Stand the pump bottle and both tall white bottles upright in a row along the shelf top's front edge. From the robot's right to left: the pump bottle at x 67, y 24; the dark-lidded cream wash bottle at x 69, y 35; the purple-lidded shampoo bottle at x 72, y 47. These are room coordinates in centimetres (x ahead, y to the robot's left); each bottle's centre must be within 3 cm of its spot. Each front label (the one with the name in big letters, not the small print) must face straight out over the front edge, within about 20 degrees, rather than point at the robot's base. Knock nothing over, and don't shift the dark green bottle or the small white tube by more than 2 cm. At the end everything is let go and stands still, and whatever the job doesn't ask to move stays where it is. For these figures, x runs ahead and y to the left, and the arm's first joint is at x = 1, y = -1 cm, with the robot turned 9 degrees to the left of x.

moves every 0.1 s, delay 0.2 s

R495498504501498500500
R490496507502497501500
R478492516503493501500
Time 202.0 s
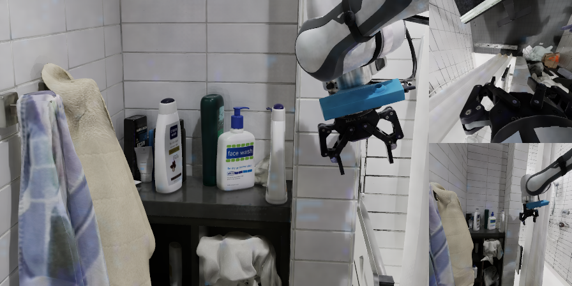C514 R574578510529595508405528511088e593484394

R468487524505490502500
R472489522504491502500
R469488525504490502500
R468488528504489502500
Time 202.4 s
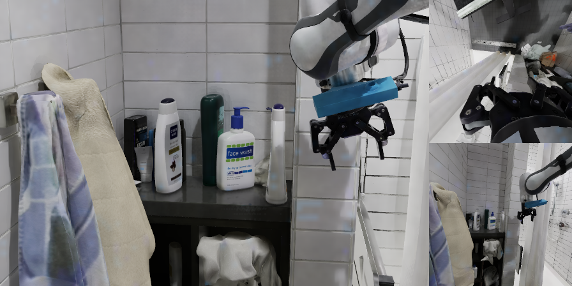C514 R567575513526595514404526507088e592483395

R463486531505488502500
R460485533505487502500
R459484534505486503500
R458484535505486503500
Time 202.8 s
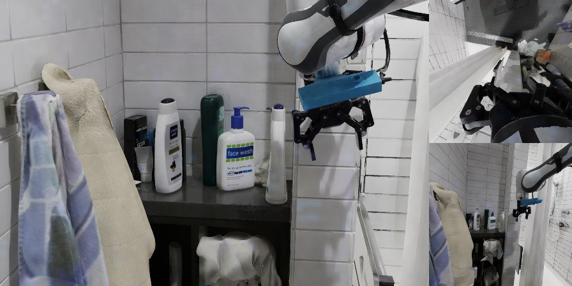C514 R560572519523595519403523500088e592483399

R470488528504489502500
R470489528504489502500
R468488529504488502500
R462485532505487503500
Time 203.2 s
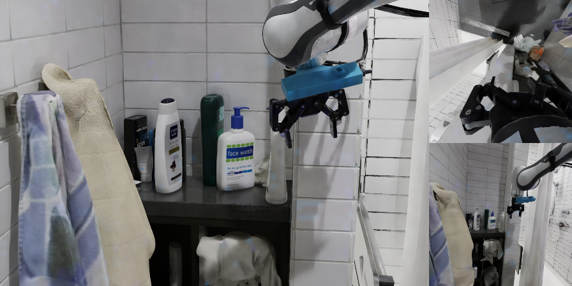C514 R549568526518595526403521490088e591483404

R470488526504489502500
R469488527504489502500
R467488529504488503500
R462485533505487503500
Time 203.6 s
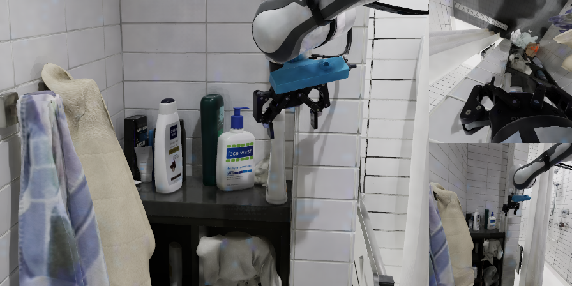C514 R540565533512594531403518482088e590483409

R470489526503489502500
R469488527503489503500
R467488530504488503500
R462485534504486504500
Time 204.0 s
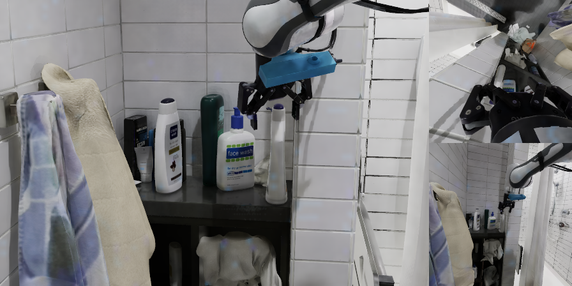C514 R532562539506593535405516473088e588483414

R469489527503489503500
R467488528503489504494
R465487530503488505494
R460485533503486506495
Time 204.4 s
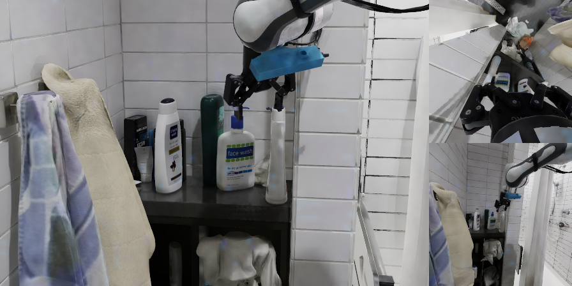C514 R523558547499592539408515463087e587484421

R468489526502489505500
R466489528502488505500
R464487530502487506500
R459485533502485507500
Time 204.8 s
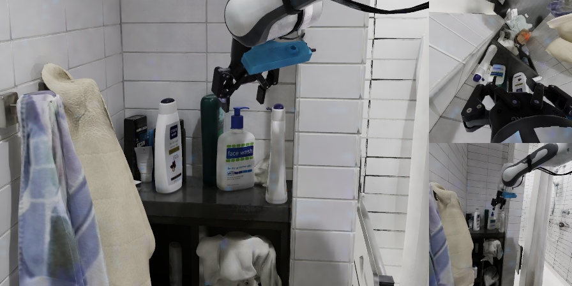C514 R516555554493591542411513455082e585486427

R467488527501489506500
R467488529501488506500
R465487532502487507500
R461484536502484508500
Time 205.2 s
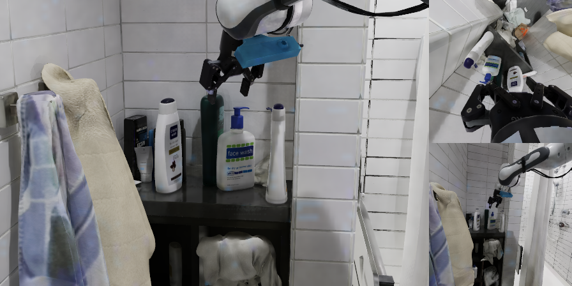C514 R507552561484589542416511446082e584488434

R469487530501488507500
R469487533501487507500
R469487534501486507500
R469485534501485508500
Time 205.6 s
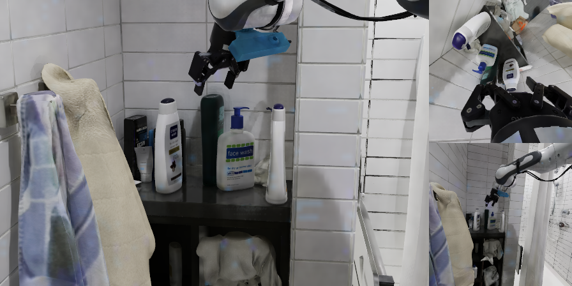C514 R499548568475588542422508437082e582492442

R474487529500487507500
R479489525499489506500
R482490521498490505500
R483491517498491504500
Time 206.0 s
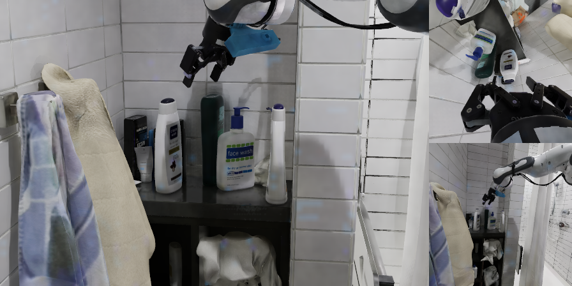C514 R491545577465585540430505428082e580498451

R485491515498491504500
R487492513499492503500
R489494510499493503500
R490495508499494503500
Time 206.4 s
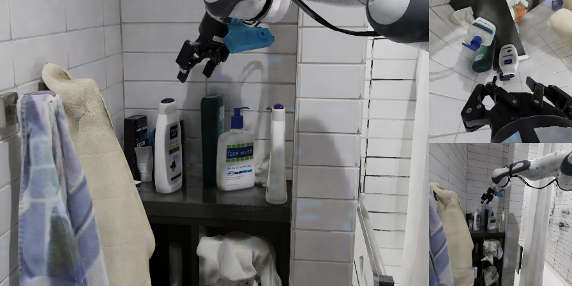C514 R488543581461584538434503425082e578502456

R491495507498494503500
R491495507498494503500
R492494507498494502500
R493495505499495502500
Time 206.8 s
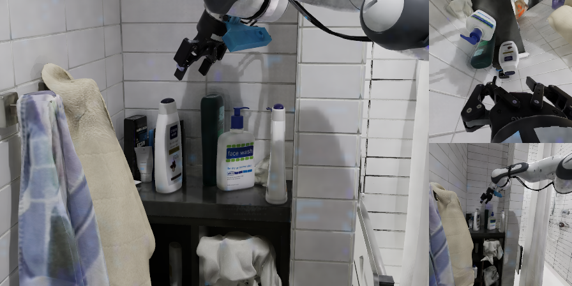C514 R486542584458583536437502422082e577505460

R494497503499496502500
R495498500499497501500
R496498499499497501500
R496498498
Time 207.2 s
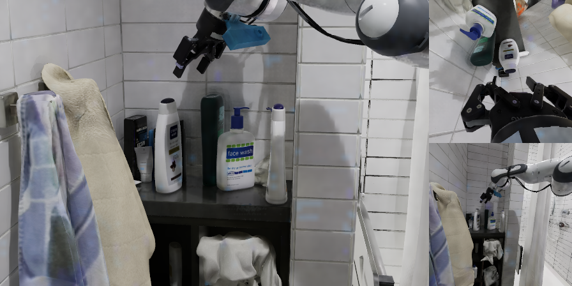C514 R485542586456582535439501421082e577508462

R497498498
R498498498
hold
hold
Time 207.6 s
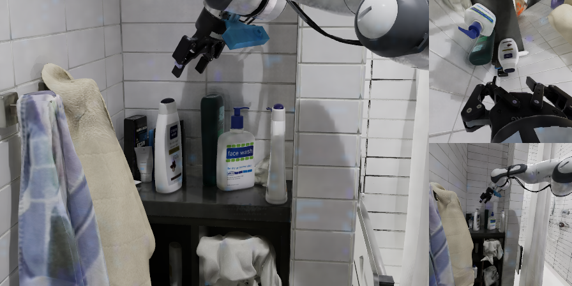C514 R484541585455582534440501420082e576508463

hold
hold
hold
hold
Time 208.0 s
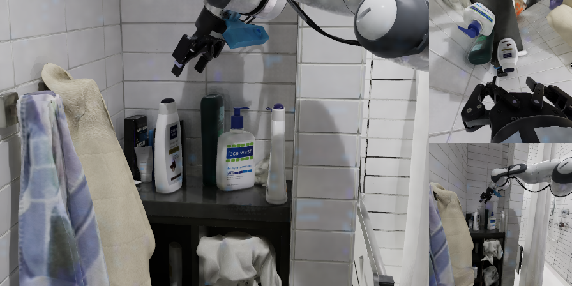C514 R484541585454582533441500419082e576509463

hold
R499504501500499500500
R497508503500497500500
R493516505501493501500
R490523508501490502500
R485530511501488503500
R484531514501488504500
R484529515502490504500
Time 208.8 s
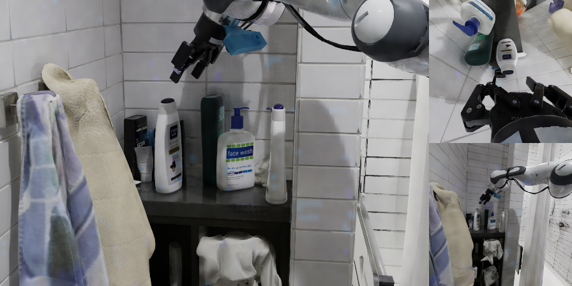C514 R482546586452583530447500415082e576511465

R488519513502493504500
R489513511502496503500
R489508510502498503500
R489506509
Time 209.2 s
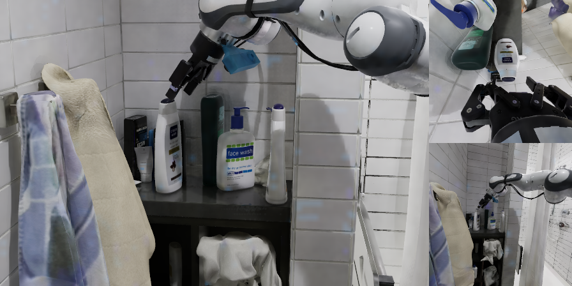C514 R478555588448582525456499410082e574518470

R489507508
R490507507
R493505507
R494505508
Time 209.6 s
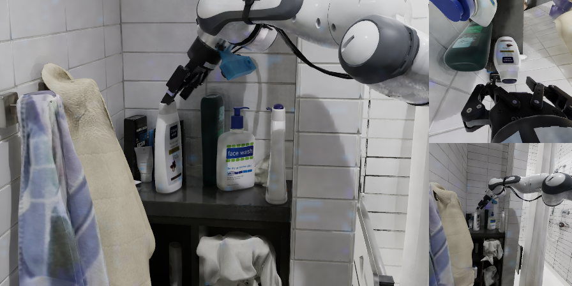C514 R476558589446581524458498409082e573521472

R495505508
R495506509
R496504508
R497502508503501500500
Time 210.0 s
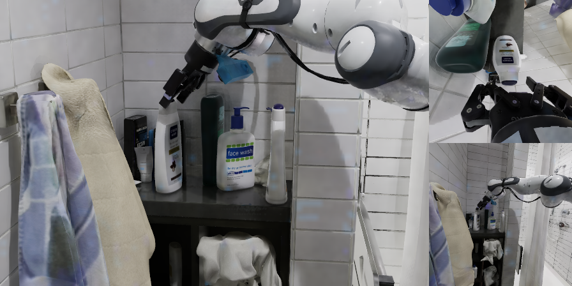C514 R474560590446581523458498409082e572524473

R499500507503501499500
R500499507503501499500
R500499506503501499500
R501500506503501499500
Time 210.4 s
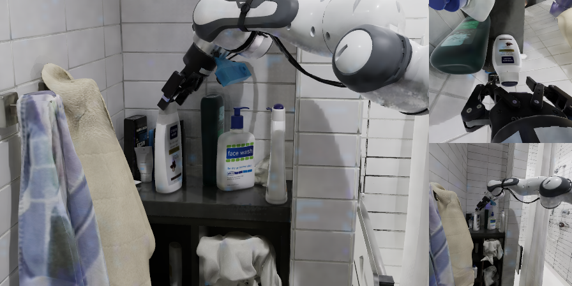C514 R473561590445580523458497409082e571525473

R501501505502502499500
R501501505
R500501504
R500500503
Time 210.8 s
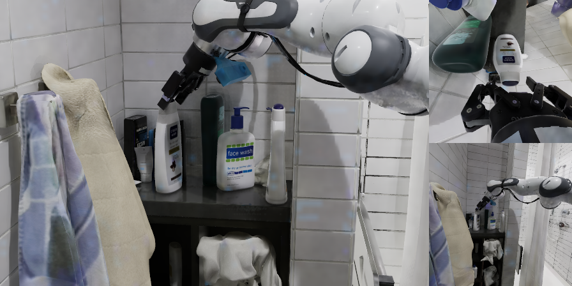C514 R473561591446580524458499409082e571525473

hold
hold
hold
hold
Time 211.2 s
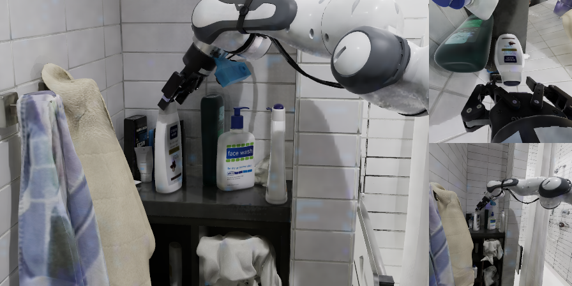C514 R473561592446580525458500409082e570526473

hold
R500500499500500500460
R500500499500500500460
R500500499500499500460
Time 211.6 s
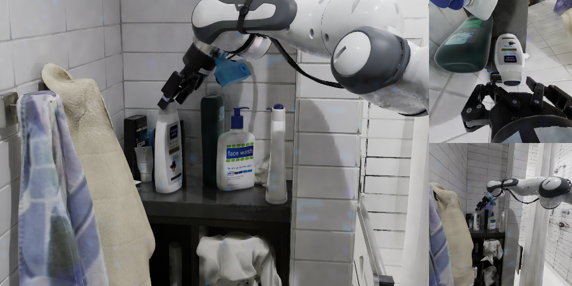C514 R473561592446580526457499410081e570526473

R500500499500499499460
R500500499500499499460
R500501499500499499460
R501500499500500500460
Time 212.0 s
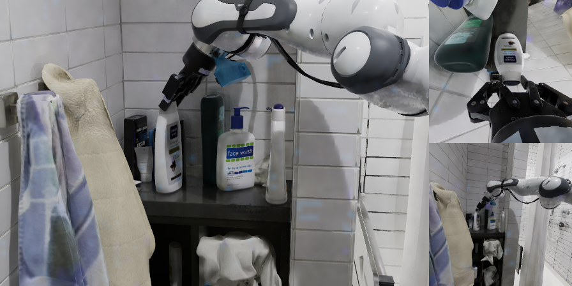C514 R473561592446580526457500410054e570526473

R501500500500500500460
R501500500
R501500500
R501500500
R501500500
R502495499
R503489499500501500490
R506486496500506500490
R509484493500511500490
R512482489500516500490
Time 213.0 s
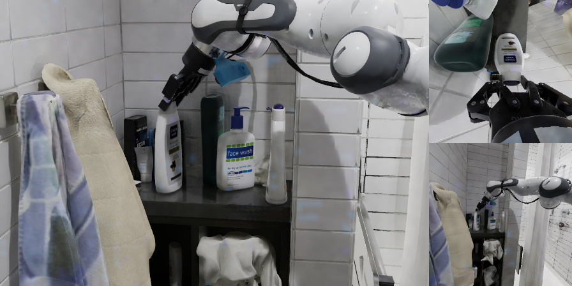C514 R473561592446580526456500410054e571524473

R516482484501520499490
R519483480501522499490
R522485477501524499490
R524488476500524499490
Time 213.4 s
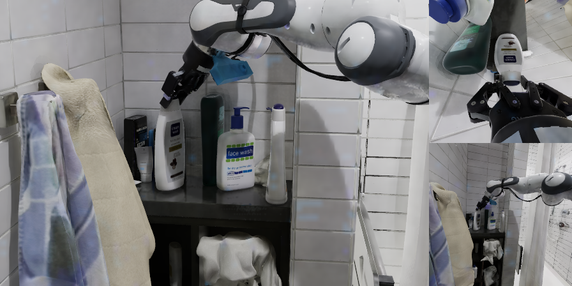C514 R475559592450580533444499417054e572520470

R524489476500524499490
R524490476501523499490
R524489477501523499490
R523489477502523500490
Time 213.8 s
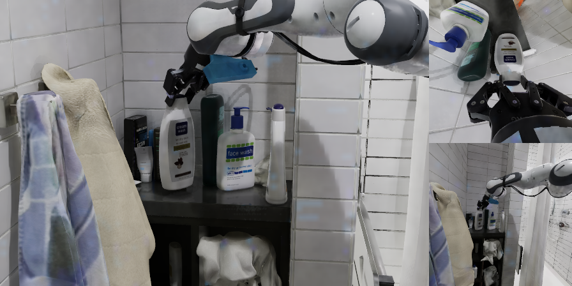C514 R480558589459581543427499432054e573510463

R522489478502523500490
R522489478502524501490
R521489478502524501490
R521489479502523501490
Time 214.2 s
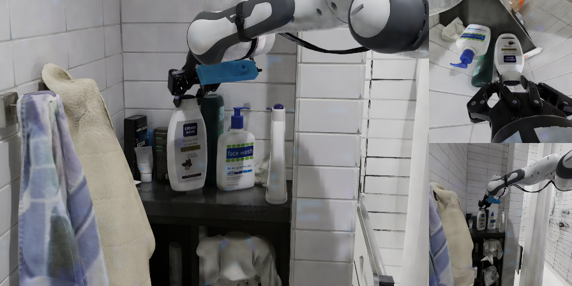C514 R486558585473581552411500454054e572503455

R520489480502522501490
R521490480501522501490
R522491480500522500490
R523492480500522500490
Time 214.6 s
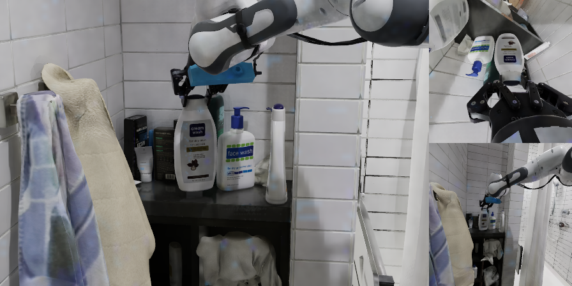C514 R491557582485580558403500475054e572500449

R523492481500522500490
R521493482500520500490
R520494484500519500490
R517497485500515499490
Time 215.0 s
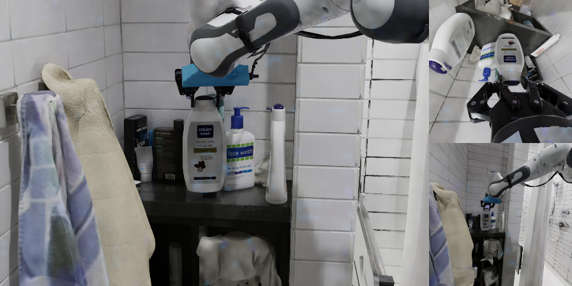C514 R497557580497580560400500495054e571498447

R513499487500512499490
R509498488500507499490
R506497489500504499490
R503497490
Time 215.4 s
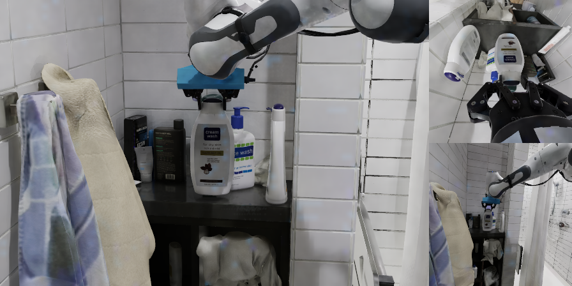C514 R501559578505580559400500510054e570498445

R502497490
R502497490
R501497490
R501496491
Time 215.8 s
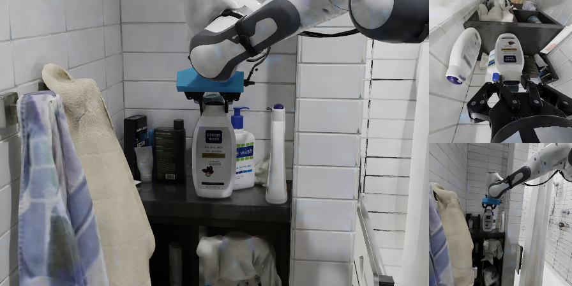C514 R502560578507581559401500512054e570498445

R500496491
R500497491
R500499491
R500500491
R501500491
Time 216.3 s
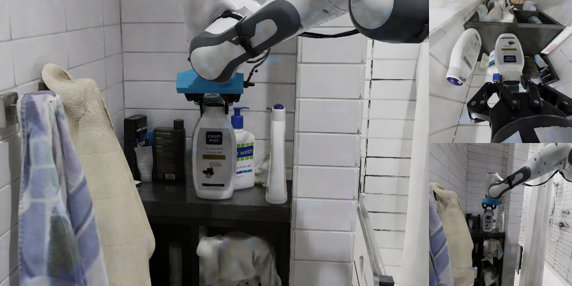C514 R502561578507581559401500512054e570498445

R501500492
R501500492
R501500491
R501500491
R501500492
R501500493
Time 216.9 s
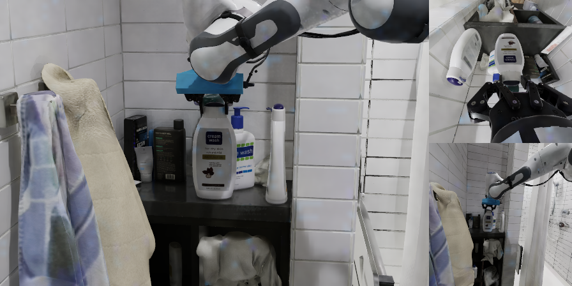C514 R502561578508580559401500513054e570498445

R501500495
R500500497
hold
R498500500
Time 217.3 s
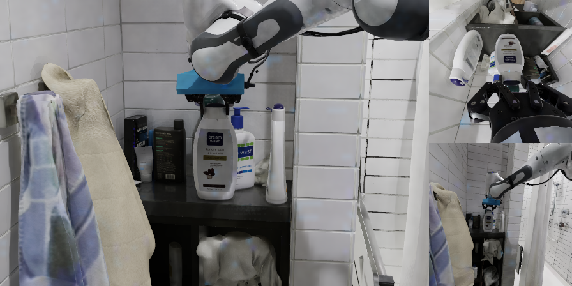C514 R502561576508580559401501513054e571497444

R498500501
R497500501
R497500501
R498500501
R498500501
R498500501
R498500501
R498500501
R498500502
R499500502
R499500502
R499500502
R499500502
R499500502
R499500502500500500528
R499500502500500500528
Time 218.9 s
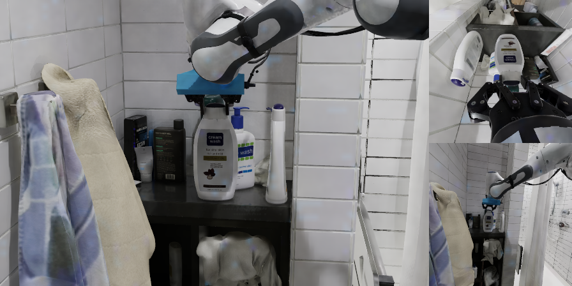C514 R502561575508580559401501512054e571496443

R499500502500500500528
R499500502500500500521
R500502501500500500513
R501503501
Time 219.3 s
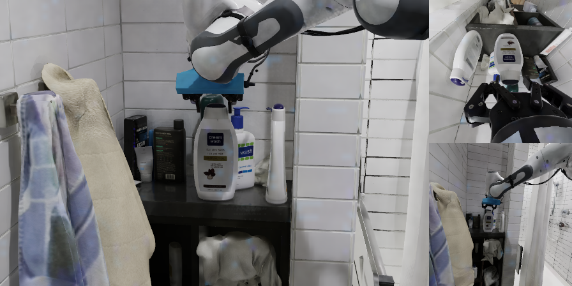C514 R502560575507580559401500512073e571496443

R501503501
R501502501
hold
hold
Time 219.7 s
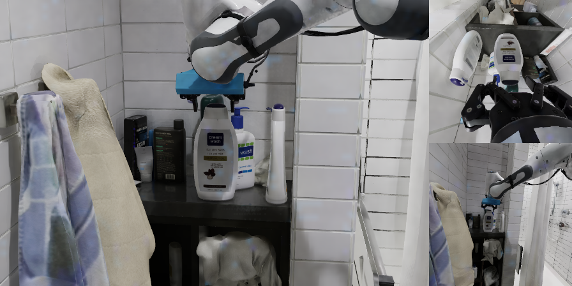C514 R502561576508580559401500512081e571497444

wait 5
R500494496
R499489492
R499476482500501500500
R501466473500502500500
R510459466499510499500
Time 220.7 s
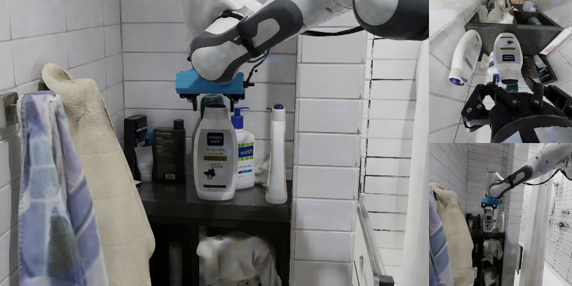C514 R501560576507580560401500512081e571496443

R519457463499518498500
R526467469499524498500
R529477478500527498500
R531489487500528499500
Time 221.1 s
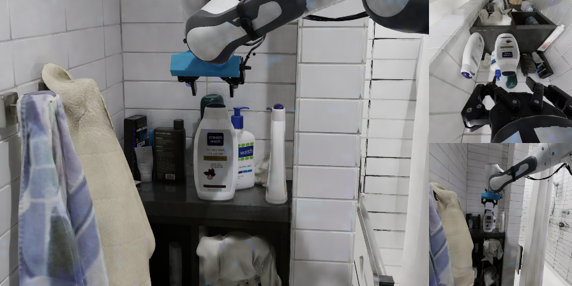C514 R502549570511580559402499520081e572494440

R532495493500529498500
R532498497500530498500
R529498500500530498500
R527499502500530498500
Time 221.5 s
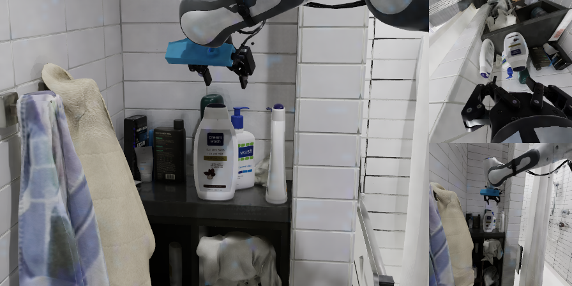C514 R510545565526580554410499544081e571494438

R525498502501529498500
R517498501501522498500
R514498500501520498500
R513498499500519498500
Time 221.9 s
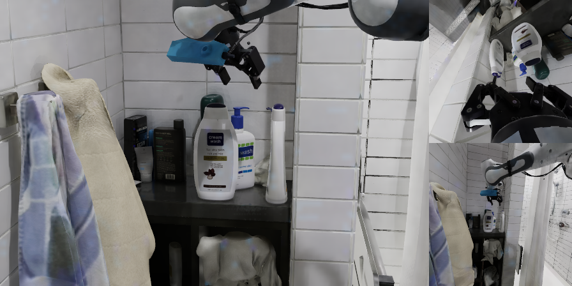C514 R519545566540580546425499567081e568497442

R514497498500518498500
R510497497500514498500
R508498497499513499500
R507498495499512499500
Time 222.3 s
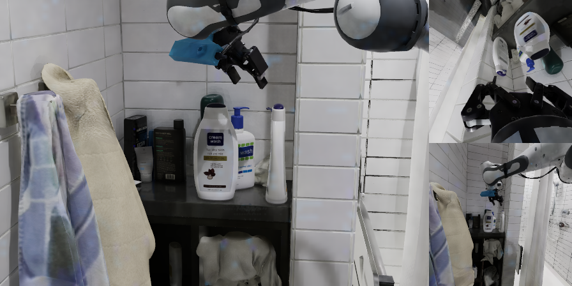C514 R524545567548579539438499579081e564501447

R508499494499513499500
R506499494499511500500
R504500493499510500500
R503500493498510500500
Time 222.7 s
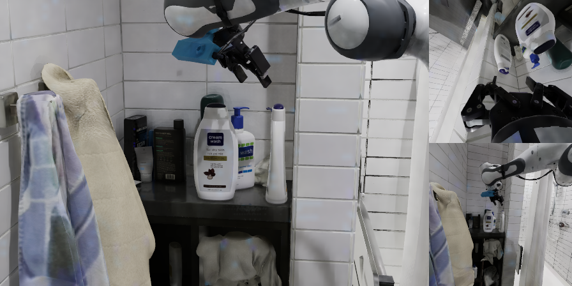C514 R526544568552578535445499583081e563504449

R502500492498508500500
R500500492498506500500
R498501492498504501500
R498501490498504501500
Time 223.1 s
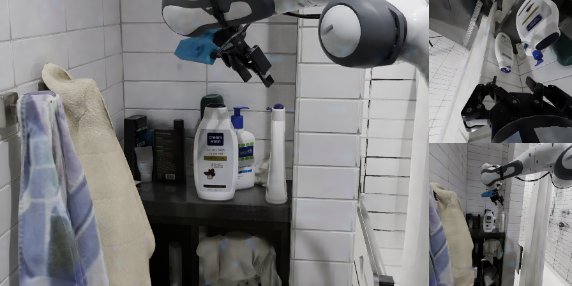C514 R528544569554577532450499587081e561506451

R498500490498503501500
R499500490498503501500
R499500492498503500500
R499500494
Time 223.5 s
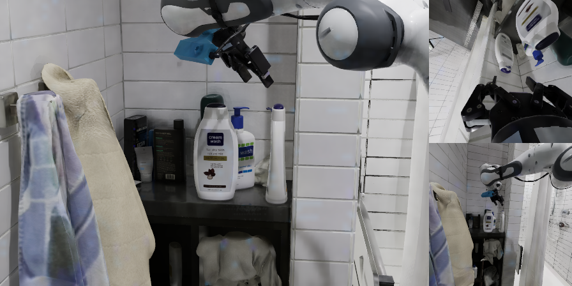C514 R528544568554578531451499587081e560507452

R499501498
hold
hold
hold
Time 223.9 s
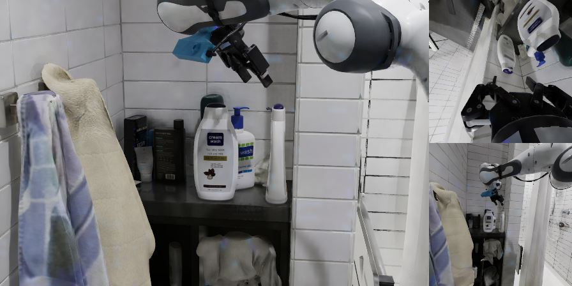C514 R527544566555578529453501588081e560508452

hold
hold
hold
hold
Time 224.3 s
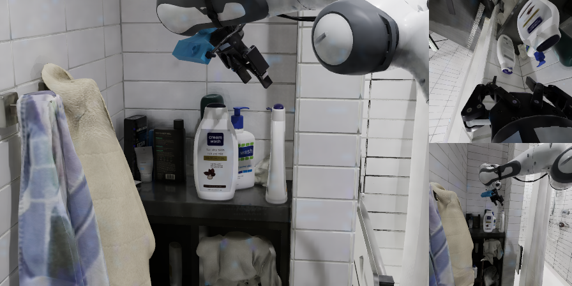C514 R527544567555578529454500589081e559509452

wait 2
R503503500500501501500
R504506502500503501500
R509512505500507501500
R512518508500510501500
R516525512500511501500
R516528514500511501500
R516527513500510501500
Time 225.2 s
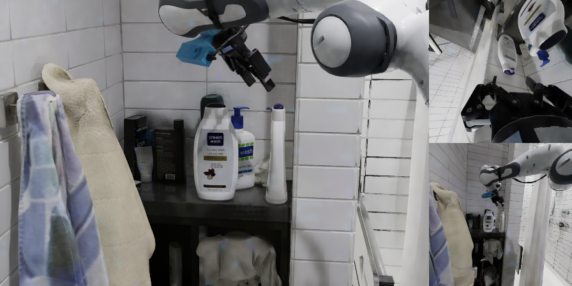C514 R530548567557579524460501592081e559510454

R510518510500507501500
R508514507500504501500
R506511505
R507510504
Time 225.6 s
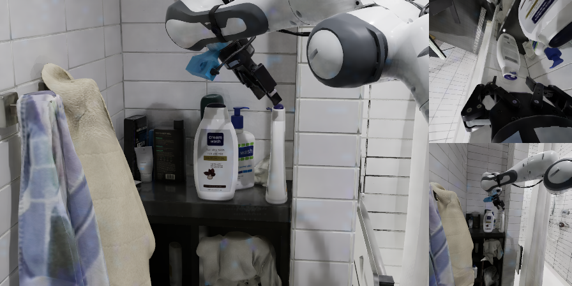C514 R535555570558579519467501595081e559513458

R507510504
R507511504
R505510504
R504510504
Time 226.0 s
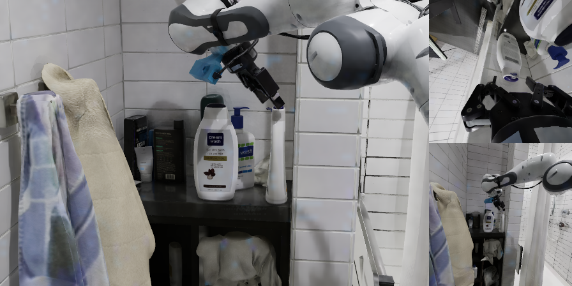C514 R537557571559579517469502595081e559514459

R505509504
R505509504
R505507503
R504504502
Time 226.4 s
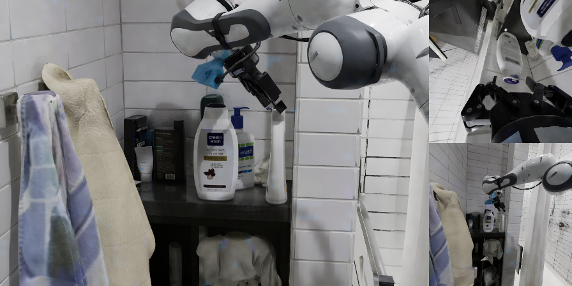C514 R538559571559579517470502595081e560514459

R502502501
hold
hold
hold
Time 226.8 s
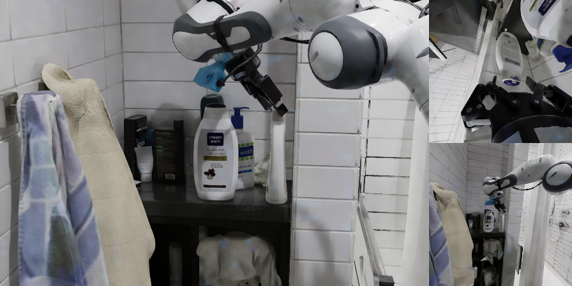C514 R539561572559579517470503595081e560514459

R502501499
R504503497
R504505497
R503506498
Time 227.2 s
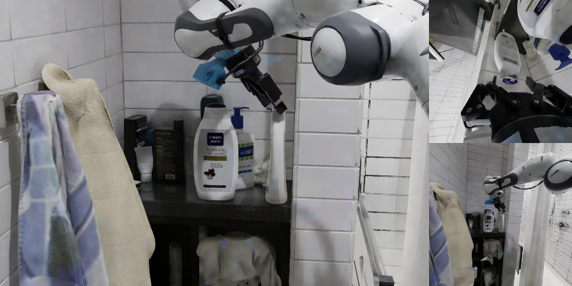C514 R538559572557580519469500595081e561512458

R501505500
R500503501
R499500501500501499460
R498499502501501500460
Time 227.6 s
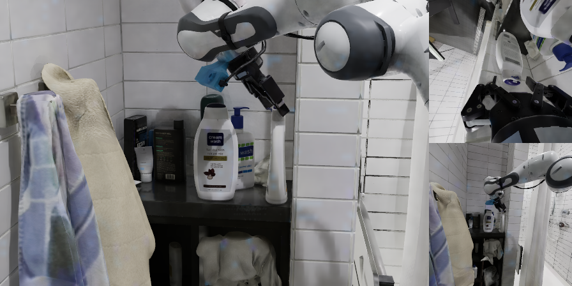C514 R539561572558580518469501595081e562511457

R498499502501501500460
R498499502500500499460
R498499502500500499460
R499499502500500499460
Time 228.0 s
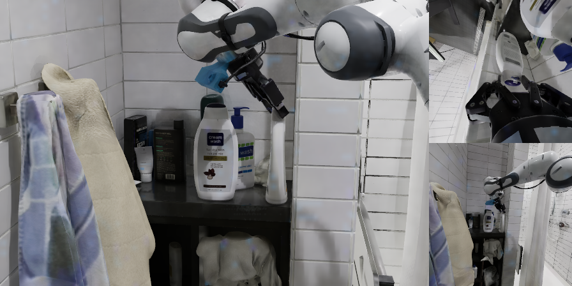C514 R539561572558580518469500595057e562511457

R499499502500500499460
R499499502500500499460
R499499501
hold
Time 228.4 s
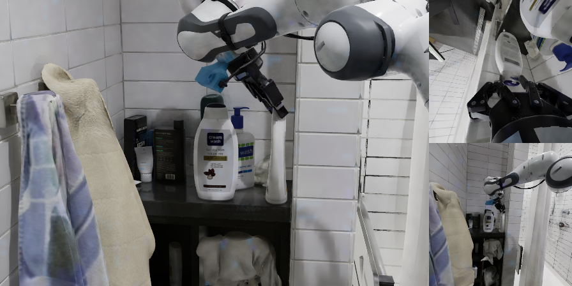C514 R539561572557580519469500595052e562511457

hold
hold
R500494497500499499490
R500489496500498499490
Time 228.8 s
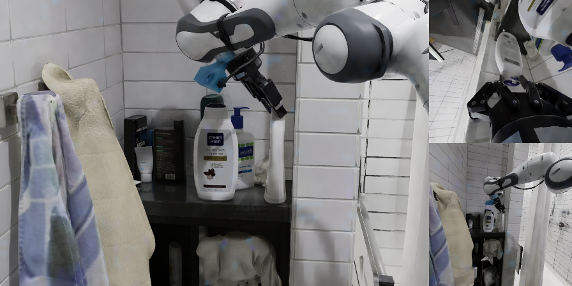C514 R539561572557580519469500595052e561512457

R497487489500493499490
R495485482500488499490
R493485472500482500490
R492486463500477500490
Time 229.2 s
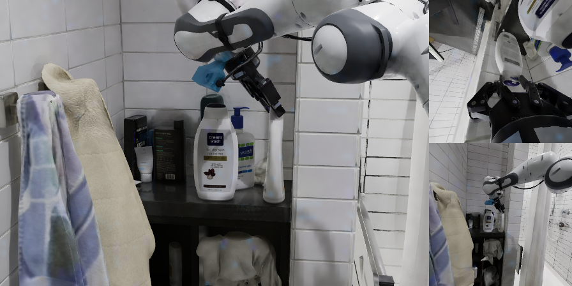C514 R537560572558579520467500595052e561511456

R493488456500473501490
R495490451499471501490
R495494450499470501490
R495496451500469500490
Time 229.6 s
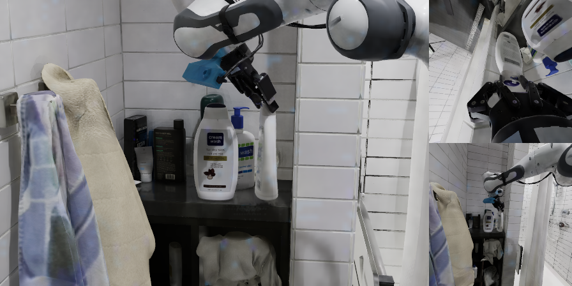C514 R531557566553579530450500587052e565502448

R492499456500469500490
R489500459501468500490
R485500464501468501490
R483500469501469501490
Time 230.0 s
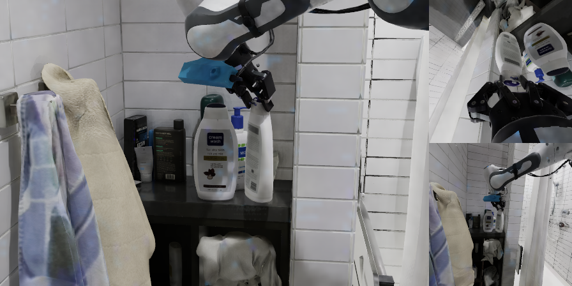C514 R526555556543580543429501570052e573492436

R480499474501469501490
R478499478501469500490
R475498482501469500490
R474498485501469501490
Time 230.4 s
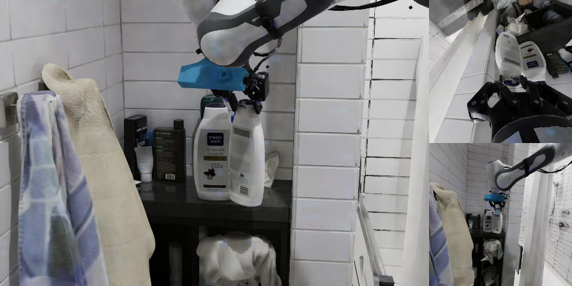C514 R517555550527580554410501544052e579487427

R472498488501469501490
R471499489501470501490
R470499491500470502490
R469499492499470502490
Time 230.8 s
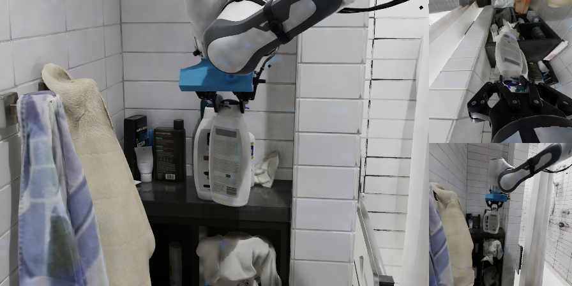C514 R509555550514579559402502520052e581486425

R469498495499470502490
R469498498500470502490
R468499501500471503490
R467500504500471503490
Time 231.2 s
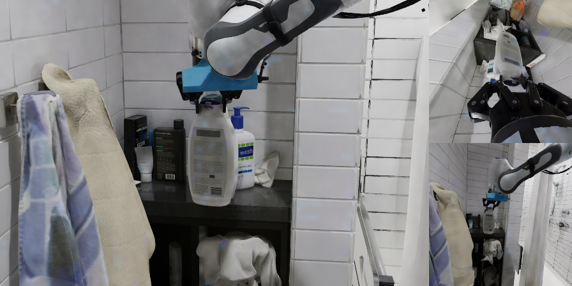C514 R498555549497580560400502491052e581486425

R466500506500471503490
R465499509501471502490
R465497512502471503490
R464495515502471503490
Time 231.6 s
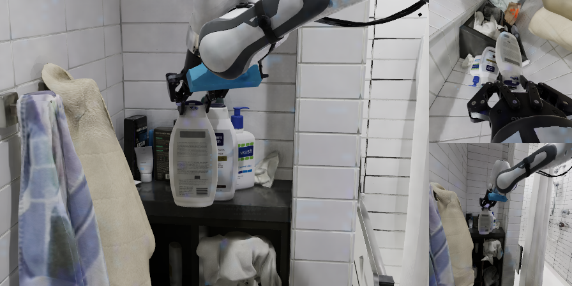C514 R489555550480581555407501464052e580487427

R466495518502472503490
R467494521503472503490
R470494524503472503490
R472494525502472503490
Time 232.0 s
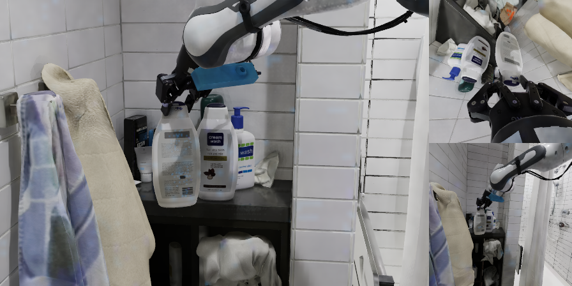C514 R479556552465582546421500438052e577490433

R477495527501472502490
R479494528501472502490
R484494531501472503490
R487494532501473503490
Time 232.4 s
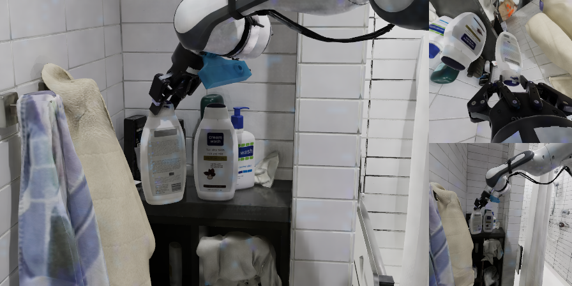C514 R472556558453581535442501419052e574495442

R492494535500473503490
R496494536500473504490
R502494536500474504490
R506495535500476505490
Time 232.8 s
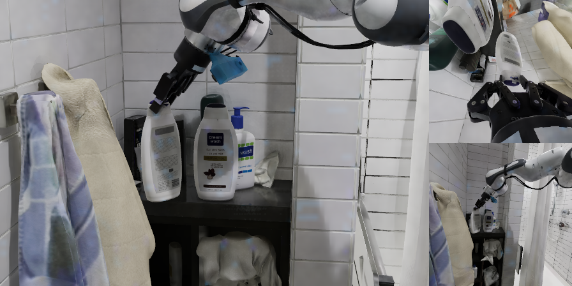C514 R470557566446582520466501406052e572503454

R504494527500483505490
R504494522500486505490
R504494516500489505490
R504493512501490504490
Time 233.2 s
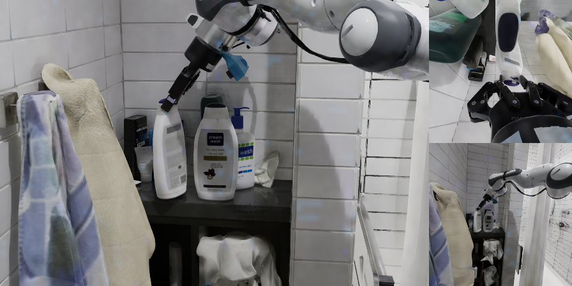C514 R474558574443582507488500401052e572514466

R504494510501493504490
R504496509501494503490
R502496506500496503490
R500496503500498503490
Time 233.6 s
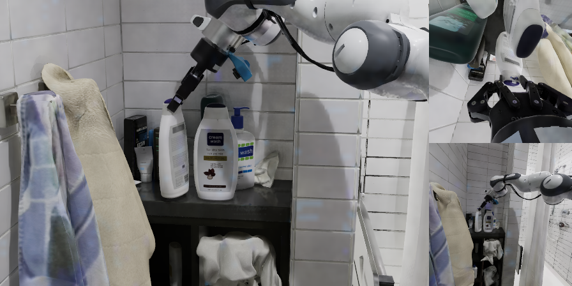C514 R477559578441581501497500400052e571522471

R498496502
R498497501
R498496500
R498497500
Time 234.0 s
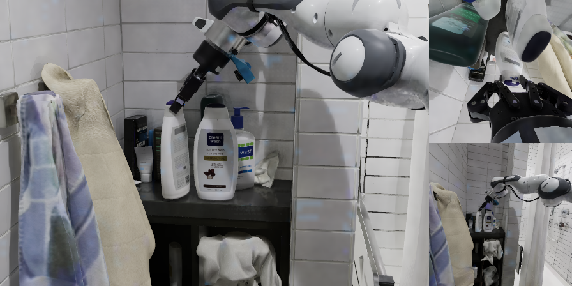C514 R477560579441580500499499400052e571525473

R498497500
R499498501
R499499501
R499499501
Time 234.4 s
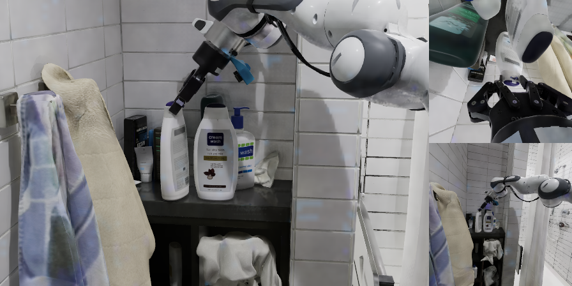C514 R477561578441580499500499400052e571525473

R499500501
hold
hold
hold
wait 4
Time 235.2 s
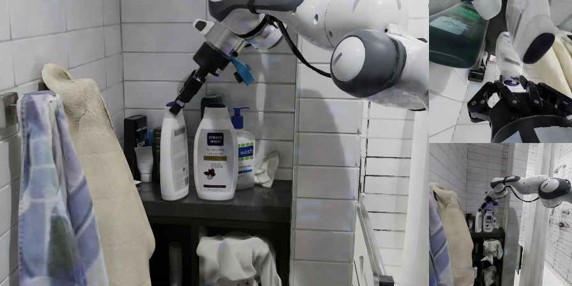C514 R477561579440580499500499400052e571525473

R500500497
R501500496
R501500497
R501500497
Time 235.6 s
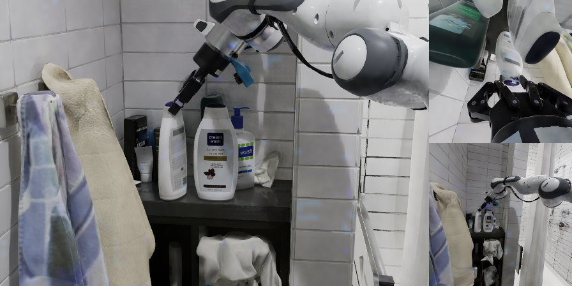C514 R476561579439579500499500400052e572524473

R501500498
hold
hold
hold
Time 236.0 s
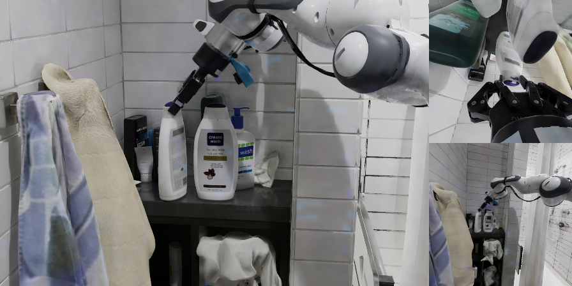C514 R476561579439579500499500400052e572523473

hold
R501500500500500499536
R501500500500500499536
R501500500500500499536
R501499500500500499529
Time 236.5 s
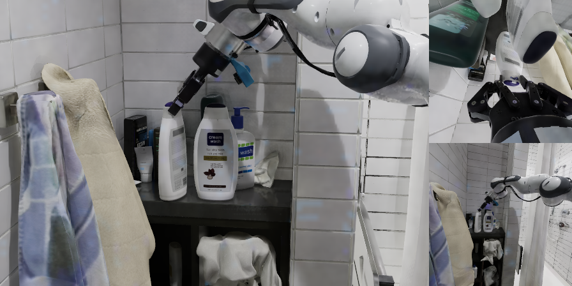C514 R476561579439579500499500400059e572523472

R501499500500500499520
R500499500500500500511
hold
hold
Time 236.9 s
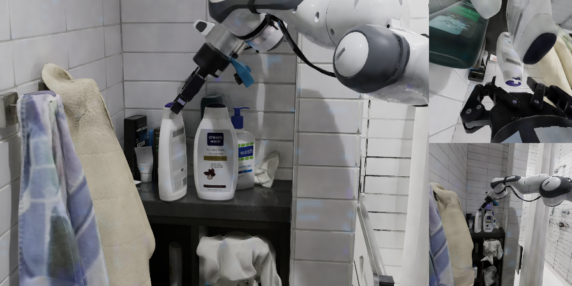C514 R477561579439579500499500400086e572523472

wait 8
R500500500500502500500
R500500500500504500500
R500500500500510500500
R500500500500514500500
R499500500501520501500
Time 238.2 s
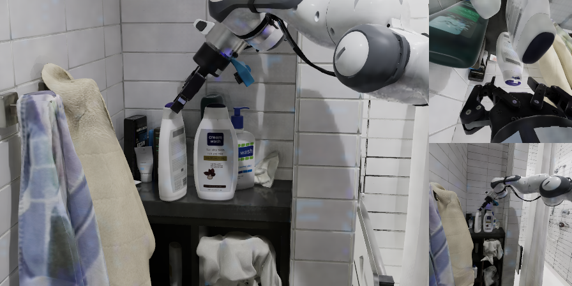C514 R477561579439579501498499400088e572522472

R500501498501523500500
R502502496501526500500
R504502494500527500500
R505502493501528500500
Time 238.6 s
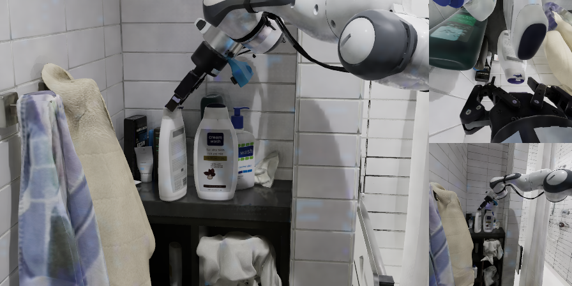C514 R476560581439579512480499402088e573516468

R506503493501528500500
R505503493501528500500
R505503493502528499500
R504503493502527499500
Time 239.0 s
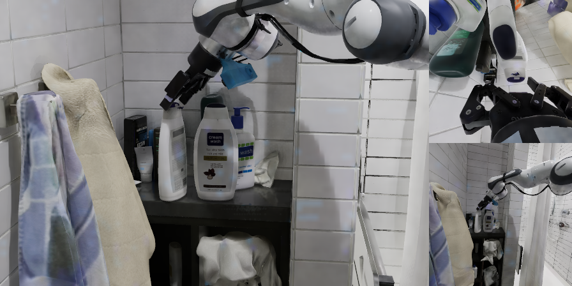C514 R476560581444578527455498411088e572508460

R502503493503527499500
R501502493503527500500
R500502493503526500500
R498502493503526500500
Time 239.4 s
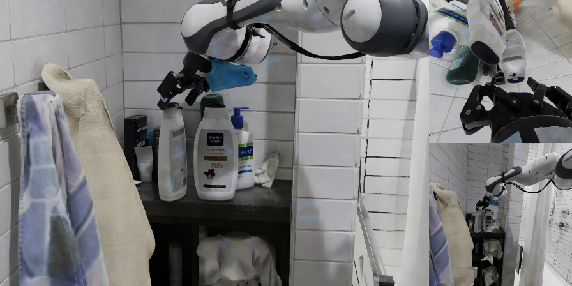C514 R477560581454579542432499427088e569504454

R498502493503525501500
R496502493503525501500
R495503493503525501500
R495503494503524501500
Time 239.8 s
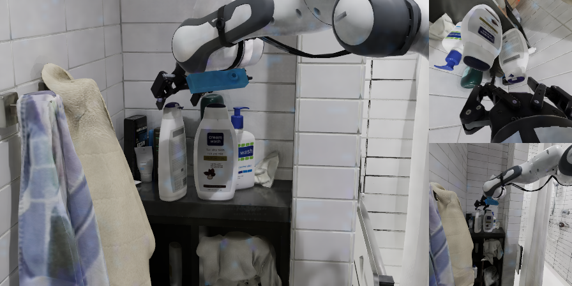C514 R478560581468578553414500449088e565502449

R494505494502524500500
R494507494501524499500
R493507496501525499500
R490507499502525499500
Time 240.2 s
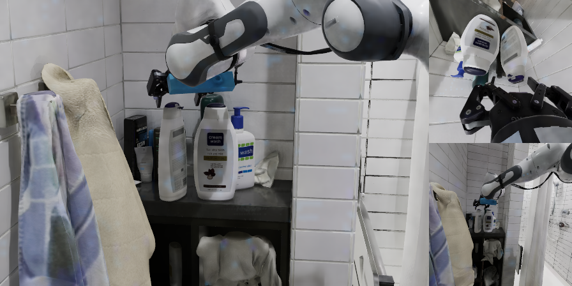C514 R480559580483577561403499474088e561502445

R488507501503525498500
R486507503503524498500
R485507504504524497500
R485507505504524497500
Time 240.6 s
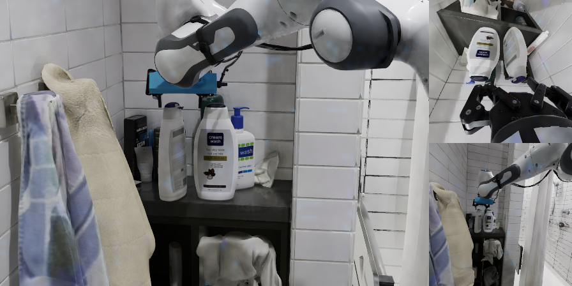C514 R482559578501578563400498505088e555505443

R485507505504524497500
R485507505504521497500
R485507506504518497500
R485508506504513497500
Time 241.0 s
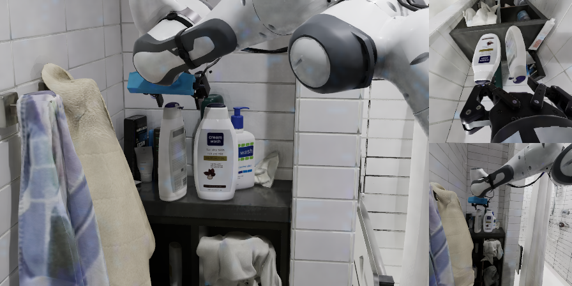C514 R483559577516578561404499527088e549511445

R484509505503510497500
R485510505502505498500
R485510505
R487511504
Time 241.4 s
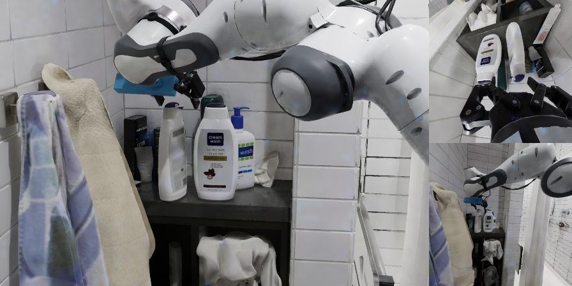C514 R482558578528575559410500543088e544520449

R488511503
R489511501
R489510501
R491506500
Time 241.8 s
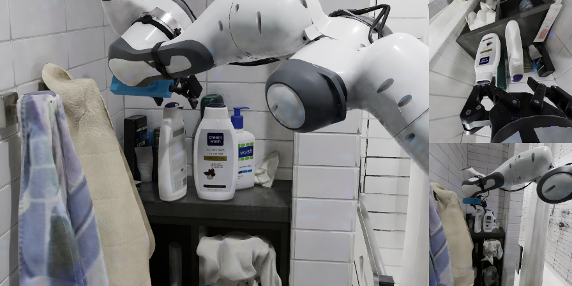C514 R481559579529575560410501544088e542523450

R494502500
R497499499
R500497499
R501498499
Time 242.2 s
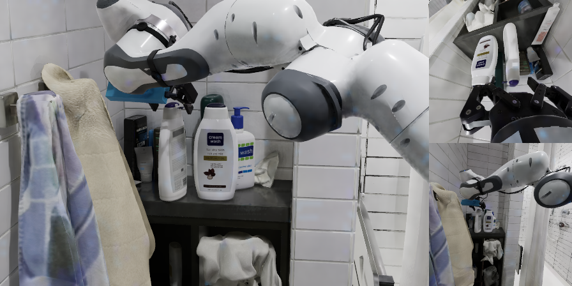C514 R479562579529575560410501543088e541526452

R501499499
R501500498
R501500498
R501500498
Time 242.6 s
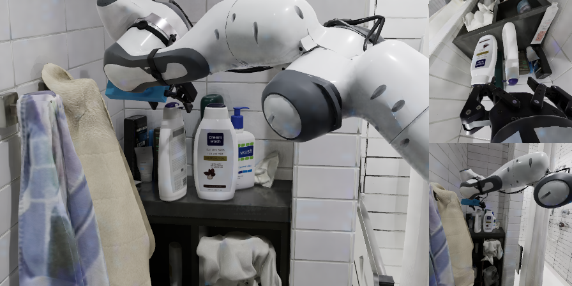C514 R478561579528575560409500542088e542526452

R501500498
R501500498
R501500498
R501500498
R501500499
R501500498
R501500498
R501500499
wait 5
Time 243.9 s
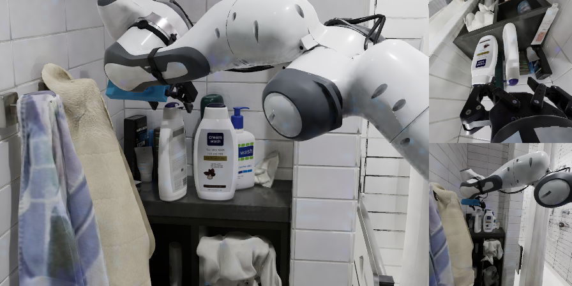C514 R479561579528575560409501542088e542526452

hold
hold
R500500500500500500460
R500500500500500500460
R500500500500500500460
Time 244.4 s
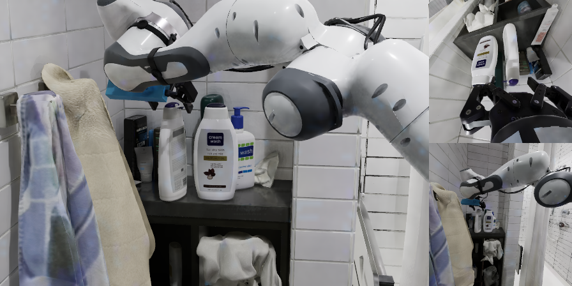C514 R479561579528575560409501542086e542526452

R500500500500500500460
R500500500500500500460
R500500500500500500460
R500499500500500500460
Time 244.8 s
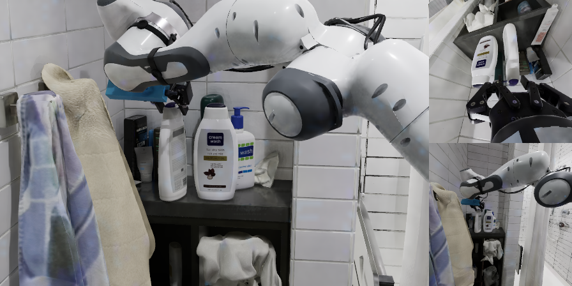C514 R479561579528575560409501542052e542526452

R500500500500500500460
R500500500500500500460
R500500500500500500460
hold
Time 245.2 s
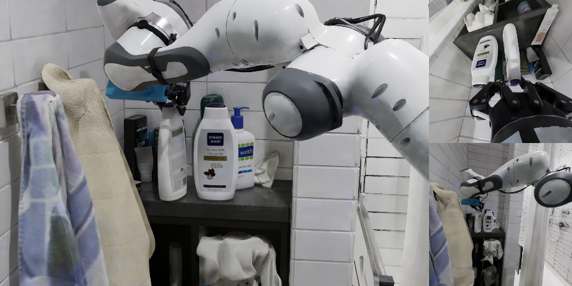C514 R479561579528575560409501542043e542526452

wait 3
R500496500500499500490
R500491501500498500490
R499490501500493500490
R498488502500489501490
R497488503501484501490
R497489503501480501490
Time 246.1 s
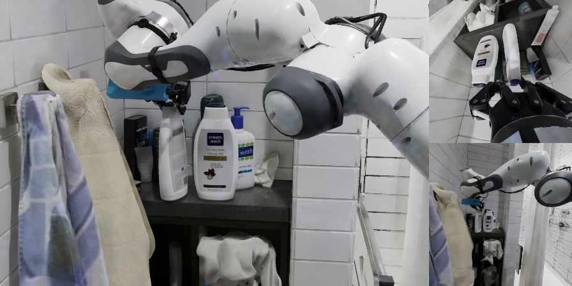C514 R478560579527575560408502539043e543523451

R497490503502477501490
R498492502502475501490
R498493501502474500490
R499493501502473500490
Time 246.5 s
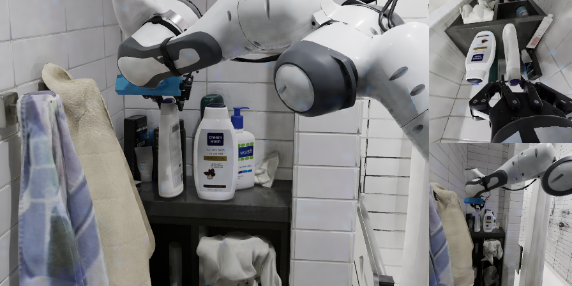C514 R477559580515576563403501523043e546517448

R499492502502473500490
R499492503502473501490
R499492504502473501490
R498492504502474502490
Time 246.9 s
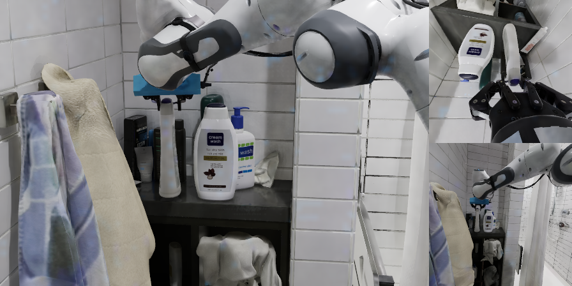C514 R475559580498576565400502494043e553508446

R498491505502474502490
R498491506502475503490
R498490507502475503490
R499490508503475503490
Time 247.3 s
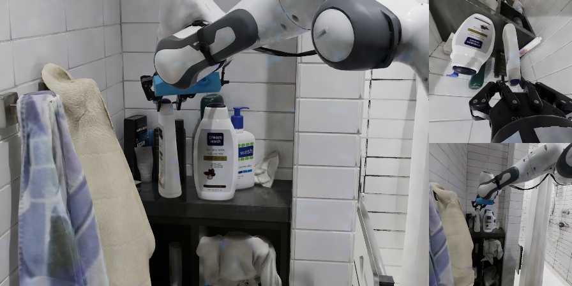C514 R474559580483577562404502471043e559505447

R500490510503476502490
R500490511503477502490
R500490512503477503490
R500490513503477503490
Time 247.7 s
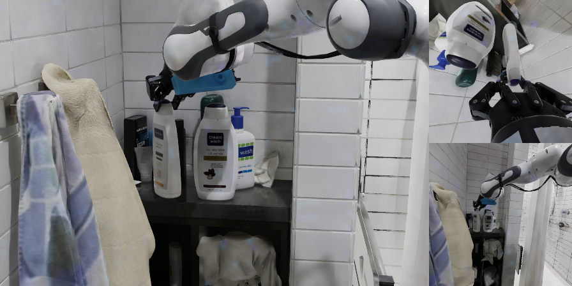C514 R473559579467577554415500448043e564504450

R501490516503478503490
R502491518503478503490
R502493519502479503490
R500494522502479503490
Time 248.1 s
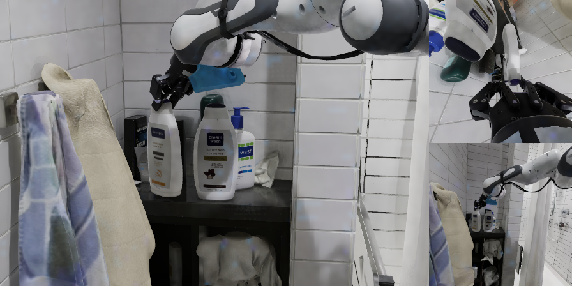C514 R471558578454577545430500428043e569504453

R500494524502479503490
R500494526501478503490
R500494527501478504490
R500494529501479504490
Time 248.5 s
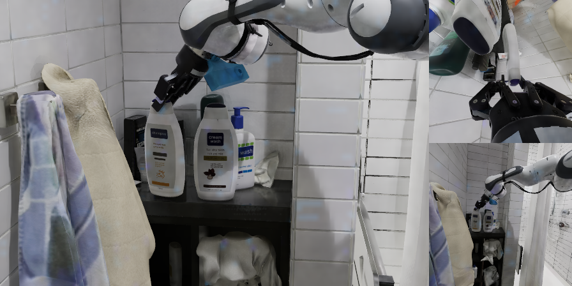C514 R470558576445577532450501413043e572506458

R501495530501481505490
R501496530500483505490
R502498529500486505490
R503499529500490506490
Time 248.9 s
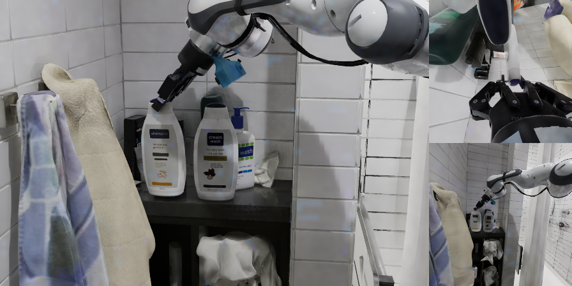C514 R469558577439578516475500403043e573513465

R505501529501495505490
R507502528501498505490
R509502526501501504490
R510501524501502503490
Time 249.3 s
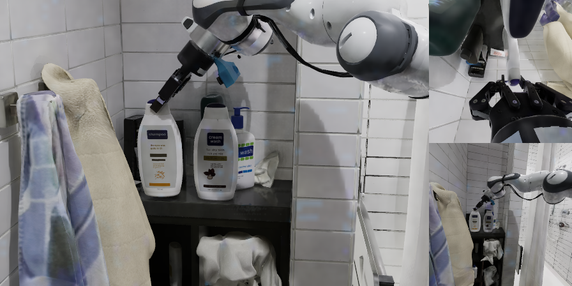C514 R467559578437577509485500401043e572519470

R511501523500503503490
R512501522500503503490
R512502522500504503490
R512502522500504503490
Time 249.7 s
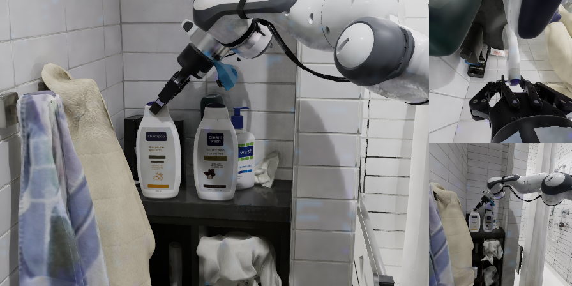C514 R467560578436576508487500401043e571521471

R512501522501504503490
R512500522501504503490
R512500522501504503490
R512500522501504503490
R513500523501504503490
R511500521501504503490
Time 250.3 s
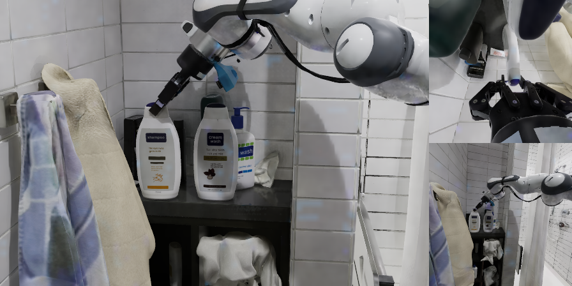C514 R467561578436576508487500401043e571522471

R507500517501503502490
R501500510
R497500504
R495500500
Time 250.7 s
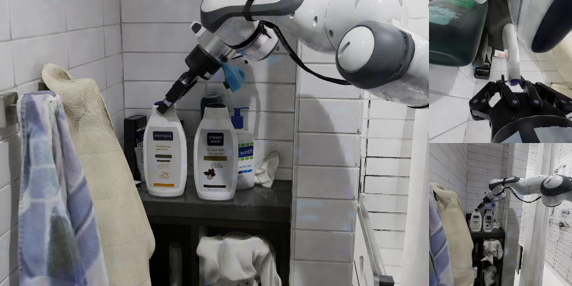C514 R471561583435575510484500401043e572523472

R496500499
R497500499
hold
hold
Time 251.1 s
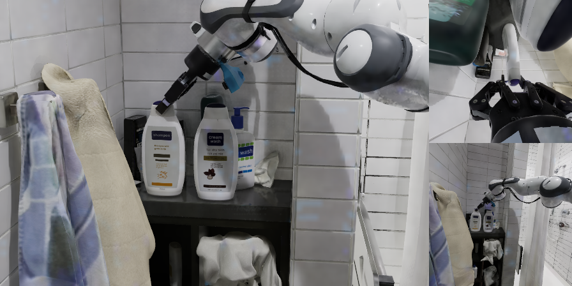C514 R469561584434574510484500401043e572524473

R503500501
R503500501
R503500501
R503500500
hold
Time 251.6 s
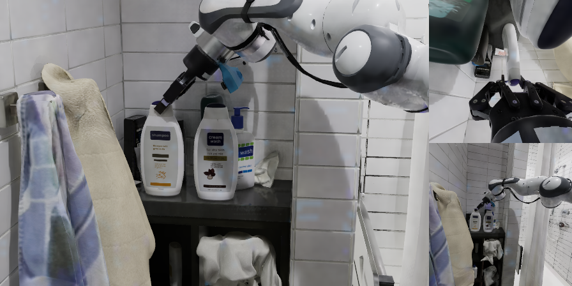C514 R469561584434574510484500401043e571524473

hold
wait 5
R501500498499500500528
R501500498499500500528
R501500498499500500528
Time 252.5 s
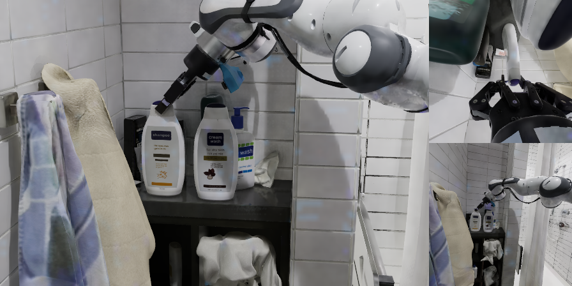C514 R469561584434575511484500401043e571524473

R501500498499500500522
R501502498499500500513
R501503498
R501503498
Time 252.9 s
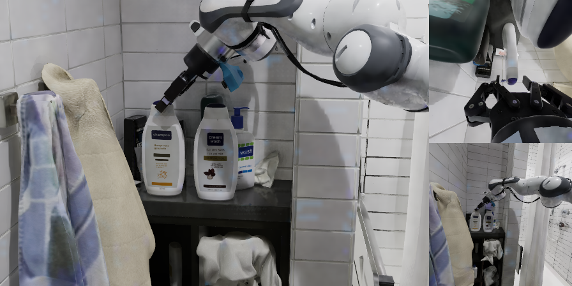C514 R469560584434575511484501401071e571524473

R501503499
R501502499
hold
hold
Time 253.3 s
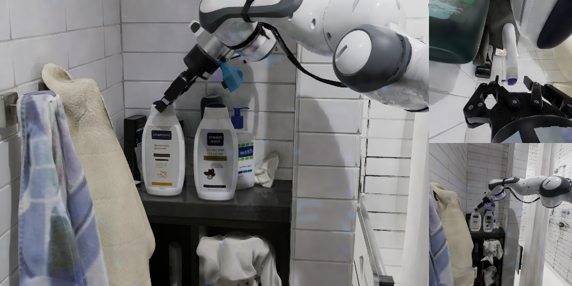C514 R469561584434575511484500401071e572524473

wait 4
R504495498
R508490497
R517479496500501499500
R525469494500503499500
R527467493500510497500
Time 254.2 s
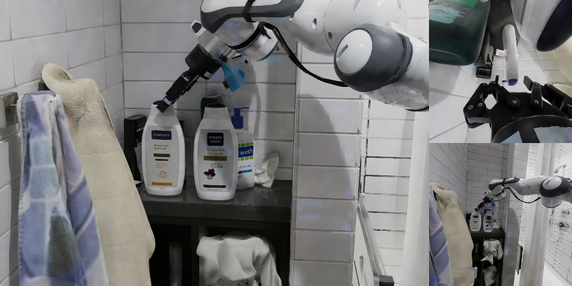C514 R471560585435575511483500401071e572523473

R527470491499516496500
R524480492499521494500
R522490496500525493500
R523499501501527493494
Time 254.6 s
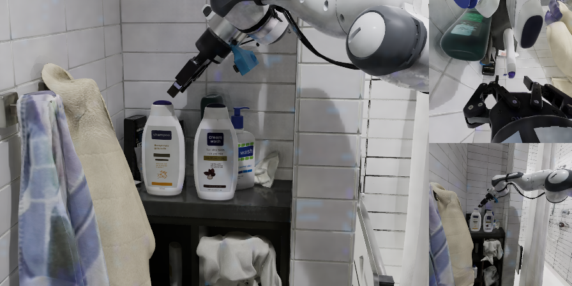C514 R478551584437576516474500403071e576516469

R523503503501527494494
R524505505501527494490
R524504505500527495495
R524503506500527495490
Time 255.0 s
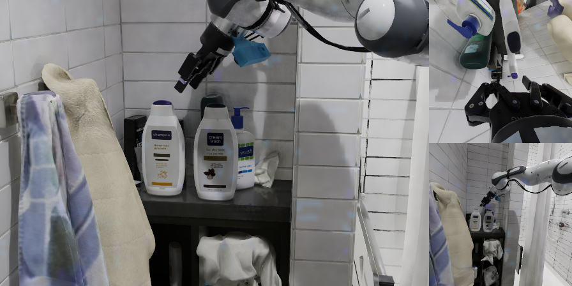C514 R485549584448580529451499413065e577507461

R522502506500527496495
R521502506500526497490
R519502506500526497495
R518502506500526498490
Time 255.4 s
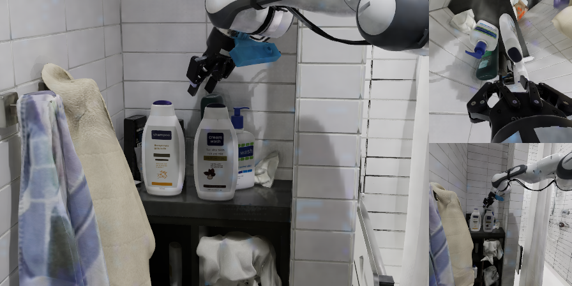C514 R493551586462584538429500429054e576503457

R517502506500526498495
R517503504499525498500
R517504502498525498500
R518505500497525498500
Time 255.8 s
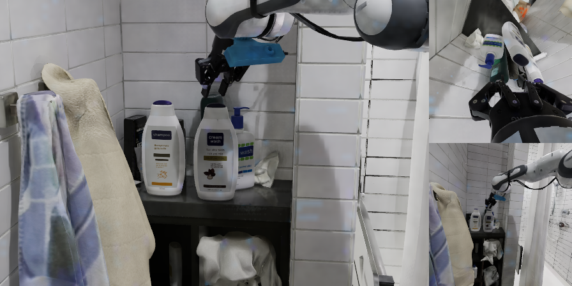C514 R501553588476586545413500452045e575502454

R518505498497525498500
R510502497498517498500
R508501497499515499500
R506501496499513499500
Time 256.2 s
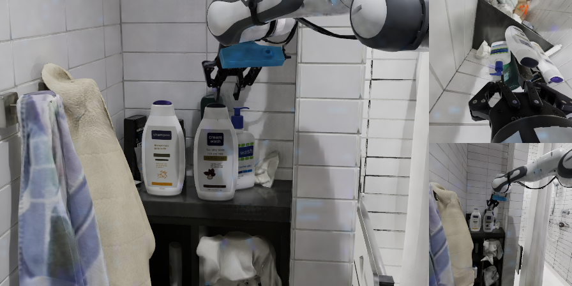C514 R509555589488588546403500476045e574502453

R506501496499513499500
R502501496499509498500
R500500496499508498500
R498500496500507498500
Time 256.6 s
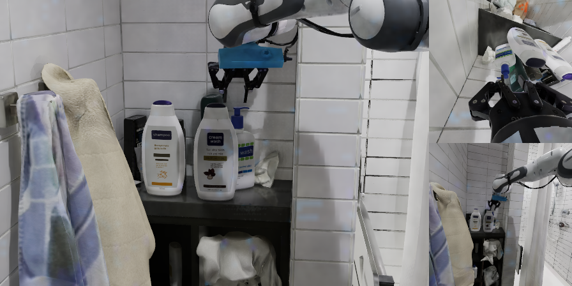C514 R514557589495589545400499491045e573502453

R498499497500508499500
R497499497500507499500
R497499497500506498500
R497499497500505498500
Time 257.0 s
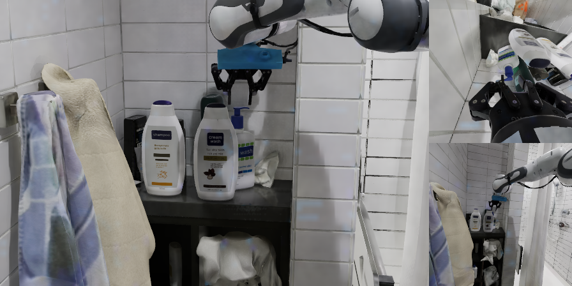C514 R517558588499590544400499500045e573501453

R494498498500503498500
R492497499
R490496499
R489495500
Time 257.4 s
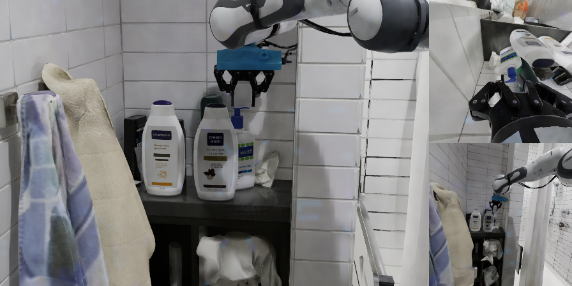C514 R519559588501590543400499506045e573501453

R489495500
R490496500
R492498501
R496501503
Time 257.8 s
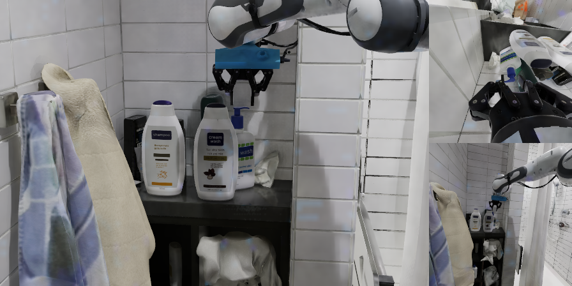C514 R518558587502590543400500506045e572501453

R499503504
R501503505
R500503504
R499501503
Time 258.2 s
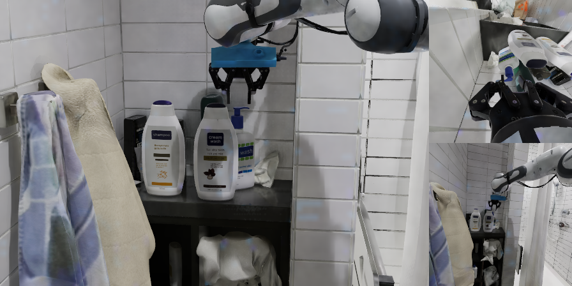C514 R516557587503590543400500506045e572502453

R499500501
hold
hold
hold
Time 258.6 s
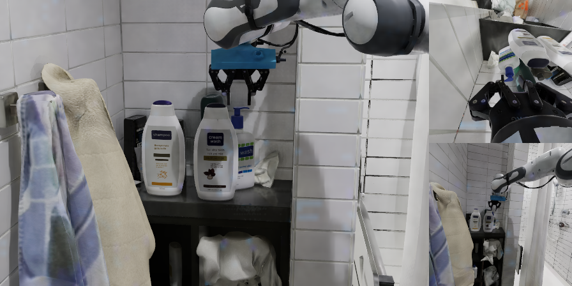C514 R516558588503590543400501506045e571503454

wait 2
R500504501501499500500
R500508504
R500517508
R500523512
R500523513502499501500
R499521514503499501500
R499518513503499501500
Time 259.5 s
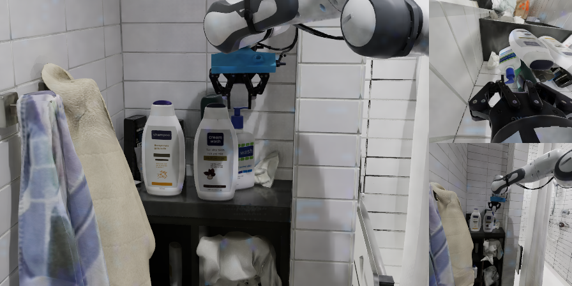C514 R517561589504590543400501506045e571504455

R499514511503499501500
R498512509
R498510508
R498507507
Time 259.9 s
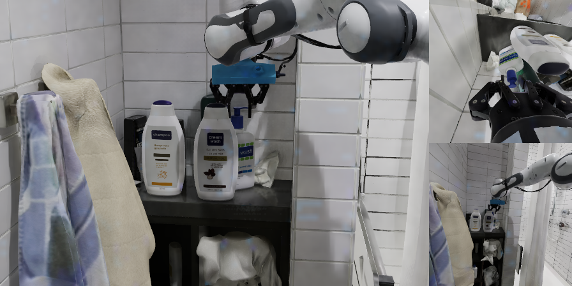C514 R517567592504590543400501506045e570506457

R498507507
R499508507
R499508508
R499506507
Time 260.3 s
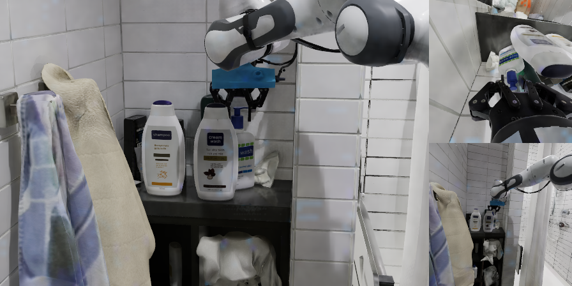C514 R517569593504590543400501506045e570507458

R499504506
R499502505
R499501505
R499501504
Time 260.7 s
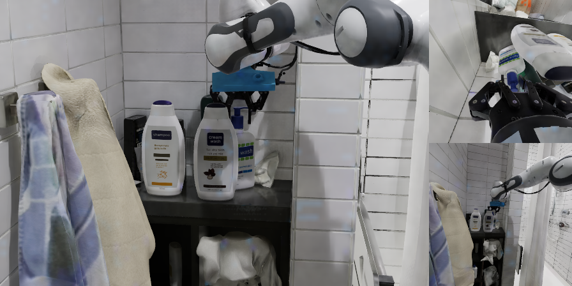C514 R517570593504590544400501505045e570507458

R499502502
hold
R499501499
R500501498
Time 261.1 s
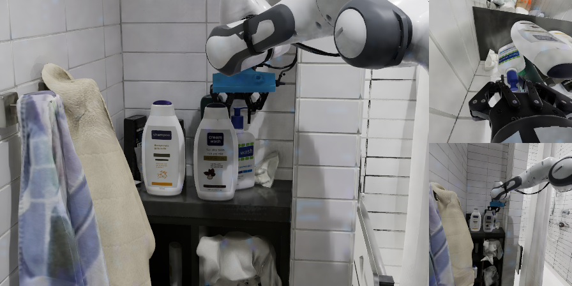C514 R517570595503589545400500505045e570508459

R500500498
R500500498
R500499498
R500499498
R500499498
R501499498
R501499498
R501499498
R501499498
R501499498
R501499499
R501499499
hold
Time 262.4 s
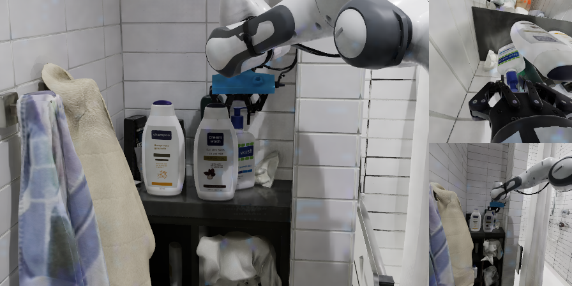C514 R517571595503589545400500505045e570508459

hold
hold
hold
hold
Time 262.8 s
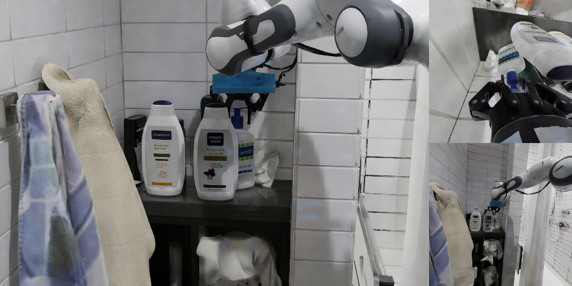C514 R517571594503589545400500505045e570507458

R500500501500500500460
R500500501500500500460
R500500501500500500460
R500500500500500500467
R500500500499500500468
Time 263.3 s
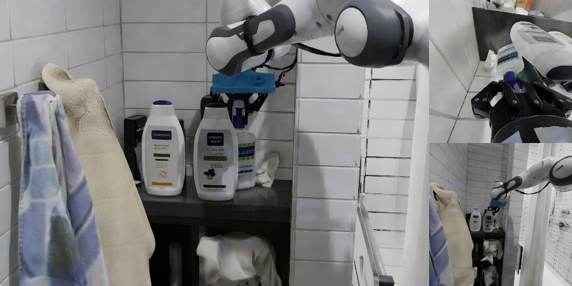C514 R517571594502589545400500505032e570507458

R500500500499500500468
R500500500499500500468
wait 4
R500494499
R500488499
R501475494500504500490
R502462491500507500490
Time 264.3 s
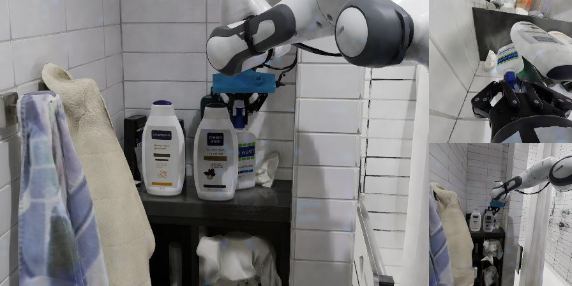C514 R517571594503589545400500505032e570507458

R508455490501513500490
R514452489502516500490
R522461488502519500490
R529471487502521499490
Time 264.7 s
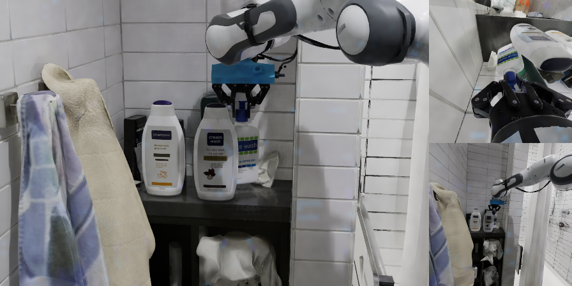C514 R519565592505590543401500513032e570506457

R531485483502522499490
R531495478502522498490
R525505469502522498490
R520510462502521499490
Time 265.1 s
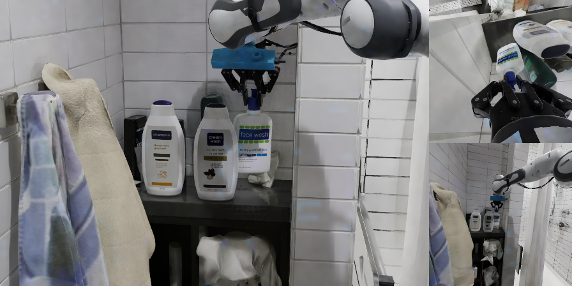C514 R526558589514590541405500532032e571503454

R513506467502516499490
R508505467502513499490
R506502470502511499490
R505502472502510499490
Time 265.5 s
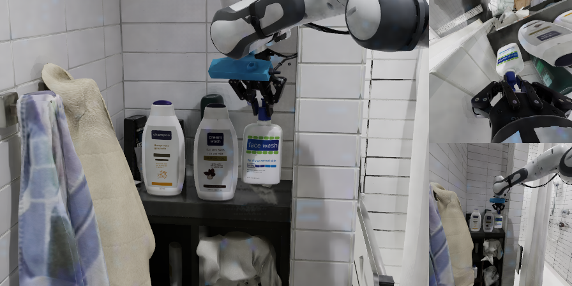C514 R531564581522590537413501550032e572500450

R504499478502507499490
R503499483503506500490
R502499487503504500490
R502498490503503499490
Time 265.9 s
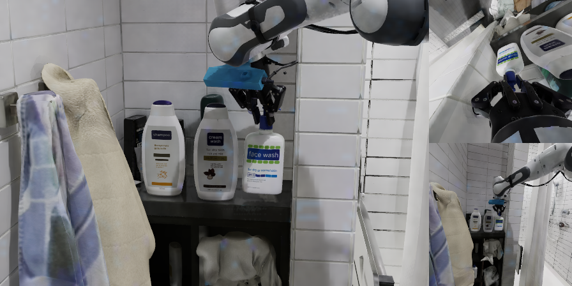C514 R531567575526590535418501557032e572498447

R501497493503502499490
R501495496503501500490
R501494498503501500490
R501493499503500500490
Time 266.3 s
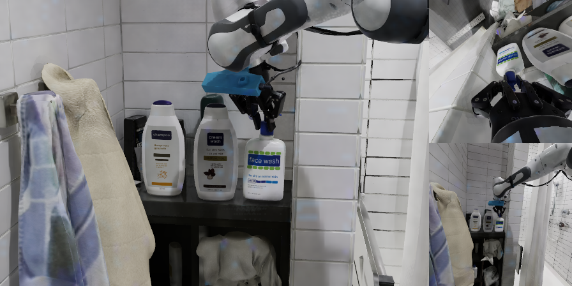C514 R531570572527590533420502560032e572497446

R501493500504500500490
R500494500504500500490
R500496500504500500490
R500497500503499500490
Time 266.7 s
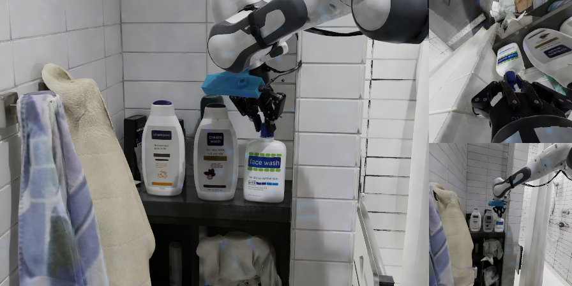C514 R532571572528590533420502561032e572497446

R500498500503499501490
R500499500503499501490
R500499500503499501490
R500499501503499501490
R500499501503499500490
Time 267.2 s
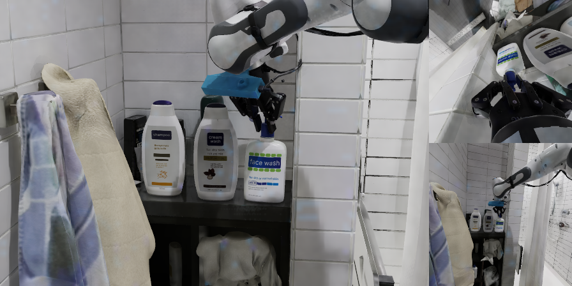C514 R532571572528590533421502561032e572497445

R499499501503499500490
hold
hold
hold
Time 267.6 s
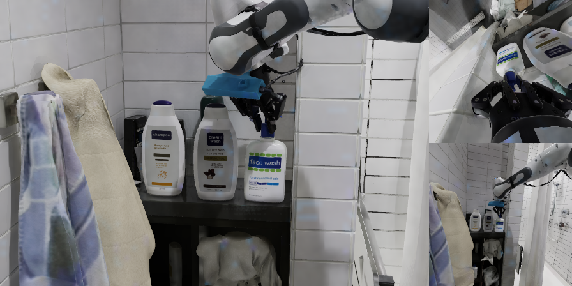C514 R532571572528590535420502560032e572497445

hold
hold
hold
hold
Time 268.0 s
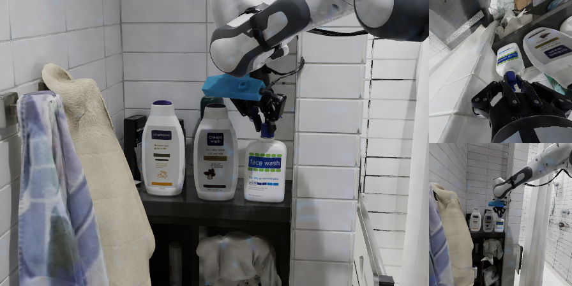C514 R532571571528589536420501560032e572496444

R500499501500500500526
R500499501500500500526
R500499501500500500526
R500500500500501500519
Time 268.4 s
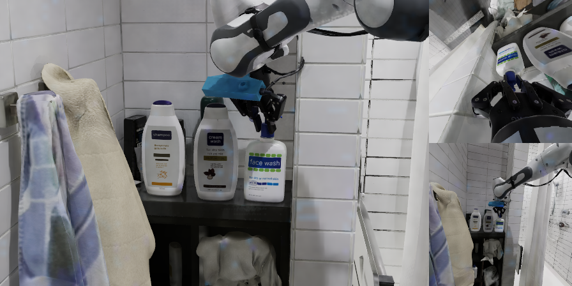C514 R532571572528589536420500560035e572496444

R500501500499501500511
hold
hold
hold
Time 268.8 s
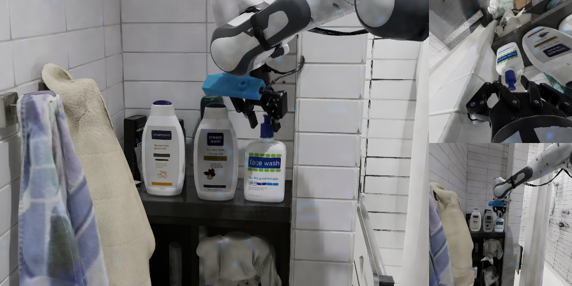C514 R532570572527589537420500560057e572496444

hold
hold
hold
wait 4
R497496496500498500500
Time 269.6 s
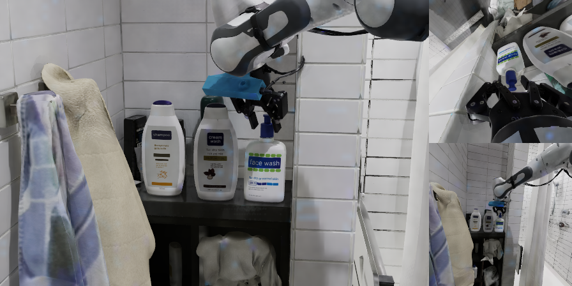C514 R532570572528589536420501560058e572496444

R495491491500496501500
R491482482501491500500
R488473474501486500500
R485464467502480499513
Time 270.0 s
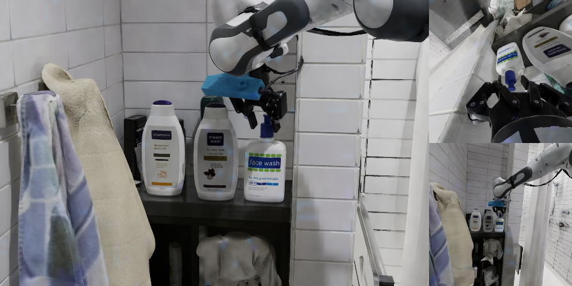C514 R531570572528589536420501560058e572496444

R484460462503475499513
R484460462503472499520
R484462463504471499511
R486469467504473499509
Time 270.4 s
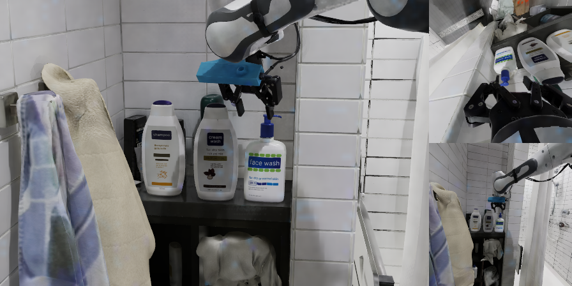C514 R524561566522589540412500547070e575492438

R488474470504476499500
R491483476504480499500
R494488481503484500500
R497495486503489500500
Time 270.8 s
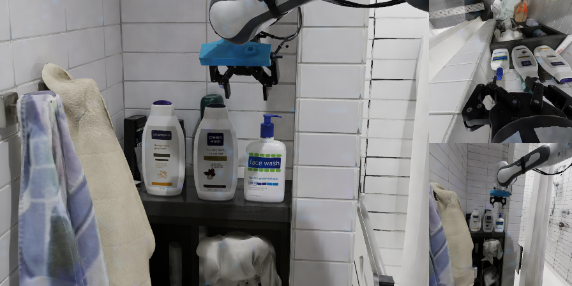C514 R519550558513588546403501526080e580488430

R499498490502492500500
R500500492502494501500
R500500493502495501500
R500500493502495501500
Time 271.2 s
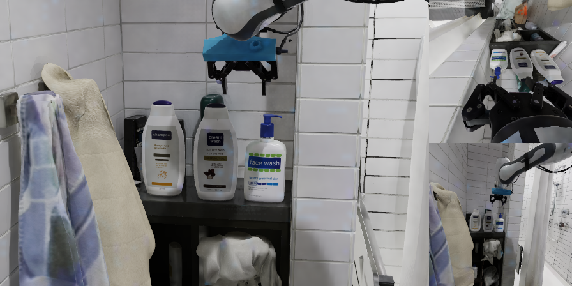C514 R518548556510587548402501519080e582487427

R501500493502495501500
R502500493501496500500
R503501494
R502501496
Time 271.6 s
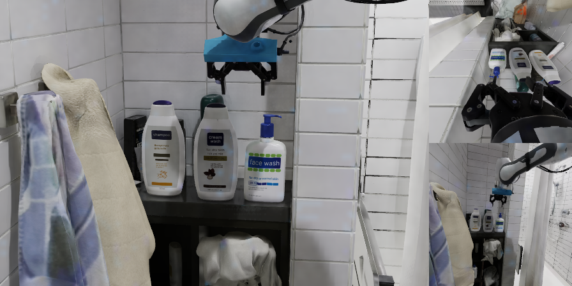C514 R517548555508587549401500516080e583486427

R501502499
R500502501
R499501502
R499500503
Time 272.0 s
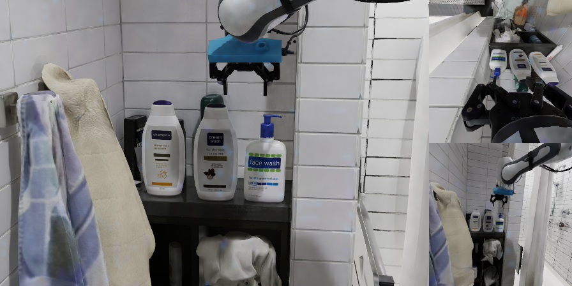C514 R518548554507587549401500514080e585485425

R499499503
R499499503
R499499503
R499499503
R499499503
R499499503
R499500503
R499500503
R499501502
hold
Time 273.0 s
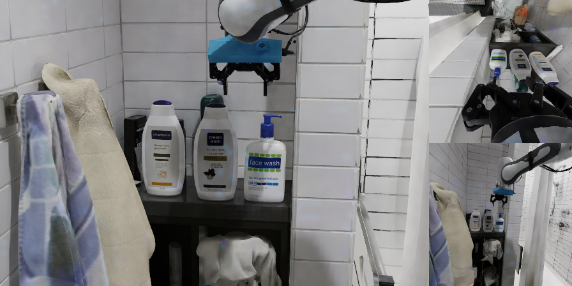C514 R518548554507587549401500514080e584486425

hold
hold
hold
hold
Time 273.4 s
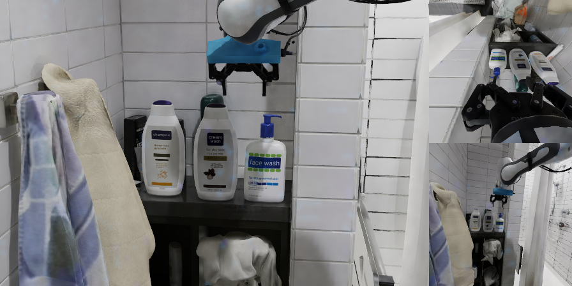C514 R518548554507587549401501514080e584486425

hold
hold
hold
hold
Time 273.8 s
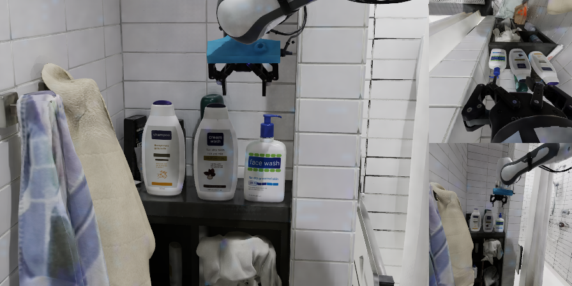C514 R518548554507587549401500514080e584486425

hold
hold
hold
hold
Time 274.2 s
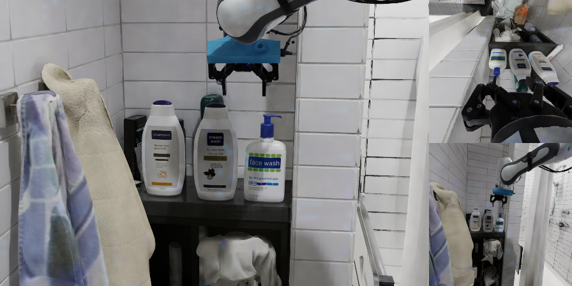C514 R518548554507587549401500514080e584486425

hold
hold
hold
hold
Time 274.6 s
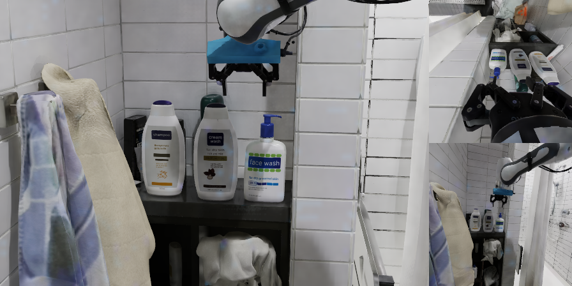C514 R518548554508587549401501514080e584486425

done
